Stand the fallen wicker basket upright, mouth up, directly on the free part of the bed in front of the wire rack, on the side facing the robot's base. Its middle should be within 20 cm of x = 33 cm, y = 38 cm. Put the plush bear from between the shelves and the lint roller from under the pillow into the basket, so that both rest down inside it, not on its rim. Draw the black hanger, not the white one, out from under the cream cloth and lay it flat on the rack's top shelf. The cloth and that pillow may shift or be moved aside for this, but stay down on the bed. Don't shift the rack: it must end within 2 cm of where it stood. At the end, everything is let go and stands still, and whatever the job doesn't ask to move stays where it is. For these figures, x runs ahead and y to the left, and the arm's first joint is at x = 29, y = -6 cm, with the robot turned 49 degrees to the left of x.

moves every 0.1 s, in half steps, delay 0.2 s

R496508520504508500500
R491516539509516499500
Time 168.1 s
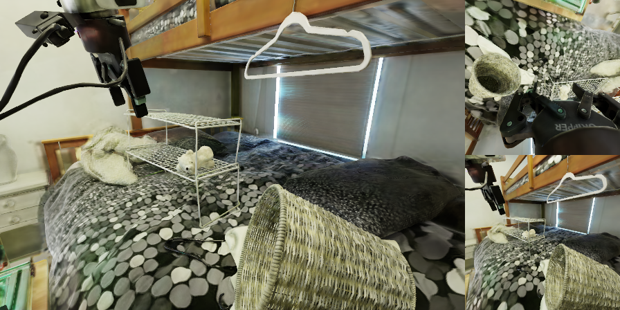C518 R449514365504595531427482566089e345463279

R483532575515530500500
R474544604520542499500
R468554625526552500500
R464560634529558498500
R463562636531562497500
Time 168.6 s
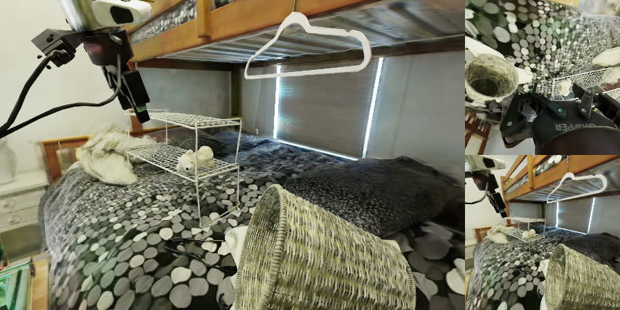C518 R447518375509593537437477574089e344462280

R464562634531564497500
R467560631530564499500
R471558628532562500500
R475554622530558501500
R478554616529554503500
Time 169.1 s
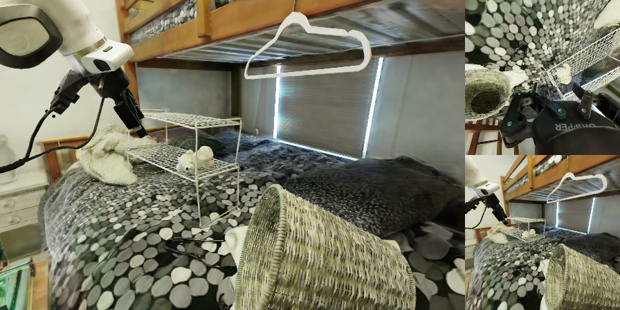C518 R440529401528584546468463587089e341461287

R485550608525550503500
R492546602523548503500
R497540600523546503500
R499536601525544503500
R505538595525544503500
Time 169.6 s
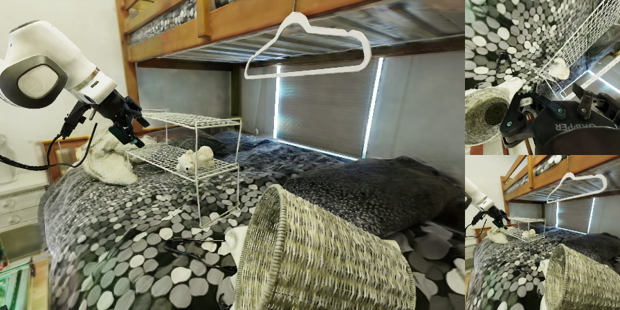C518 R434540421544576547495450586089e341457304

R512538589525544503500
R527546579525546501500
R540550574526548500500
R556554559526550500500
R568554546525550497500
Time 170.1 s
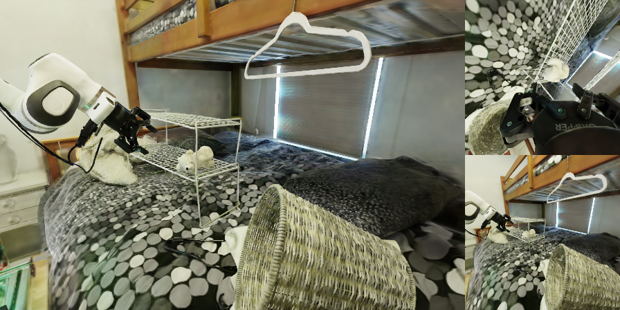C518 R434549436555571544518438577089e336461327

R567544533521544495500
R559536524517536494500
R540518518514524493500
R525504514509514493500
R513496511507506494500
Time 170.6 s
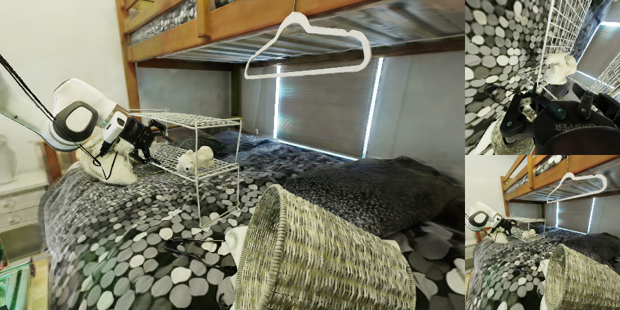C518 R444559442565567536537431562089e332471347

R508494512506504496500
R506494511505504498500
R506494511
R505496509
R504498506
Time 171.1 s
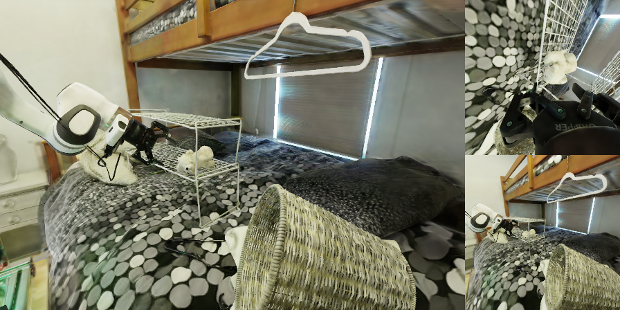C518 R445560443567565536538429559089e331474350

R504500501
hold
hold
hold
hold
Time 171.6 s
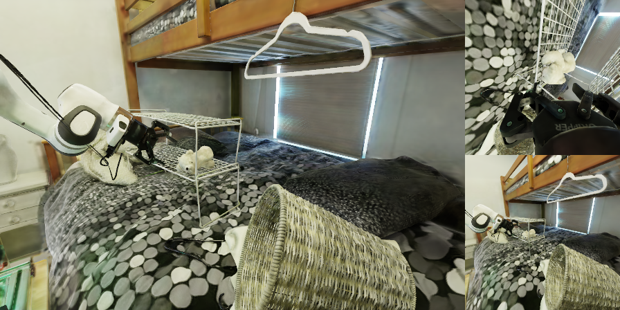C518 R446560443568564535538427557089e330476352

hold
R512508507499498504500
R525516514
R539524522496498505500
R547528527495498507500
R547528529495496507500
R543526532497492507500
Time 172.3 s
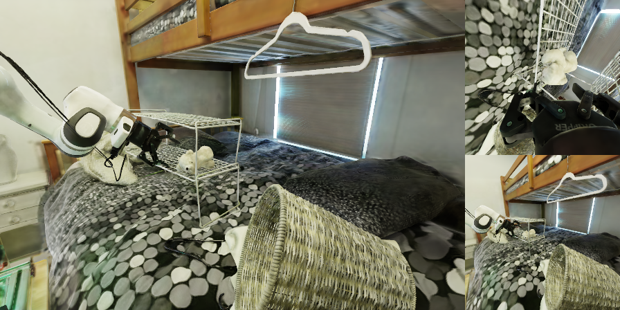C518 R450562444569564534539428557089e332477355

R537526532498492506500
R534524533498490506500
R528520533498490506500
R524516531499490504500
R512506524499490504500
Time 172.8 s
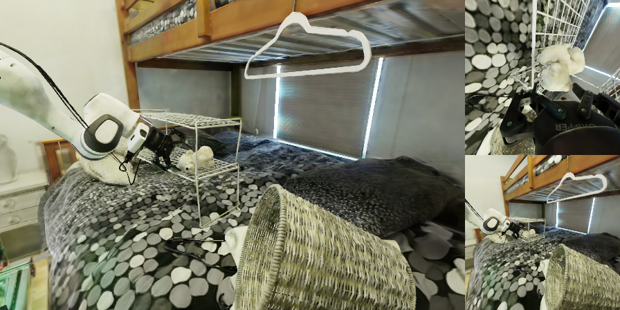C518 R459568448569565532541429557089e341477365

R502500518499490504500
R492494514499490504500
R489492513499490504500
R487492510497490503500
R490492509497492503500
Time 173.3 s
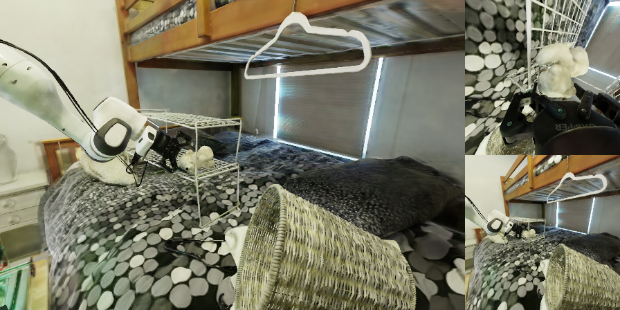C518 R463571450568566532541429557089e346478369

R491492505499494504500
R495494502
R500496500
R501498496
R502500494
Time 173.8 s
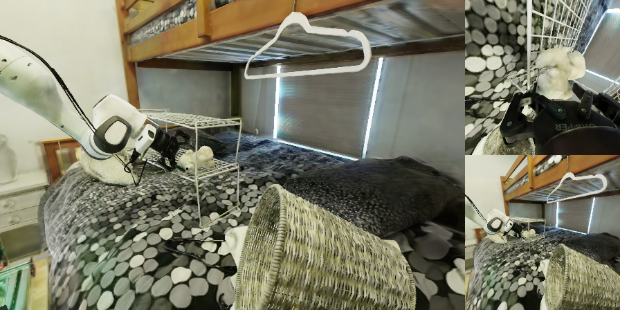C518 R461570452566567534540430559089e348475368

R501502496
R500502496
R500502496
R500502496
R500502496
hold
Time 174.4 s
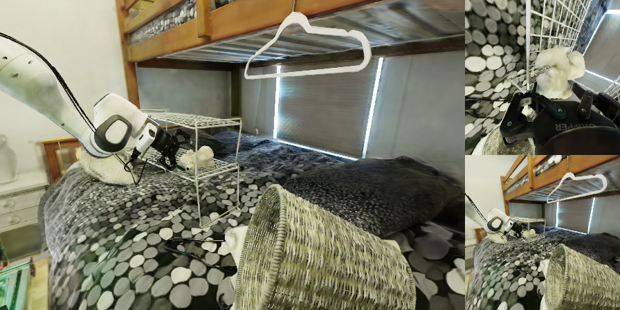C518 R462569452565567535541430559089e349474367

hold
R500500500500500496460
R499498502500500496460
R500498500500500496460
R502498501501500498460
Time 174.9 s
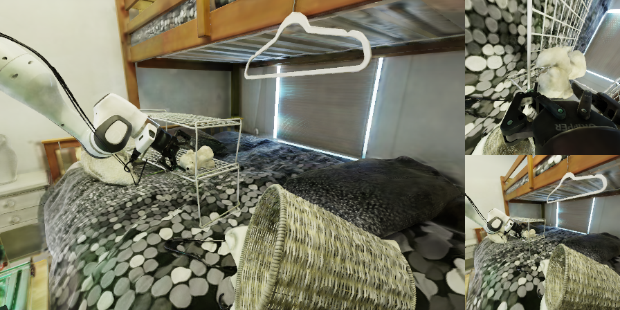C518 R462570451565567534541430559080e349474367

R501502498500500500460
R503502499500502500460
R501502498500502500460
R490490492
R477480487
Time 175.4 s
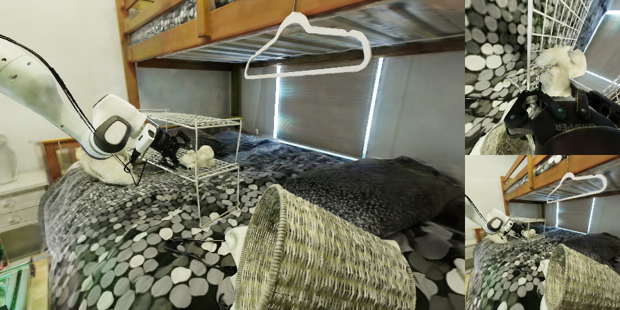C518 R462569452566567535539430560068e348475367

R449466467
R423458450
R400460428500508504490
R385464409500510506490
R390464387499518504490
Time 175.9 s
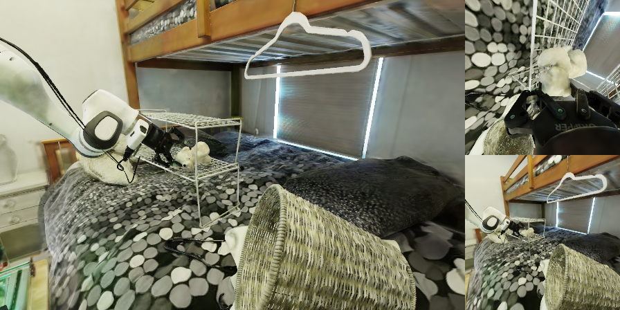C518 R456564447567566535538430560068e340475360

R399460370495522502490
R429452353494534500490
R458442346490542498490
R490436335488554497490
R512432328484560496490
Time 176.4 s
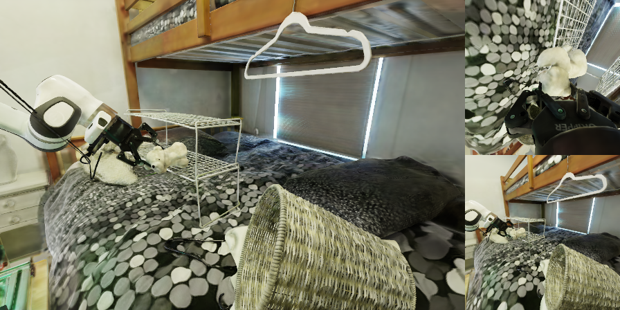C518 R436558427566570525548434558067e319479335

R535438320482564497490
R545444316481564499490
R565470319483558500490
R581492328484550502490
R606526346487536501490
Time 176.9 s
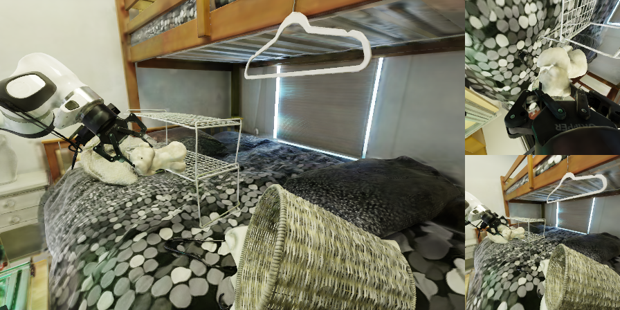C518 R439547397570572495567439542067e306496322

R623552364488526504490e532478616
R634572390490512504490
R637590415493502506490
R632602432496496509490
R626608442499492513490
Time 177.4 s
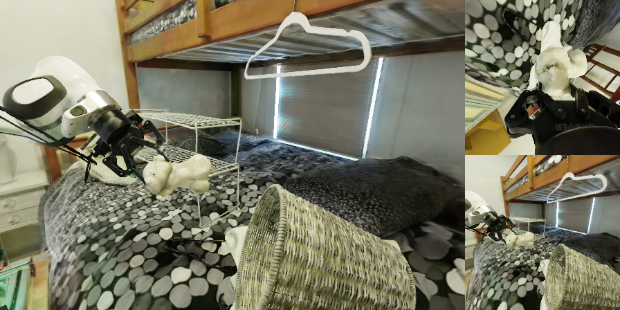C518 R459550370569568477572438531067e309497334

R618610452503492514490
R611608458507492516490
R602604465509492516490
R596596476510492517490
R593586483511492515490
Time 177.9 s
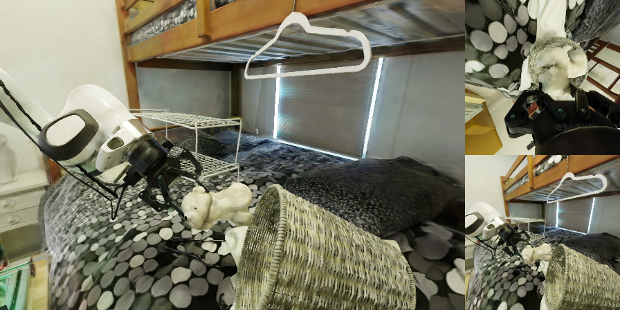C518 R483564355571566475570438535066e334481360

R591578489510492513490
R588570490511492511490
R587562492510492508490
R592558491510492506490
R597556489509492504490e685488468
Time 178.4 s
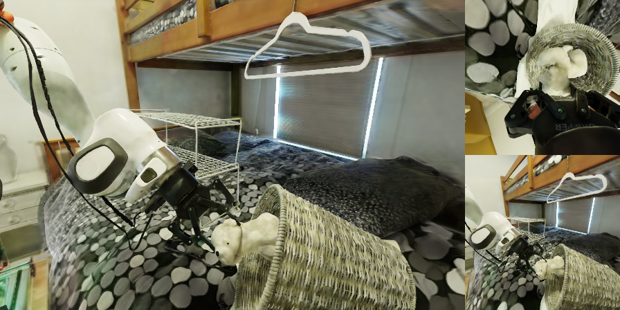C518 R498577346569569476572441536066e372469370

R606558493509492504490
R614558494507494503490
R616548501508494501490
R613542504505494498490
R598536507503496497490
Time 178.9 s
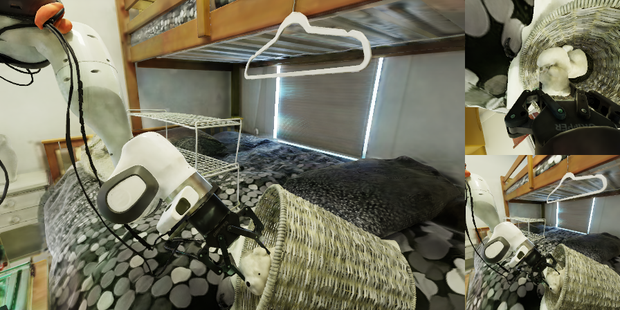C518 R513590341567571479573442536066e401470369

R589536509
R579532512
R575530511
R560520511
R546508510
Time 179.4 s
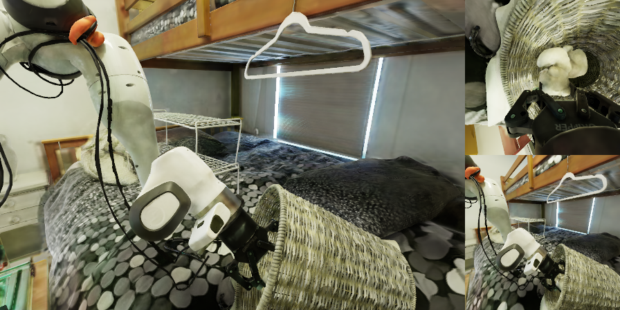C518 R526597339566572480573442536066e417476367

R533500513503498497490
R526494517505498498490
R523494518505498498490
R523492518505498498490
R519494516505498498490
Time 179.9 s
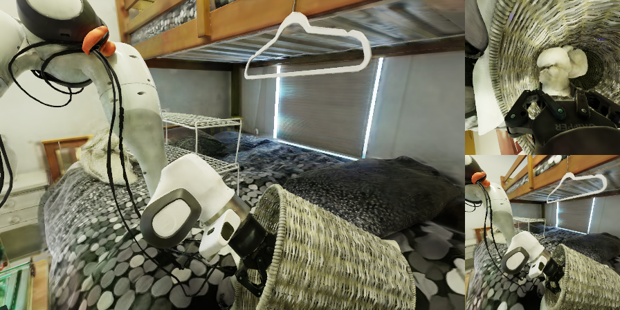C518 R530600338567572480573442537065e420480368

R515496512
R505496509
R500498504
R497498503
R496498500
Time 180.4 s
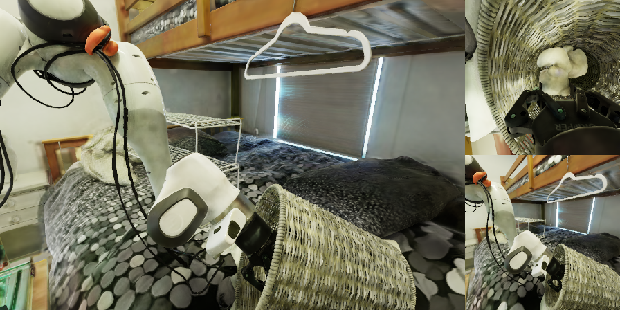C518 R533600340568571482572441536065e422480367

R496498500
R496498500
R496498499
R496498499
R496498499
R496498499
R496498499
R493500497500500500519
R491500496500500500519
R493502497500500500519
R493502495499500502512
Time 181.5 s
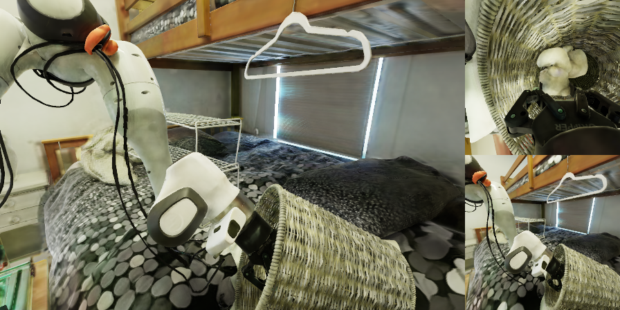C518 R533599341568571482572440536069e422480367

R496502494
R496502494
R497502492
R498502493
R498500495
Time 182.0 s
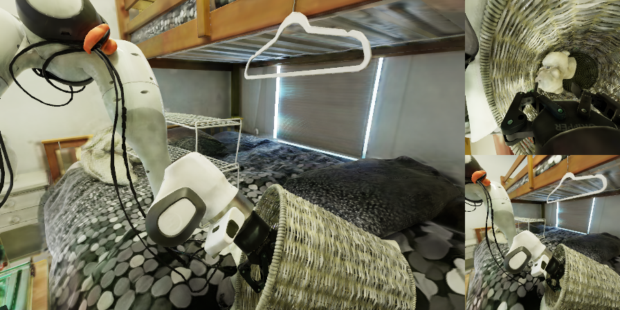C518 R533599341568571483572440536084e422480366

R500500496
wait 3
R486484503
R471468508
R445446515493494502500
R419432524486490503500
R405438527471480508491
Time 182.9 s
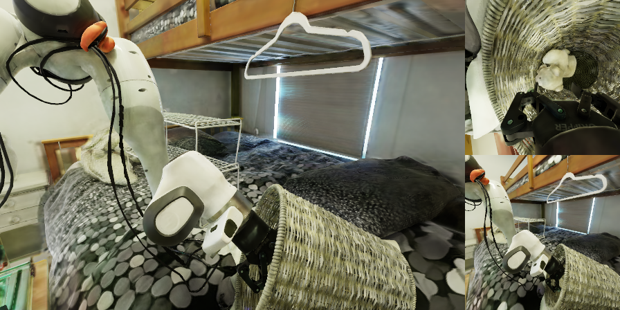C518 R531597340568571482572440536084e419478367

R399450527459470512491
R405462523449464514488
R415466514445462513495
R424462508442460509490
R433458506441460507494
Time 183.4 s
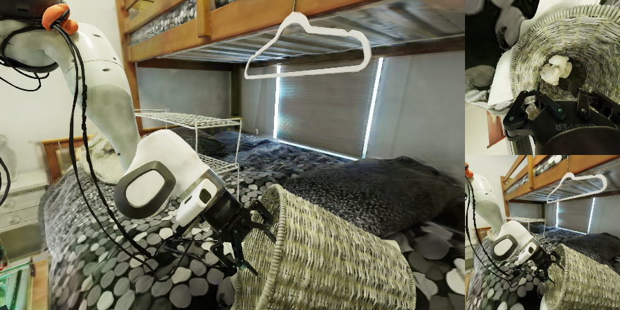C518 R516589345566572480567455559072e400471370

R442454505438458505490
R450450506438458504495
R466442504436456503493
R478436500436454503500
R495428496437454501500
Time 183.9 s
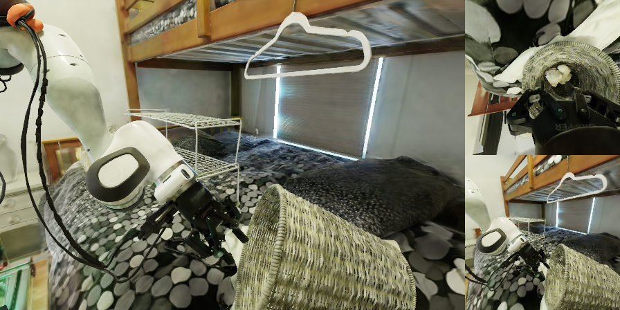C518 R501585347565572474550485585058e379471374

R507424494437454501500
R521420491437456501500
R530416488437456501500
R539414489437454501500
R541414488438454504500
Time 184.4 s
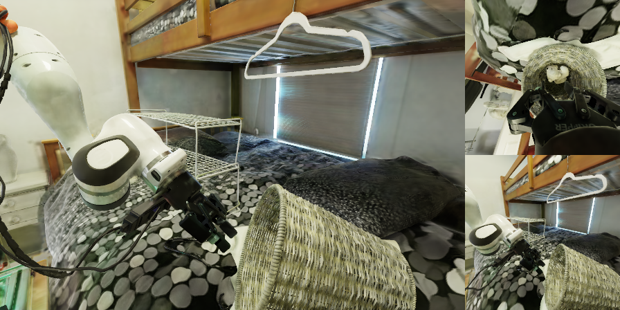C518 R498578346568566470523520595055e367474374

R542414491438454504500
R543412495439454502500
R545410501441452502500
R547408506442450501500
R548404508442450501500
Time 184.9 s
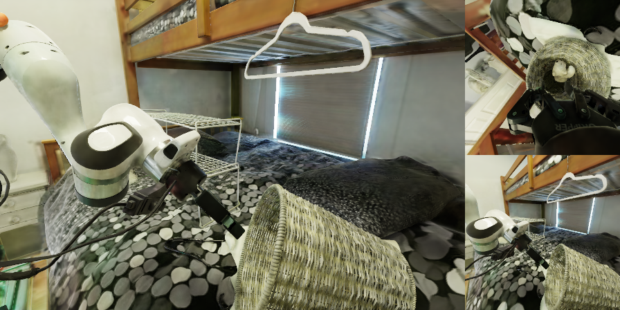C518 R503568341571561466494553584055e366474374

R550404509442450501500
R550408509444454499500
R550410509449456499500
R546420510458464496500
R541428510465470495500
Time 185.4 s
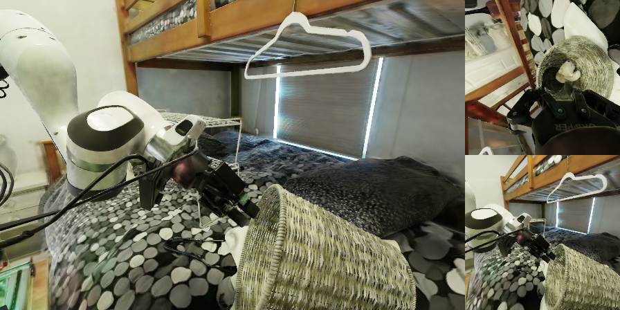C518 R508559338576557468468576557055e366473373

R535440516478480491500
R529448520485486490500
R525454523492490488500
R523454522494492489500
R523454522494492487500
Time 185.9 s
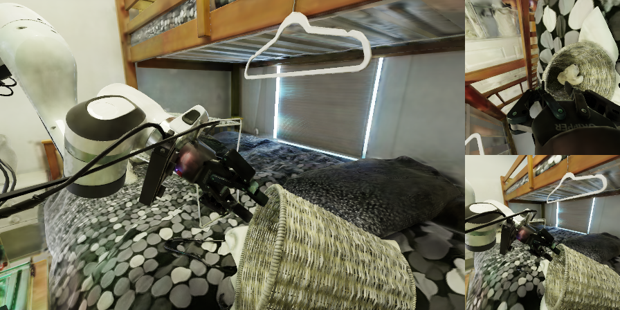C518 R510554336578555469459581541055e368473373

R523456522494492487500
R519462518496494490500
R513474510497496492500
R507486503
R503496499
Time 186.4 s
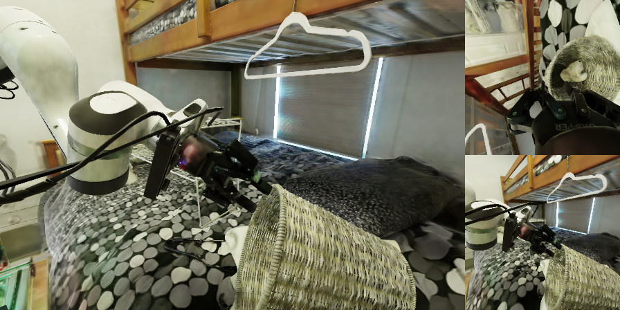C518 R513550339581551471461584538055e367474374

hold
R498504499
R497506501
R497506501
R497506501
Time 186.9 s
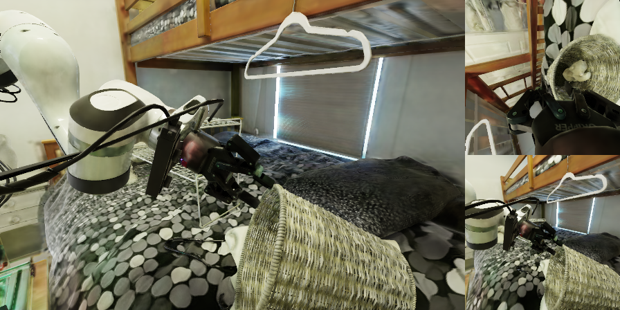C518 R514548339582549471462585536055e367476376

R497506501
R497506501
R497506501
R497506501
R507512498
R519518497503504503500
R533526492
R551528490
R559528491
R563526488
R558522491
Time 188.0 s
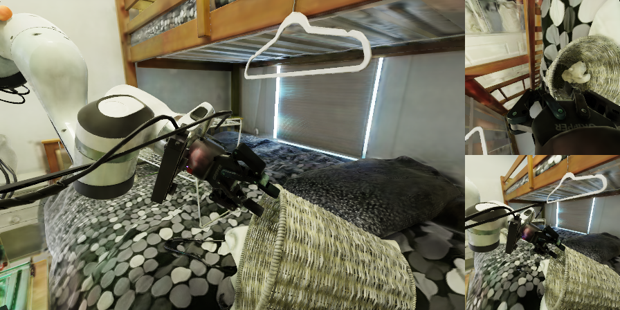C518 R517552337581551470461584538055e373476377

R552518493
R538510498
R526502504
R517496507
R512494509
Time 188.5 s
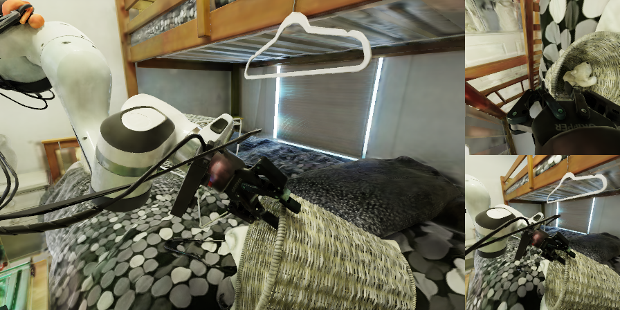C518 R524557334580552470460583539055e385479379

R508494507
R509494506
R507494503
R506494500
R503496497
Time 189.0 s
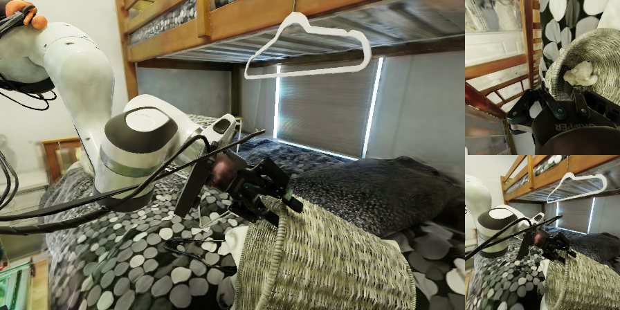C518 R525557335580552471460583539055e386479380

R501498496
R501500496
hold
R501500496500502500460
R501498496500502500460
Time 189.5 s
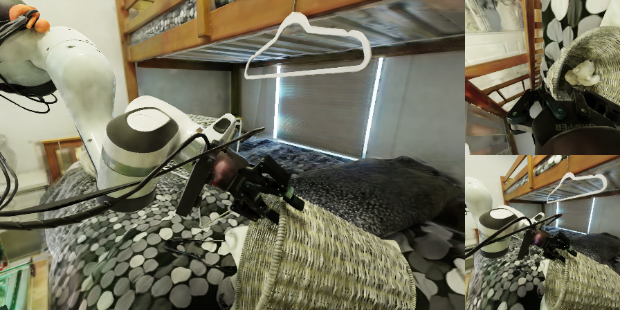C518 R526557335581551470461584538055e385480381

R501498498500502500460
R501498498500500500460
R501500498500500500469
R501500498500500500480
R500500500500500500488
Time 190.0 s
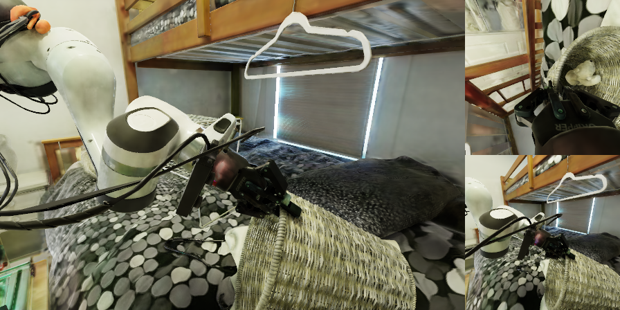C518 R526557335581550470462584538016e385481381

R500500500500500500488
R496482500500500504488
R489466500501500509490
R481442505502500518490
R470424512503500525490
R460422519506498533490
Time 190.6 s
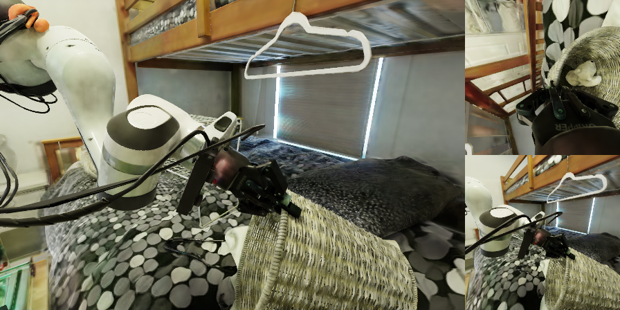C518 R526555334580550468462585538012e384478378

R452436524511494539490
R445460524512492546490
R443478525511492549490
R440488528508492555490
R435488532508492557490
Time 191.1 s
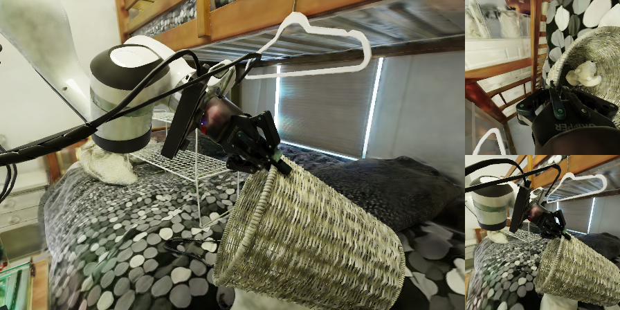C518 R520535336573560466454579540012e370459356

R429480538506492561490
R423474543506492561490
R417472547504492562490
R414472550505492562490
R407480562505492564490
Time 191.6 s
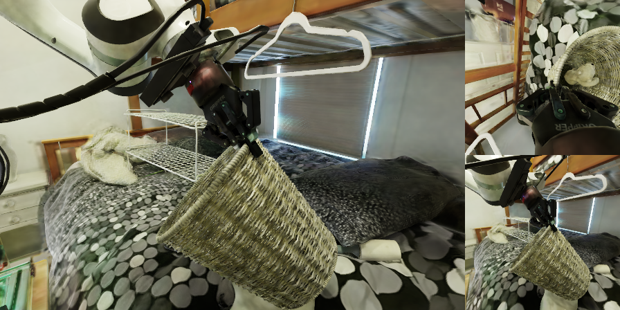C518 R507529340549581469432558545012e363450335

R400486572506492567490
R391506596507492569490
R385522616507492569490e588478468
R384538630508492568490e600478471
R383546637506496565490
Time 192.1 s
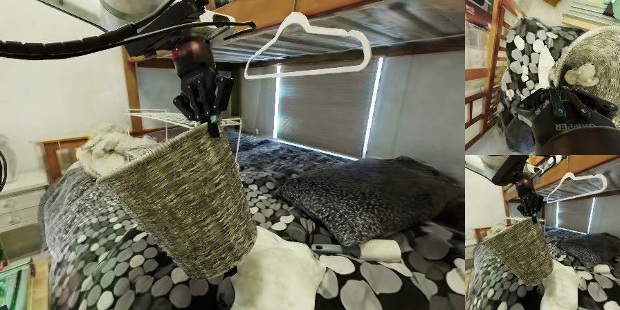C518 R487524353517594471417530547012e364449331

R387548638506498556490
R389548639504500549490
R391544640503500540490
R391542640502500533490
R391540640499498523490
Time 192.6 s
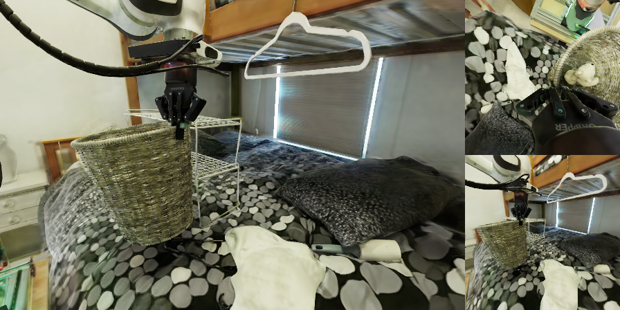C518 R465530380488596475411501546012e375447329

R391540640499498519490
R394540637499498514490
R399540636499500513490
R428556607500500511490
R454574578501498509490
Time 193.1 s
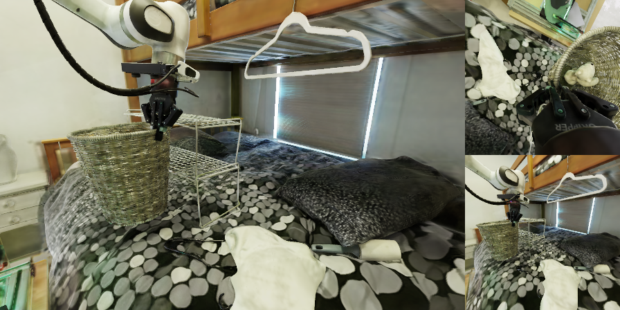C518 R444537406481595475411494546012e385447331

R486582542499498508490
R502584518497498507490
R507576505498498506490
R507570498496496505490
R501552496497494503490
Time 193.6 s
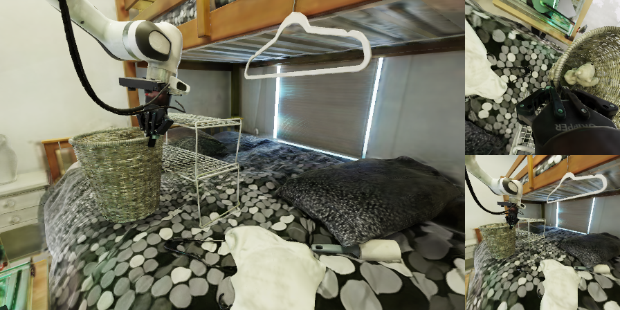C518 R436546419477595477412490547012e395449332

R500538496497494501490e520506508
R499528497497494501490
R500524496496494499490
R500522494496494499490
R503522493
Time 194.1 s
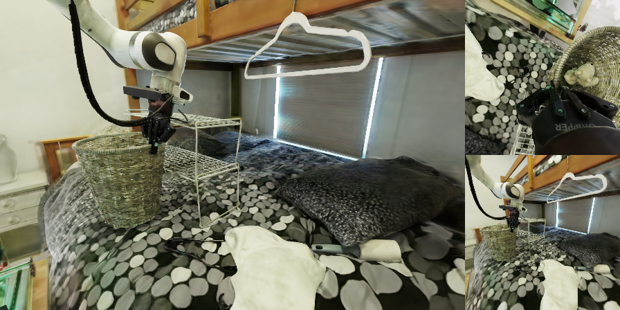C518 R436551420476594477413489547012e400450333

R503520493
R502516494
R501510498
hold
hold
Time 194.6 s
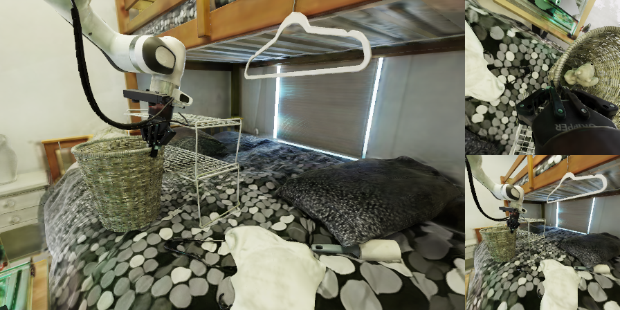C518 R436553419477594475412490546012e401450333

hold
hold
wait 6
R501496498500500500540
R501496498500500500540
R501496498500500500540
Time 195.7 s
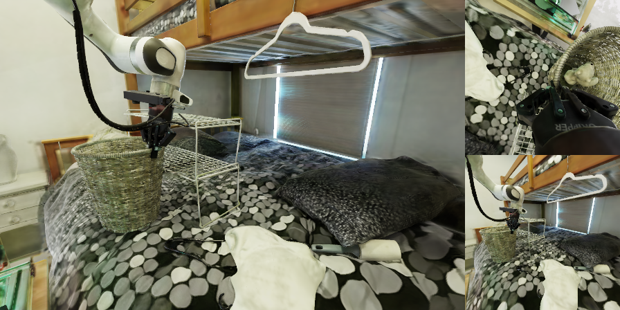C518 R436554419477594475411490545013e401450333

R500498496500500500540
R498500493499502502538
R498502493499502502528
R498502493499500502518
R497502492499500502508
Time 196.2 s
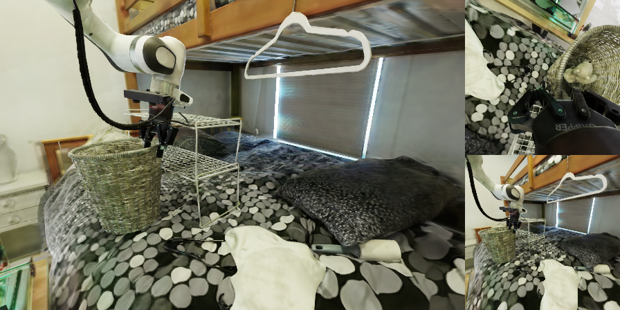C518 R437553420477594476411490545058e401450333

R497502492
R497502492
R497502492
R496500494
R497500497
hold
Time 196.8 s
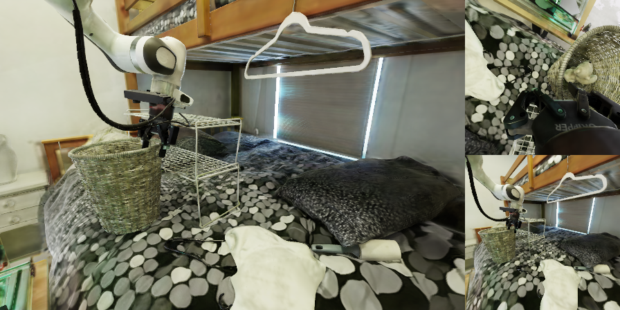C518 R437553419477594475411490545071e401450333

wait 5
R504478506
R509458510
R532424511501506496500
R551400512503512493500
R588422479507526481492
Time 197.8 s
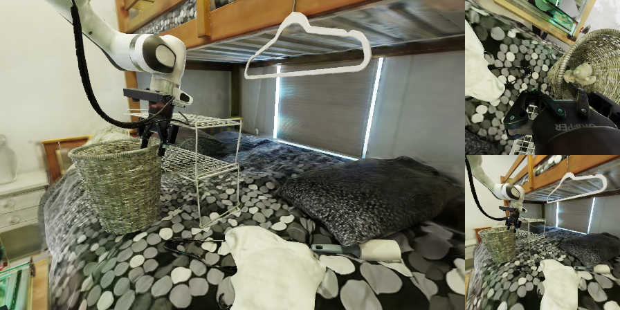C518 R437551418477594475411490545071e400450333

R614456446512540470492
R633496419514552465489
R642522408515556457495
R644546413514556454492
R643560421514556454500
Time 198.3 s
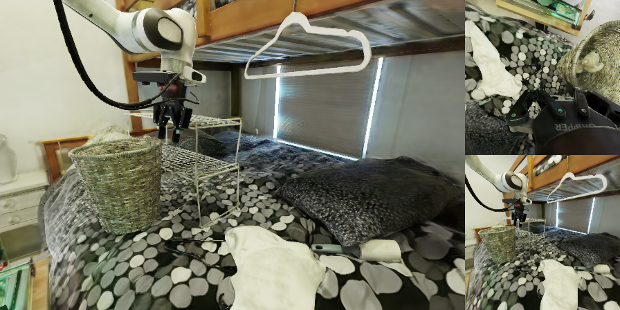C518 R455541412484597484420497561060e393448330

R642578445513554456500
R645590461512552459500
R644598480510546463500
R643606498513542467500
R636608515514540471500
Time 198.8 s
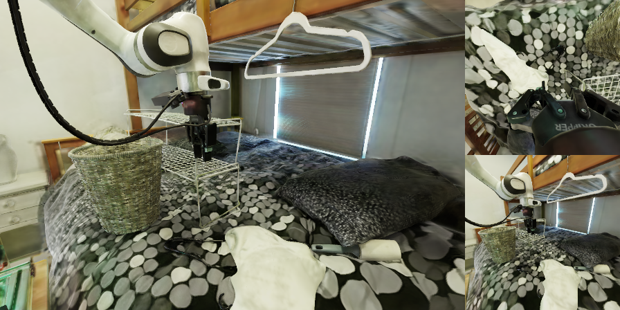C518 R482551397508599493446510584053e390447328

R633610523517538474500
R633610529518536477500
R638608533518534475500e655566506
R643612535518536475500e651580521
R647616537517536474500
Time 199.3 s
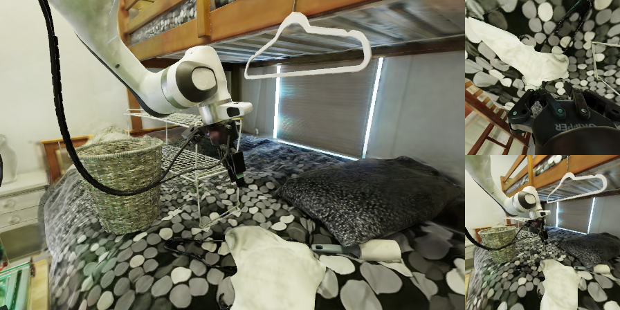C518 R506568391526596493471515595053e410452326

R651622538515536474500
R656626536516536472500
R658630535516536472500
R661632534516534472500
R650626534513530473500
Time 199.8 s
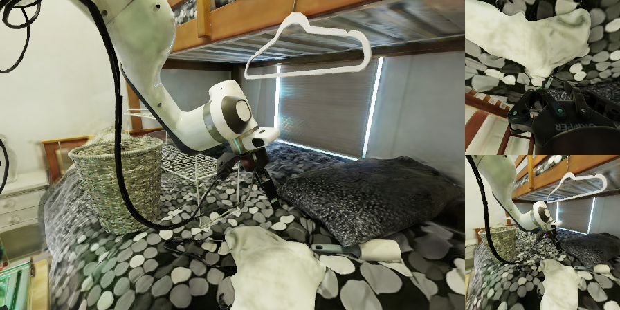C518 R532583389541591492497510599053e430464329

R641620535513528473500
R613604536509520478500
R590590540507514481500e551610561
R557568542505506487500e532582549
R531552540504502491500
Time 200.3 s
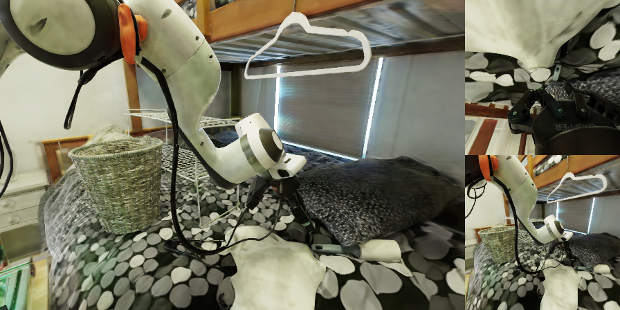C518 R556598387551585487519503598053e445481335

R512542539503498493500
R503536536
R498538532
R496538531
R496538526
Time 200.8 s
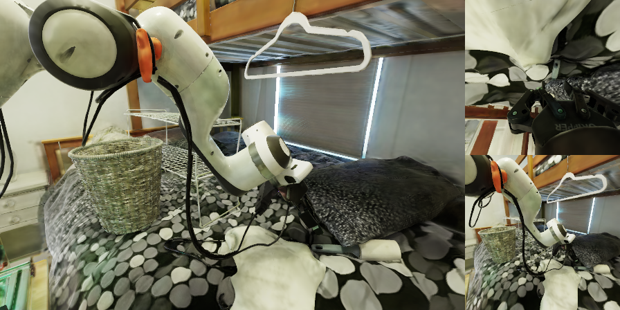C518 R562601389554583487523501597053e448487339

R498528516
R502514507
R504500500
R503492497
R501492496
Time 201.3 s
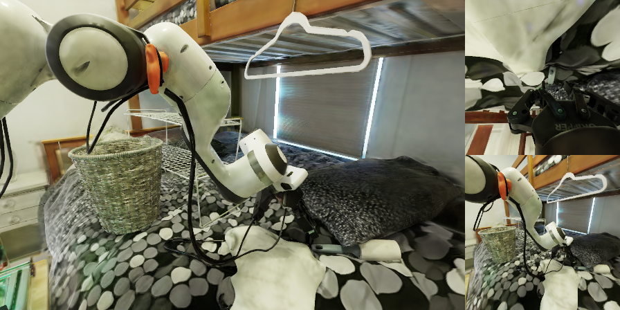C518 R561607393555583488521500598053e449491342

R497494497
R494496498
R494498498
R494498498
R494498498
R494498498
R494498498
R506512496499500502492
R517528494499498502492
R527542491499496502490
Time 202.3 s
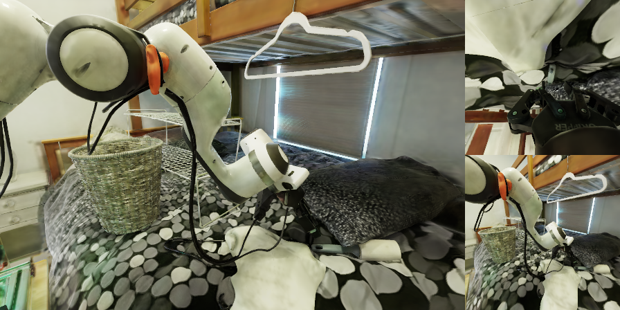C518 R562606393556582488521500598052e449492342

R538554491499496502495
R545558496501494503495
R548558499
R548556504
R547554506
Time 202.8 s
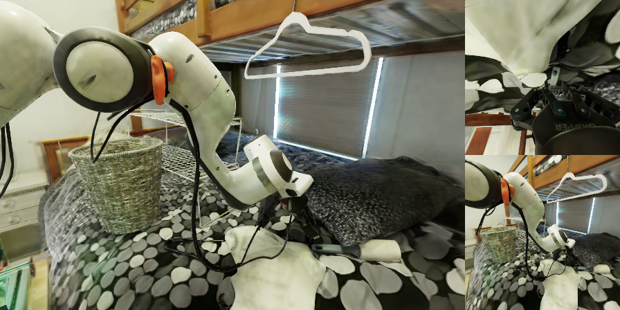C518 R564611390555583488521501598040e451495341

R544552509
R541550510
R532540511
R524530510
R517520511
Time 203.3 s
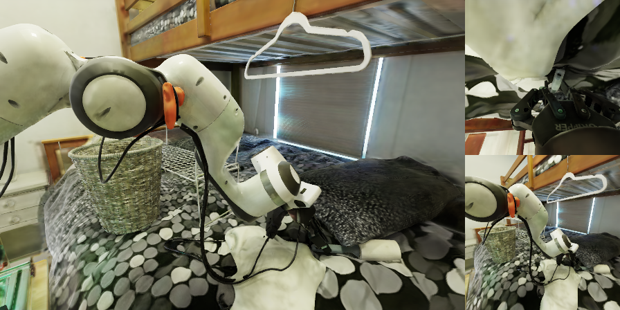C518 R570618389555582488520501598040e454504341

R513516510
R512514509
R510514508
R508514507
R505512504
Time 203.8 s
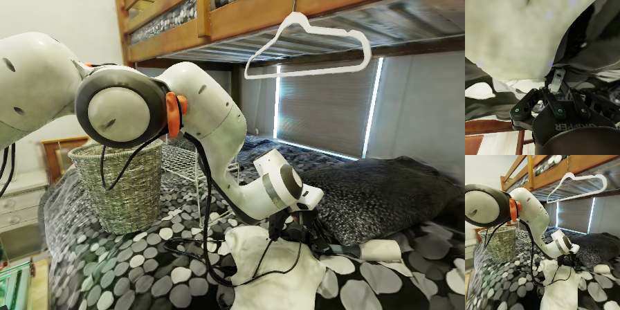C518 R572620390556582489519500598040e455507341

R503508503
hold
hold
R498496499
R498496499
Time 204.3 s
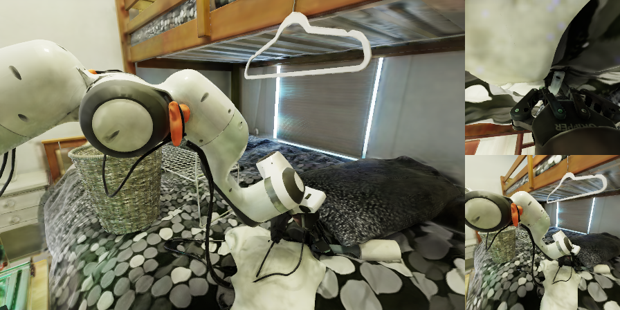C518 R573622391555583490519500598040e456510341

R496496499
R496496499
R496498499
R496498499
R496498499
R496498499
R496496499498500499460
R498496499498500499460
R498496499498500499463
R498496499498500499474
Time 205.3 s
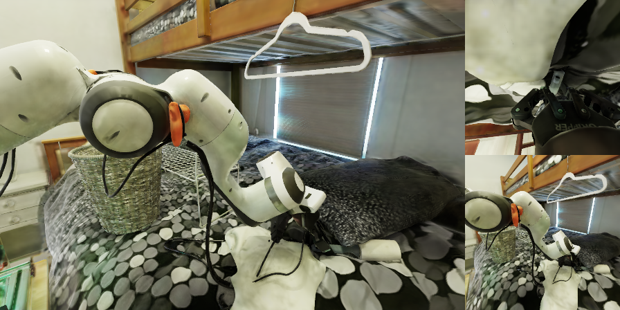C518 R573622391555583490519500598031e456510341

R498496499498500499477
R498496499498500499477
R498496499498500499477
R496496499
R497496497
R499496497
R500498496
R501498496
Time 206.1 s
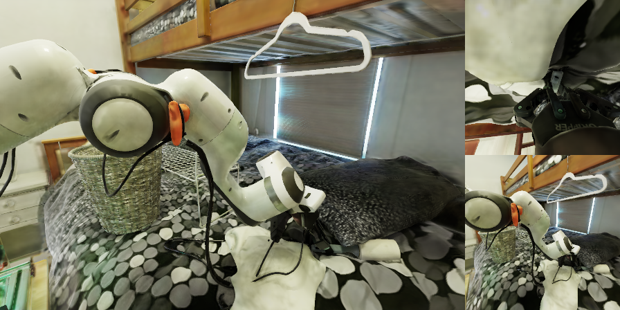C518 R572622391555583490518500598023e456509341

R501498496
hold
hold
R496492483
R491486468
R484478453
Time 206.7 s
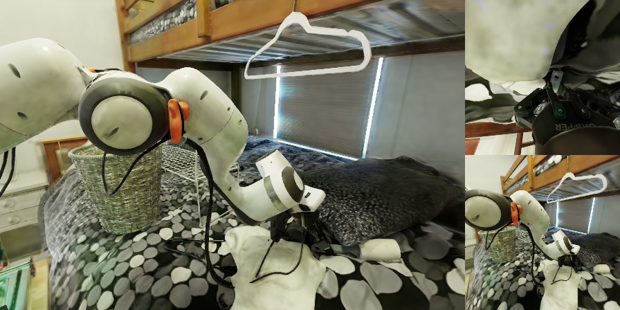C518 R572621390555583490518500598023e456508341

R479472444
R466466433
R456464422
R440452418506500500490
R429438418506500500490
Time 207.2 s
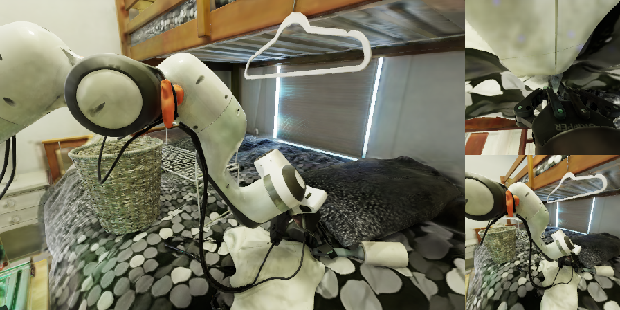C518 R571618381556582487519502598023e454501339

R408410433506500502490
R390386448506500502490
R368376465
R349374474
R342396485
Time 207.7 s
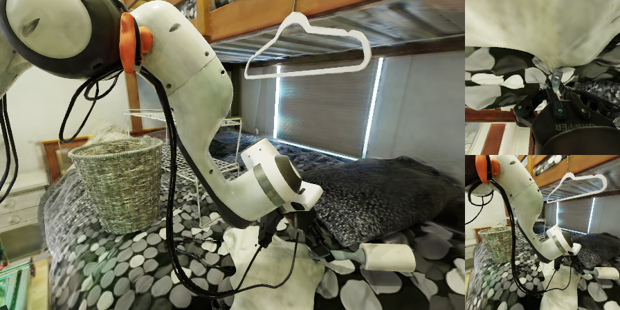C518 R560605367556582487520502598023e446483333

R343416494
R368440501
R396456506
R439472506
R474482507
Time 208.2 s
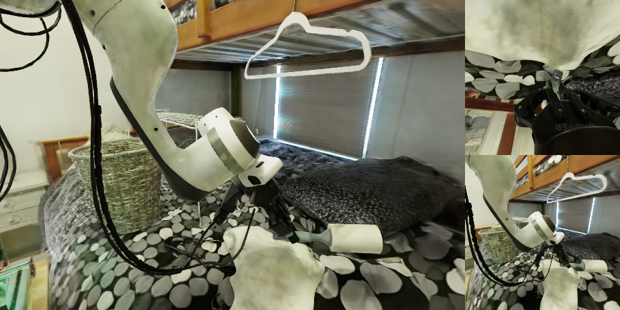C518 R534589364555583488520501598023e428462329

R497488507
R509492510
R513494511
R515494512
R515494512
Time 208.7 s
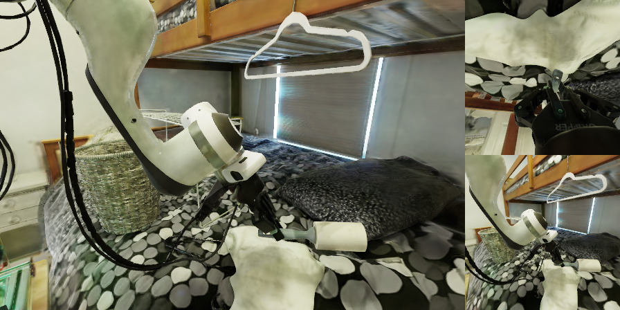C518 R527587363554583489520500598023e422458327

R515494512
R513494511
R509498510
R506502507
R503506503
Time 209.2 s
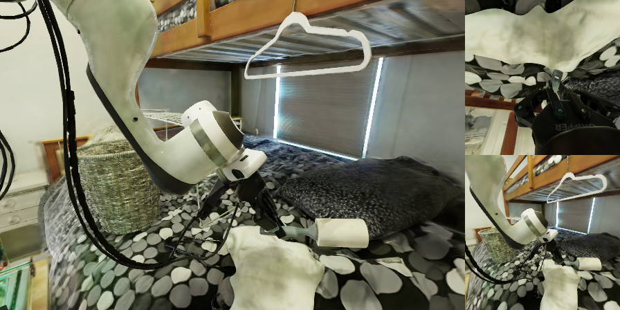C518 R528586364555583489519500598023e422458327

R503508499
R501508498
R501508498
R503504499
hold
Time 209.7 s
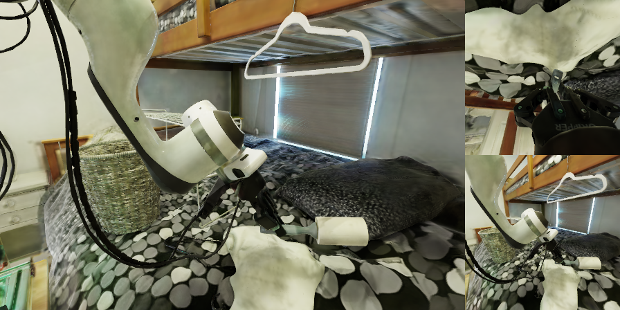C518 R529586365556582489519500598023e423458328

hold
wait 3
R480486503501500503490
R463472507500502504490
R427444516503504508490
R393418520504504510490
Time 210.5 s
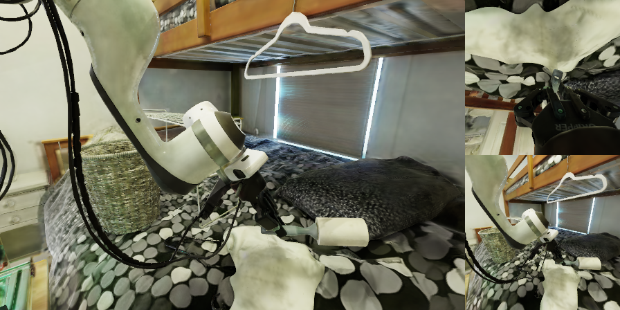C518 R529586366555583490519499598023e422458328

R363394519504504512490
R344382513503504514490
R333378509501504513490
R327378509501504513490
R323380512503504514490
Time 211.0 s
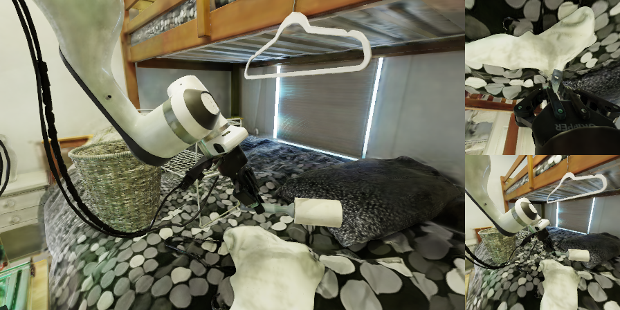C518 R515573374550586492523496597023e407451325

R323382518506506517490
R324384525508506518490
R327388535510506519490
R333394546513506522490
R337398554514506525490
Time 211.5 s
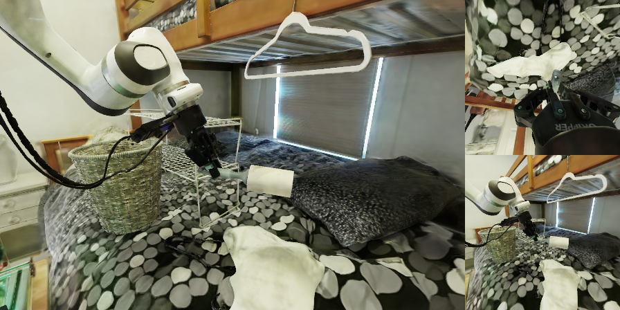C518 R487551381542591492529495596023e379445316

R345404565517506528490
R351404577518508531490
R357406590519510533490
R361410600521512534490
R364414610522514537490
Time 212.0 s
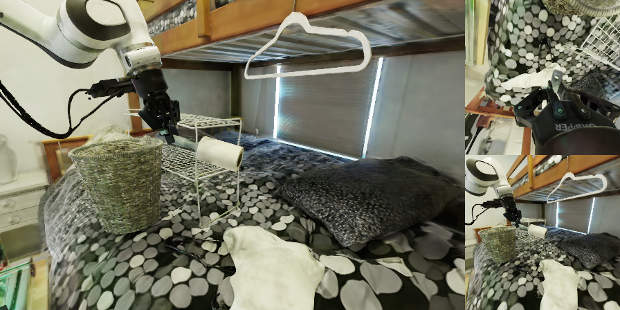C518 R459533392528596497536493593023e364447305

R366416615521516539490
R368418620521516540490
R371420625522518543490
R372422628521518545490
R374420628521516545490
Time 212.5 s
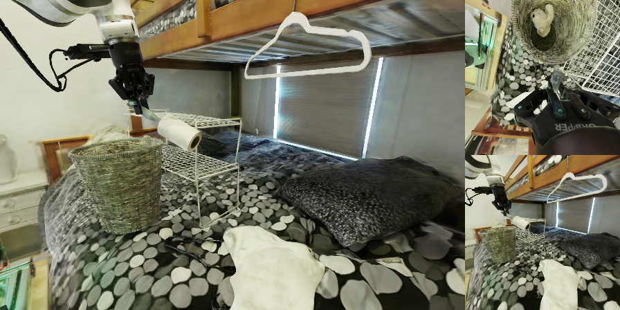C518 R435516411510599507546489588023e365447304

R371422630521516545490
R370426633520518547490
R378474628522520552490
R390522624525522555490
R437588593523520550490
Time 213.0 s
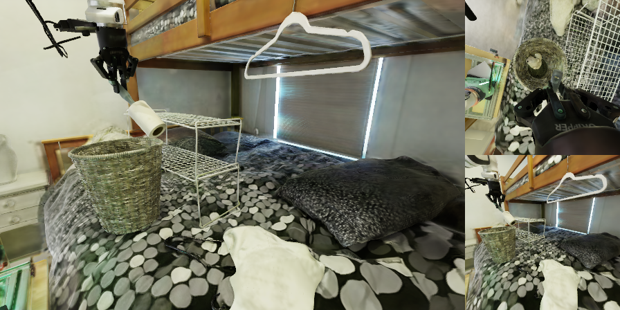C518 R412503433489597521558490581023e370446309

R477638564522520543490
R509670532518518535490
R523678511519514529490
R528660500517512522490
R525638497517510517490
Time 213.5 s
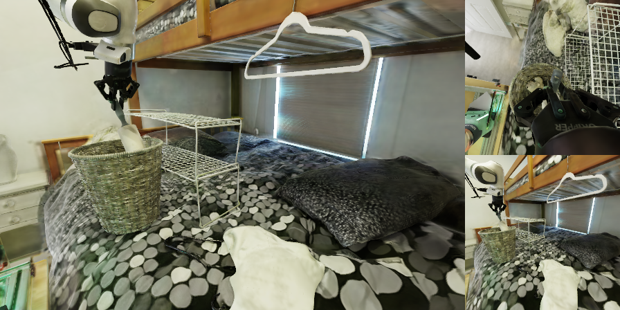C518 R403522446466588533568499573023e376445317

R518612498515508512490
R513594499512506507490
R512584498511506504490
R510580497510504502490
R512580496508504501490
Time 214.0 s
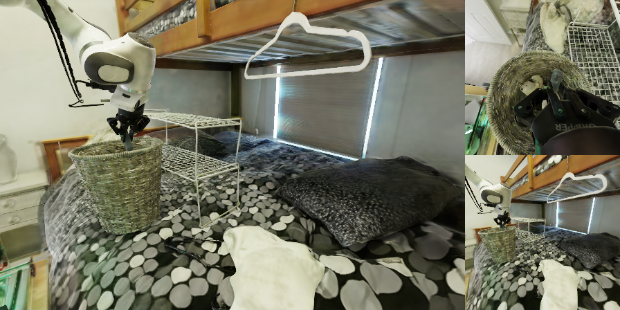C518 R407547445460583538571503570023e382446323

R513582494506504500490
R515578495506504500490
R514574497507504498490
R513550499507504498490
R511528500507504498490
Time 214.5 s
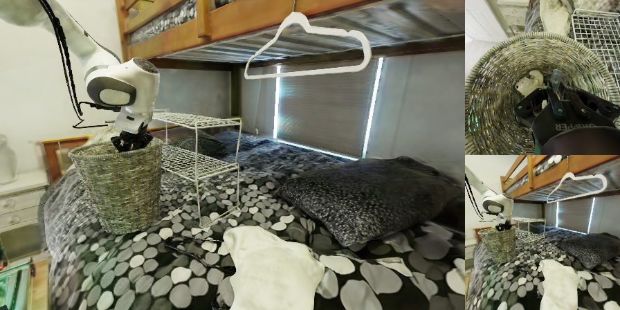C518 R408562443459583538571503570023e387447329

R508510501507504498490
R507500503507506498490
R507498503507506498490
R508498501507506498490
R505500498505504498490
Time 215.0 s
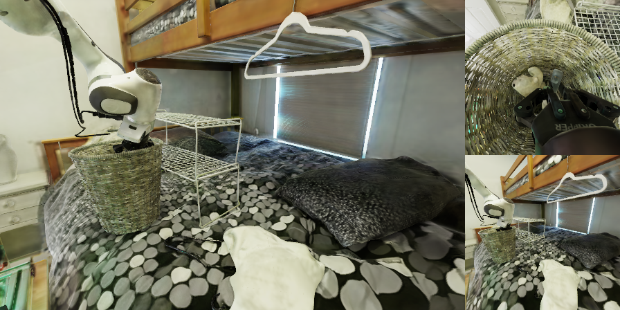C518 R408567443459582539571502570023e389448332

R504500495
R500500494
R500496496
R499494497
R499494497
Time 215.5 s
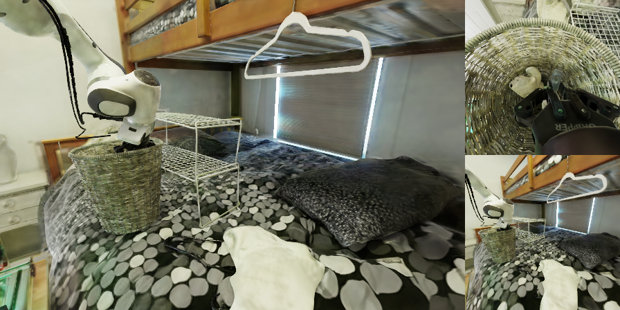C518 R409568444460582542572500569023e389448331

R499496497
hold
hold
hold
R499502502499500502522
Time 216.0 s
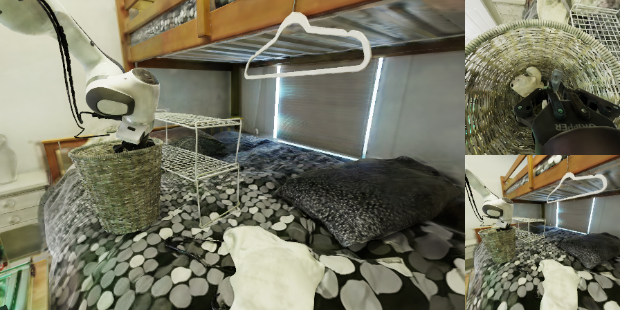C518 R409567443460582542572499569023e388447331

R499502502499500502522
R499502502499500502522
R499502502499500502513
hold
hold
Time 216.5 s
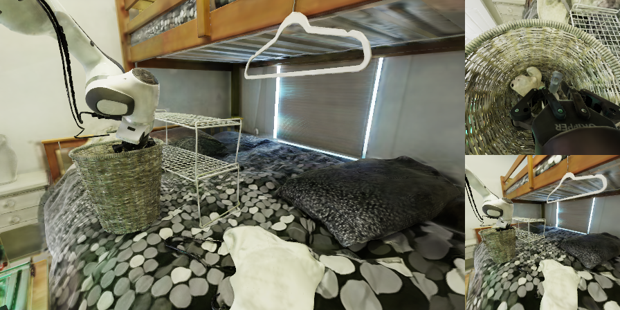C518 R409567443460582542572500569043e388447331

hold
hold
hold
hold
hold
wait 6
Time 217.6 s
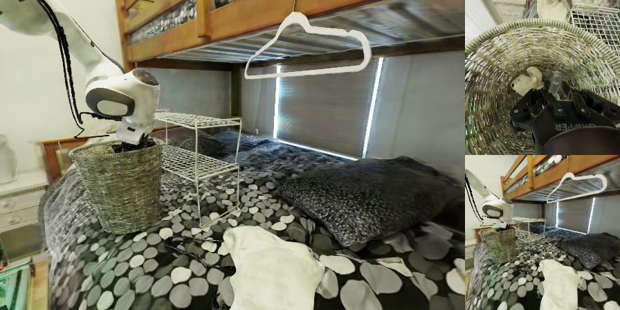C518 R409567443460582542572500569045e388447331

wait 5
R508480490
R516458483
R528420479499498497500
R534386475498496495500
R538350485494488487494
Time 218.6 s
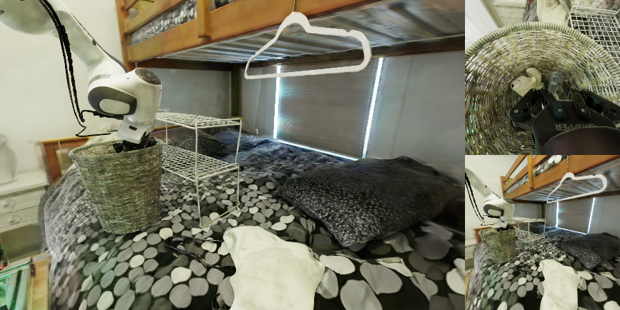C518 R410565443459581542572501569045e388447330

R536330497494484483494
R561350477490478477493
R586380450488474476500
R615444410488474476500
R631494386487476478500
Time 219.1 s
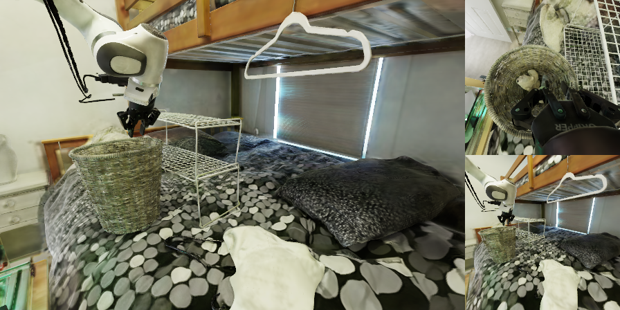C518 R418538443460584537566498575037e384446322

R633530372489474478500
R628542366489472478500
R623548368491470479500
R621552369491468479500
R618570377489466478500
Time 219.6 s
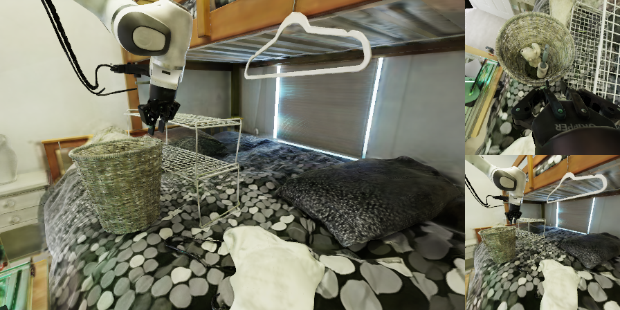C518 R442536422466590527555496583035e386445319

R615586384488466476500
R602616405488464476500
R595640428489462474500
R577666457490460472500
R562682479488460471500
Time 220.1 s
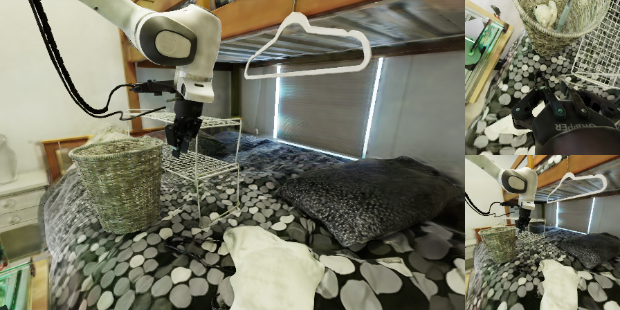C518 R464549401473595516540496592035e392446321

R545688501490462472500
R533690515490462472500
R525676523491464475500
R519662527493466476500
R516626526495470481500
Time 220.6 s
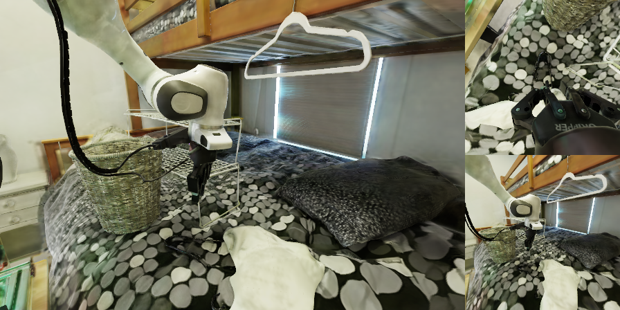C518 R474582397483598505522498597035e405451332

R513596522498474484500
R512552520499480487500
R512520518503484488500
R510500517502486490500
R509494516502488490500
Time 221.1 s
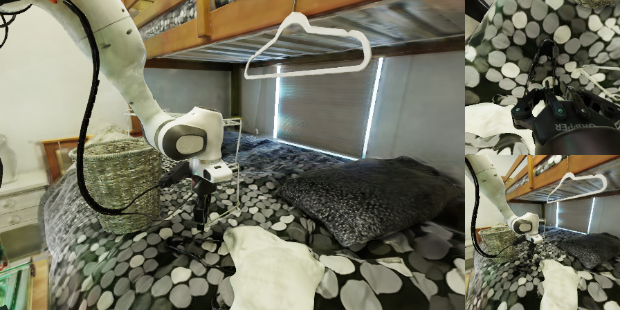C518 R476604398489599500512502599035e416459343

R505494515501488492500
R503494514503488493500
R502496512502490494500
R500498506501494496500
hold
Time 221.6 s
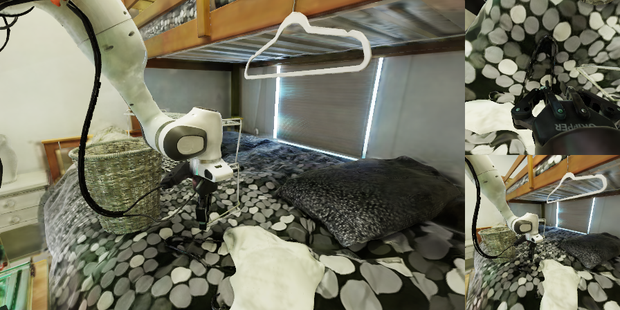C518 R477604400492600500508501600035e416459343

hold
R497500497
R497500497
R497500497
R497500497
R497498497
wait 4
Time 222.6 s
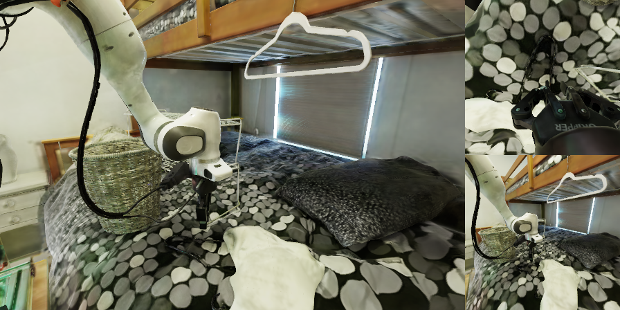C518 R477604400493600500506500600035e416459344

R500516500500506500500
R502534501500510500500
R502548501500514500500
R504558501500514500500
R503560503500512500500
R504558506499510502500
R504554506499508502500
R505552509499508502500
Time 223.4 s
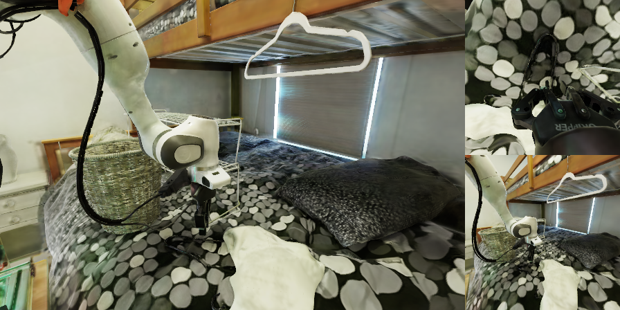C518 R476610400494600501510500600035e418461345

R507548509499508502500
R506548511499508502500
R508538512500506500500
R509528514502506501500
R511520515
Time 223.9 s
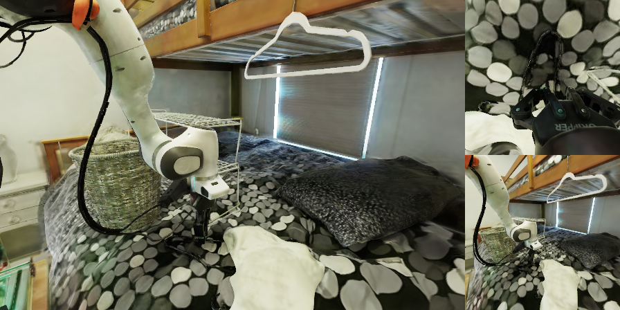C518 R475616399494600500511500599035e421464348

R509516514499506502500
R509514514499506502500
R510514513499506502500
R506514511
R503512508
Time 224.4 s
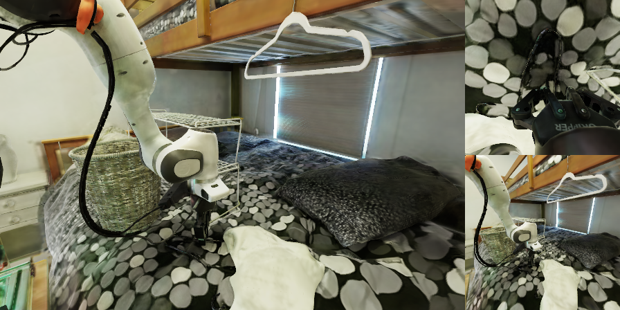C518 R476618399495600501511500599035e422466349

R501508503
R500500500500500500500
R500500500
hold
hold
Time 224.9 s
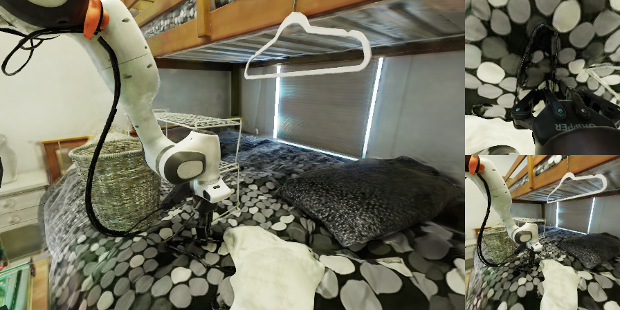C518 R477619401495600501513500599036e423467350

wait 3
R497498497
R497496497
R497496497500500500464
R497496497500500500464
R497498497500500500468
R497498497500500500479
R497496497500500500489
R497496497500500500495
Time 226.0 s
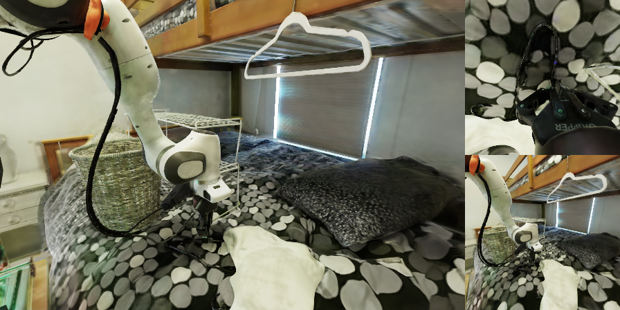C518 R477619401495600501513500599008e423467350

R497496497500500500495
R497496497500500500495
R497496497
R497496497
R497496497
R497496497
R497496497
R497496497
R499496497
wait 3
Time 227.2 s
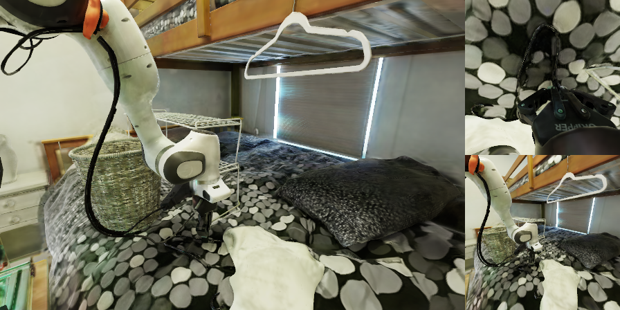C518 R477619401495600501513500599006e423467350

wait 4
R502484501505500504495
R500470500510500508495
R499446497519500516495
R497424492525498523495
R497406486532496528495
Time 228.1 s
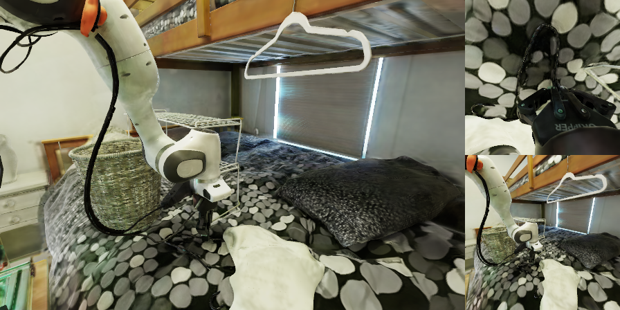C518 R477617401493600504514497599005e423466347

R496396483536496529495
R494388478539496531495
R493382476543496532495
R491376473547496534495
R494370472551498535495
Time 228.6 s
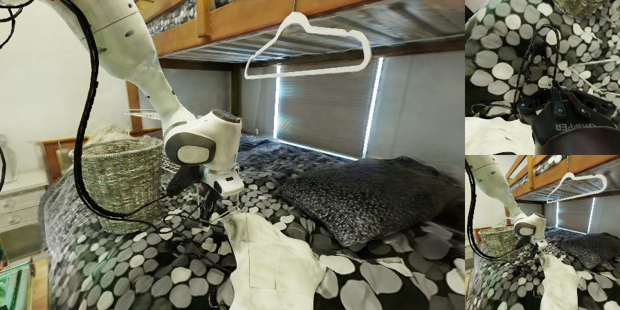C518 R478600398477595523516481597005e421459334

R483360467554498537495
R472352463556498537495
R427380478545498527495
R389408493535500516495
R350440509521500506495
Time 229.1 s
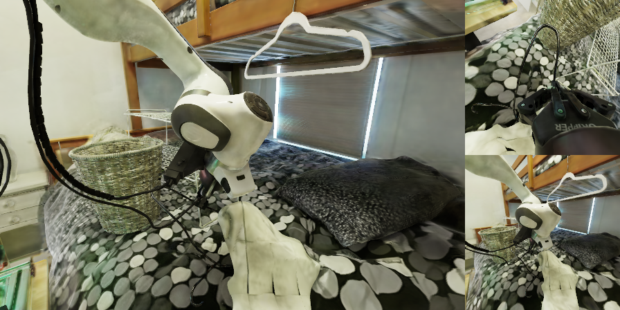C518 R474577388456576547524459588006e413452323

R324458516513500501495
R315460515506500496495
R316458513503500493495
R344424507496494483495e272496461
R372392503491490475495e259518445
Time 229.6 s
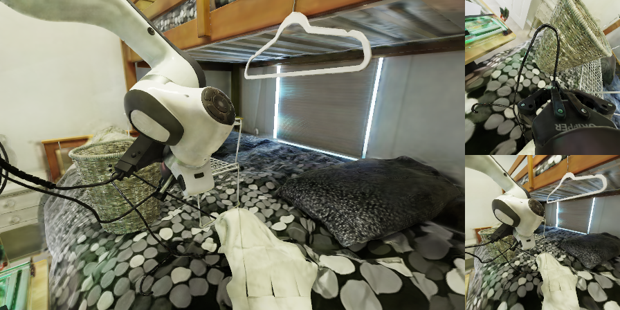C518 R447568388449568553526453584006e392447321

R426350501484486466495
R467322496476480458495
R497308490472476452495
R513304494469474453495
R519316501471474458495
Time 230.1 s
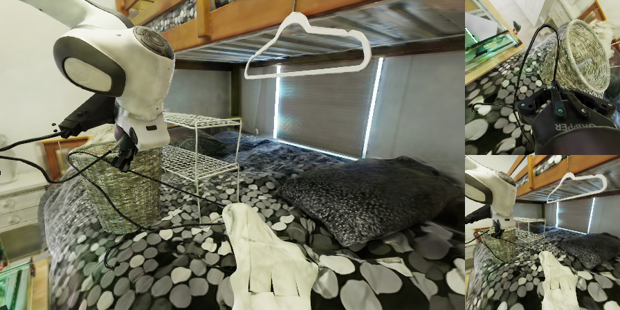C518 R429549387456580540510460591005e357449316

R522332504474476464495
R520366508480480475495
R517394511483482483495
R514432514490488492495
R511458515496492499495
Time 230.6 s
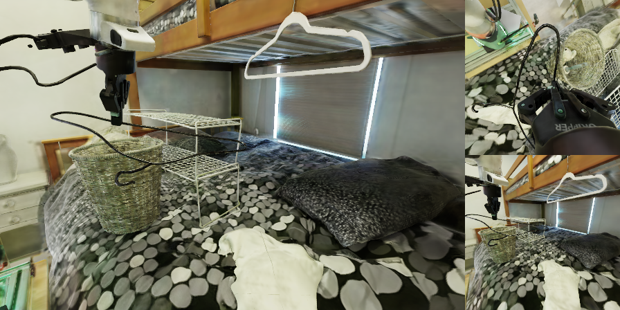C518 R431520384476595519488478597005e342455313

R509476516499494502495
R507482514500494504495
R507482516500494504495
R507482516502494505495
R507484516502496505495
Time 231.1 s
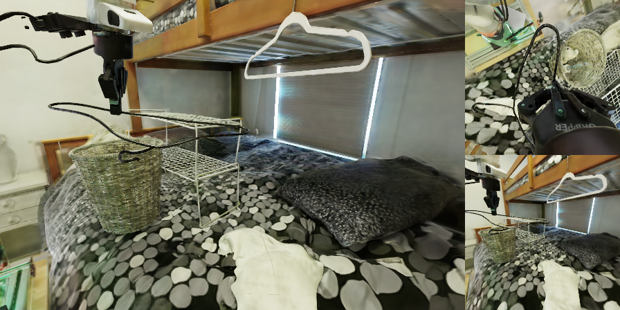C518 R431515384479597515485482597005e342455313

R506488513
R503494508
hold
hold
R495500496
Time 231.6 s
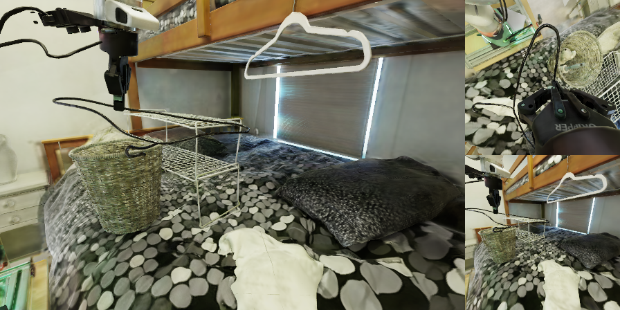C518 R433513386477596515484481597005e346453314

R495500496
R497500497
R497500497
R497502497
R497502497
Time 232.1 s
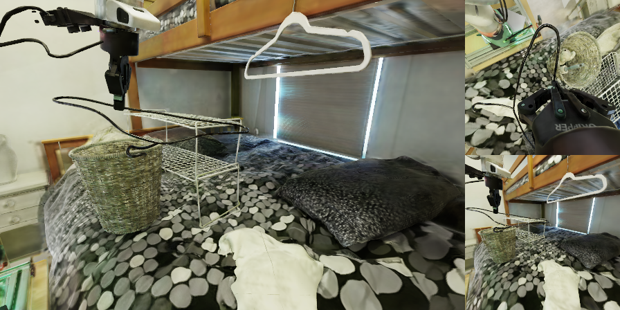C518 R432513386476596515484481597005e346453313

R497502497
R499502497
R499504497
R499504497
R501504498
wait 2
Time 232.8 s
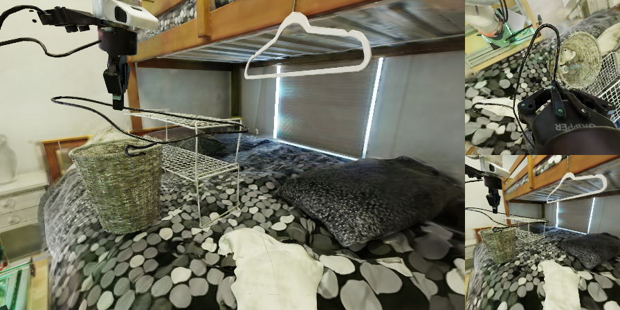C518 R432513386477596515484481597005e346453313

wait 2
R503498514501490496495
R504496527502482494495
R508490550504464491495
R512486572504448489495
R518482591505436487495
R523480604505428487495
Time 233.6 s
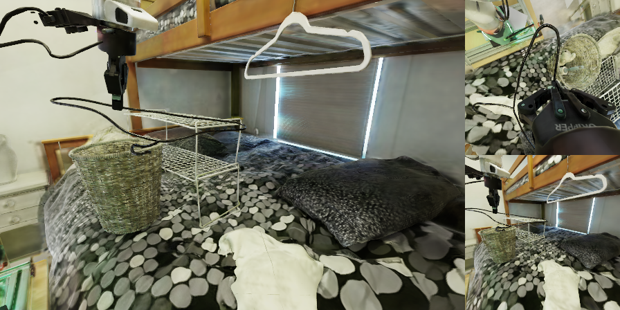C518 R431513388478596514476481595005e347453313

R527480610505424487495
R529480612507422488495
R528482614507420488495
R527482616507420488495
R526486618507420488495
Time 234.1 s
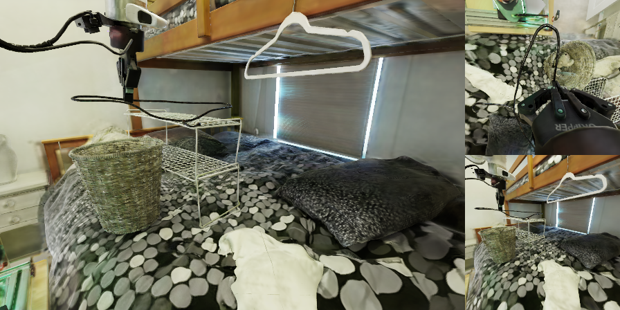C518 R432509403483598508438483577005e356449315

R526488620509420488495
R526492620509420488495
R525496622508420490495
R522502623508420490495
R522506625508420490495
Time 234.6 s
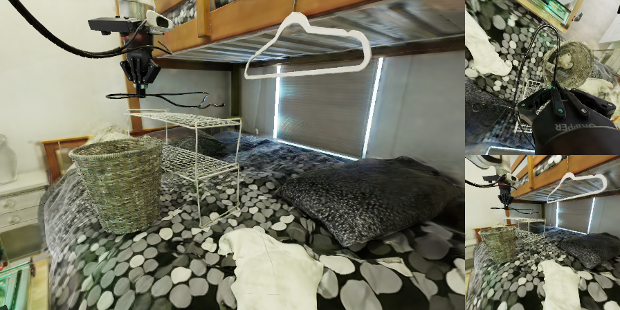C518 R434508420489599504409489540005e370446321

R522510625508420490495
R522514625508420490495
R522518625508422490495
R521520627508422490495
R519522626508420490495
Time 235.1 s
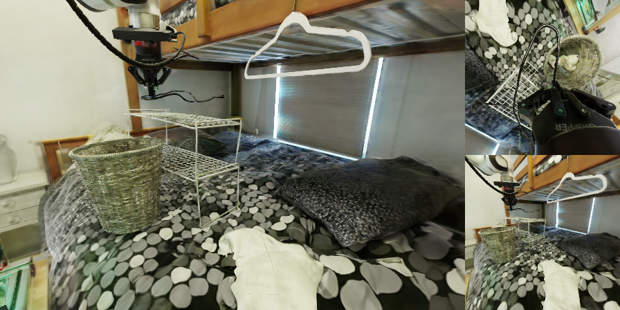C518 R437510437497600502400497494005e384447329

R518522628507420492495
R518528623509424493495
R517532619509428495495
R516550601508440497495
R512564582507450498495
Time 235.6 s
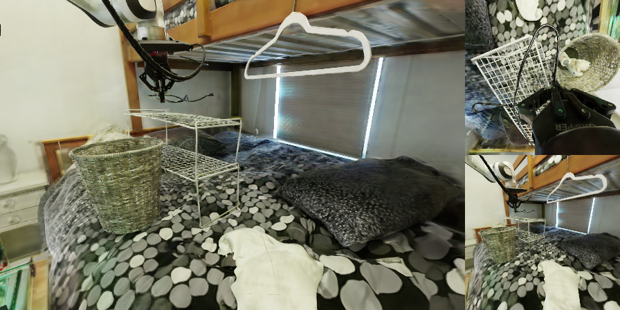C518 R439515455505600504413506450005e397451338

R510564562506464500495
R506556545506476500495
R504546534506484500495
R501540524506488500495
R499528519504490500495
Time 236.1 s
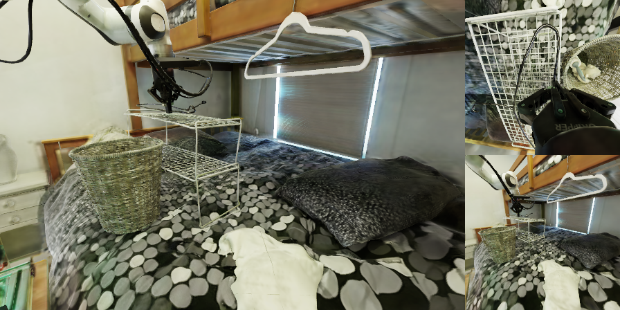C518 R441525465505600506427508432005e404455344

R499518514504492500495
R500508515504494500495
R500506515504494500495
R500504515504494500495
R500504515504494500495
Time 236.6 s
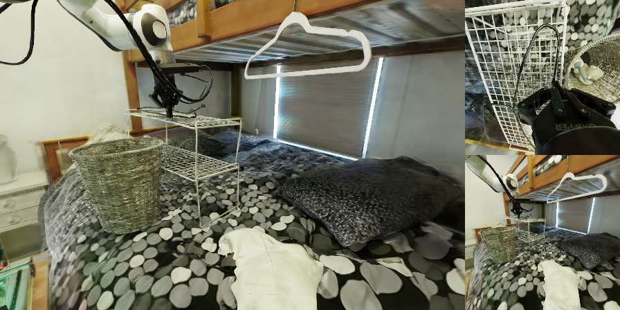C518 R441529465505600506428508431005e405455345

R499506513504494501495
R499506508
R500506506
R499502502
hold
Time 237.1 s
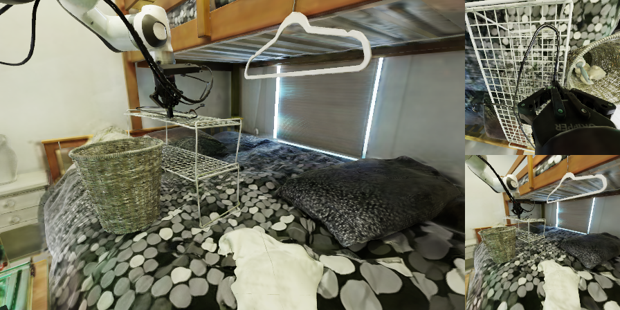C518 R441529467505600508430509429005e406456345

hold
hold
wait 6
R501496498500500500526
R500498500500500500526
R498498499500500500524
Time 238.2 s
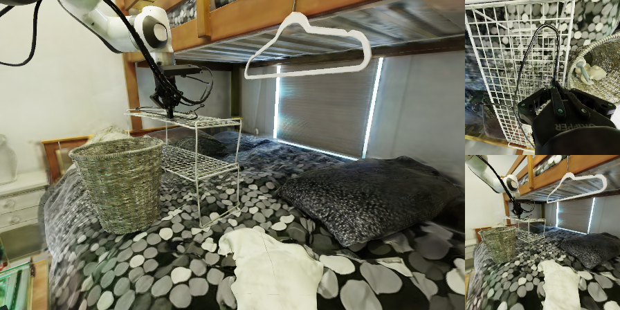C518 R441530467505600509430509429006e406456346

R498498499500500500513
hold
hold
hold
hold
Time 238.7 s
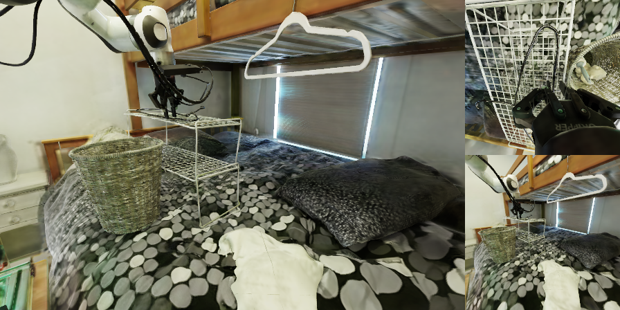C518 R441529467505600509430510429030e406456345

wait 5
R499480497
R499458497
R488422487500500500515
R476394473497500501515
R456390453497500501540
R442398436497500501531
R444424435497500501540
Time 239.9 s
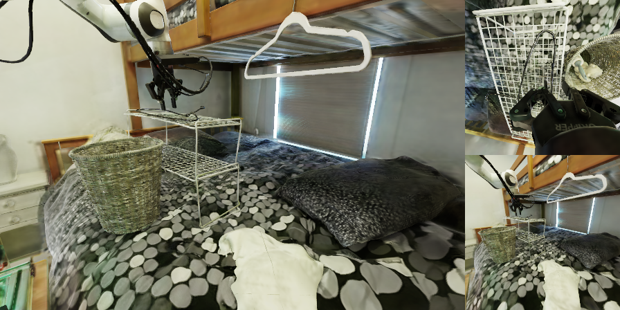C518 R440519466505599510430511429045e403454344

R452448436496500500534
R472478452496500500525
R487498467496500500515
R498510478496500500505
R502512484
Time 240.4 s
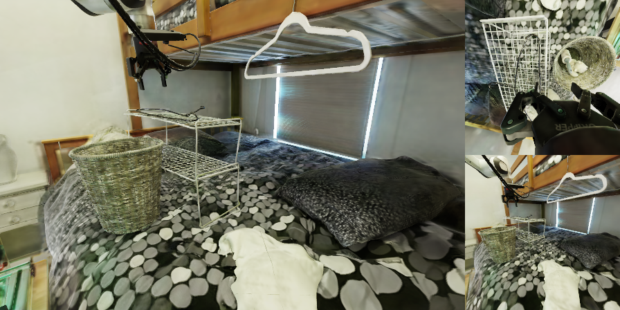C518 R431504459505599510430511429086e394450337

R501510487
R500508489
R499504491
R498502493
R498498495
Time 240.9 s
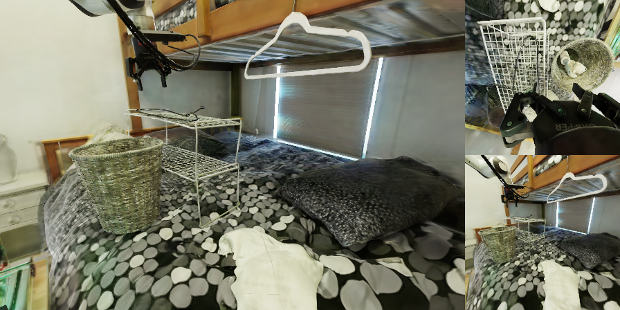C518 R431506457505599509430510429088e393449336

R497498497
hold
hold
hold
hold
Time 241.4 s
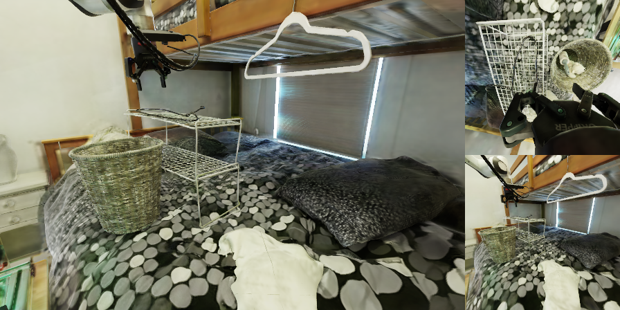C518 R431506456505600509430510429088e392449336

hold
hold
hold
hold
hold
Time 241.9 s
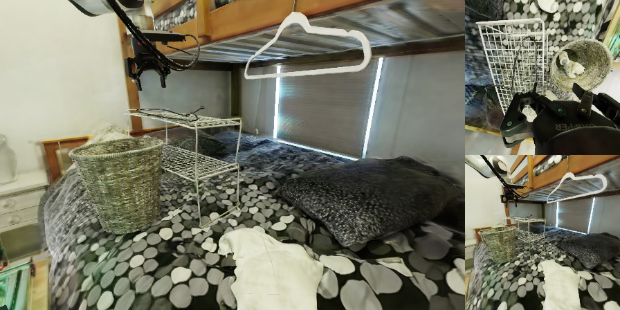C518 R431506456505600508430510429088e392449336

hold
hold
hold
hold
hold
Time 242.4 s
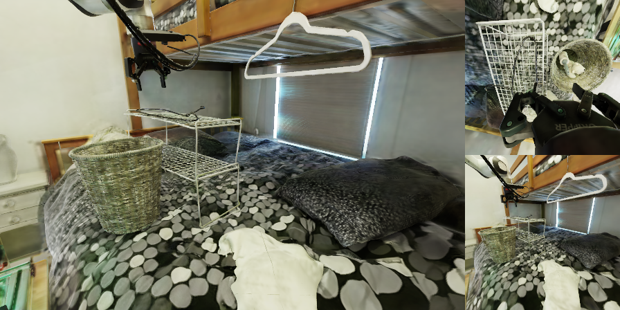C518 R431506456505600508430510429088e392449336

hold
hold
hold
hold
hold
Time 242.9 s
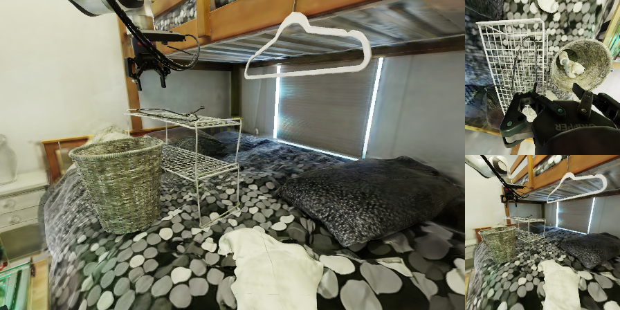C518 R431506456505600508430510429088e392449336

done
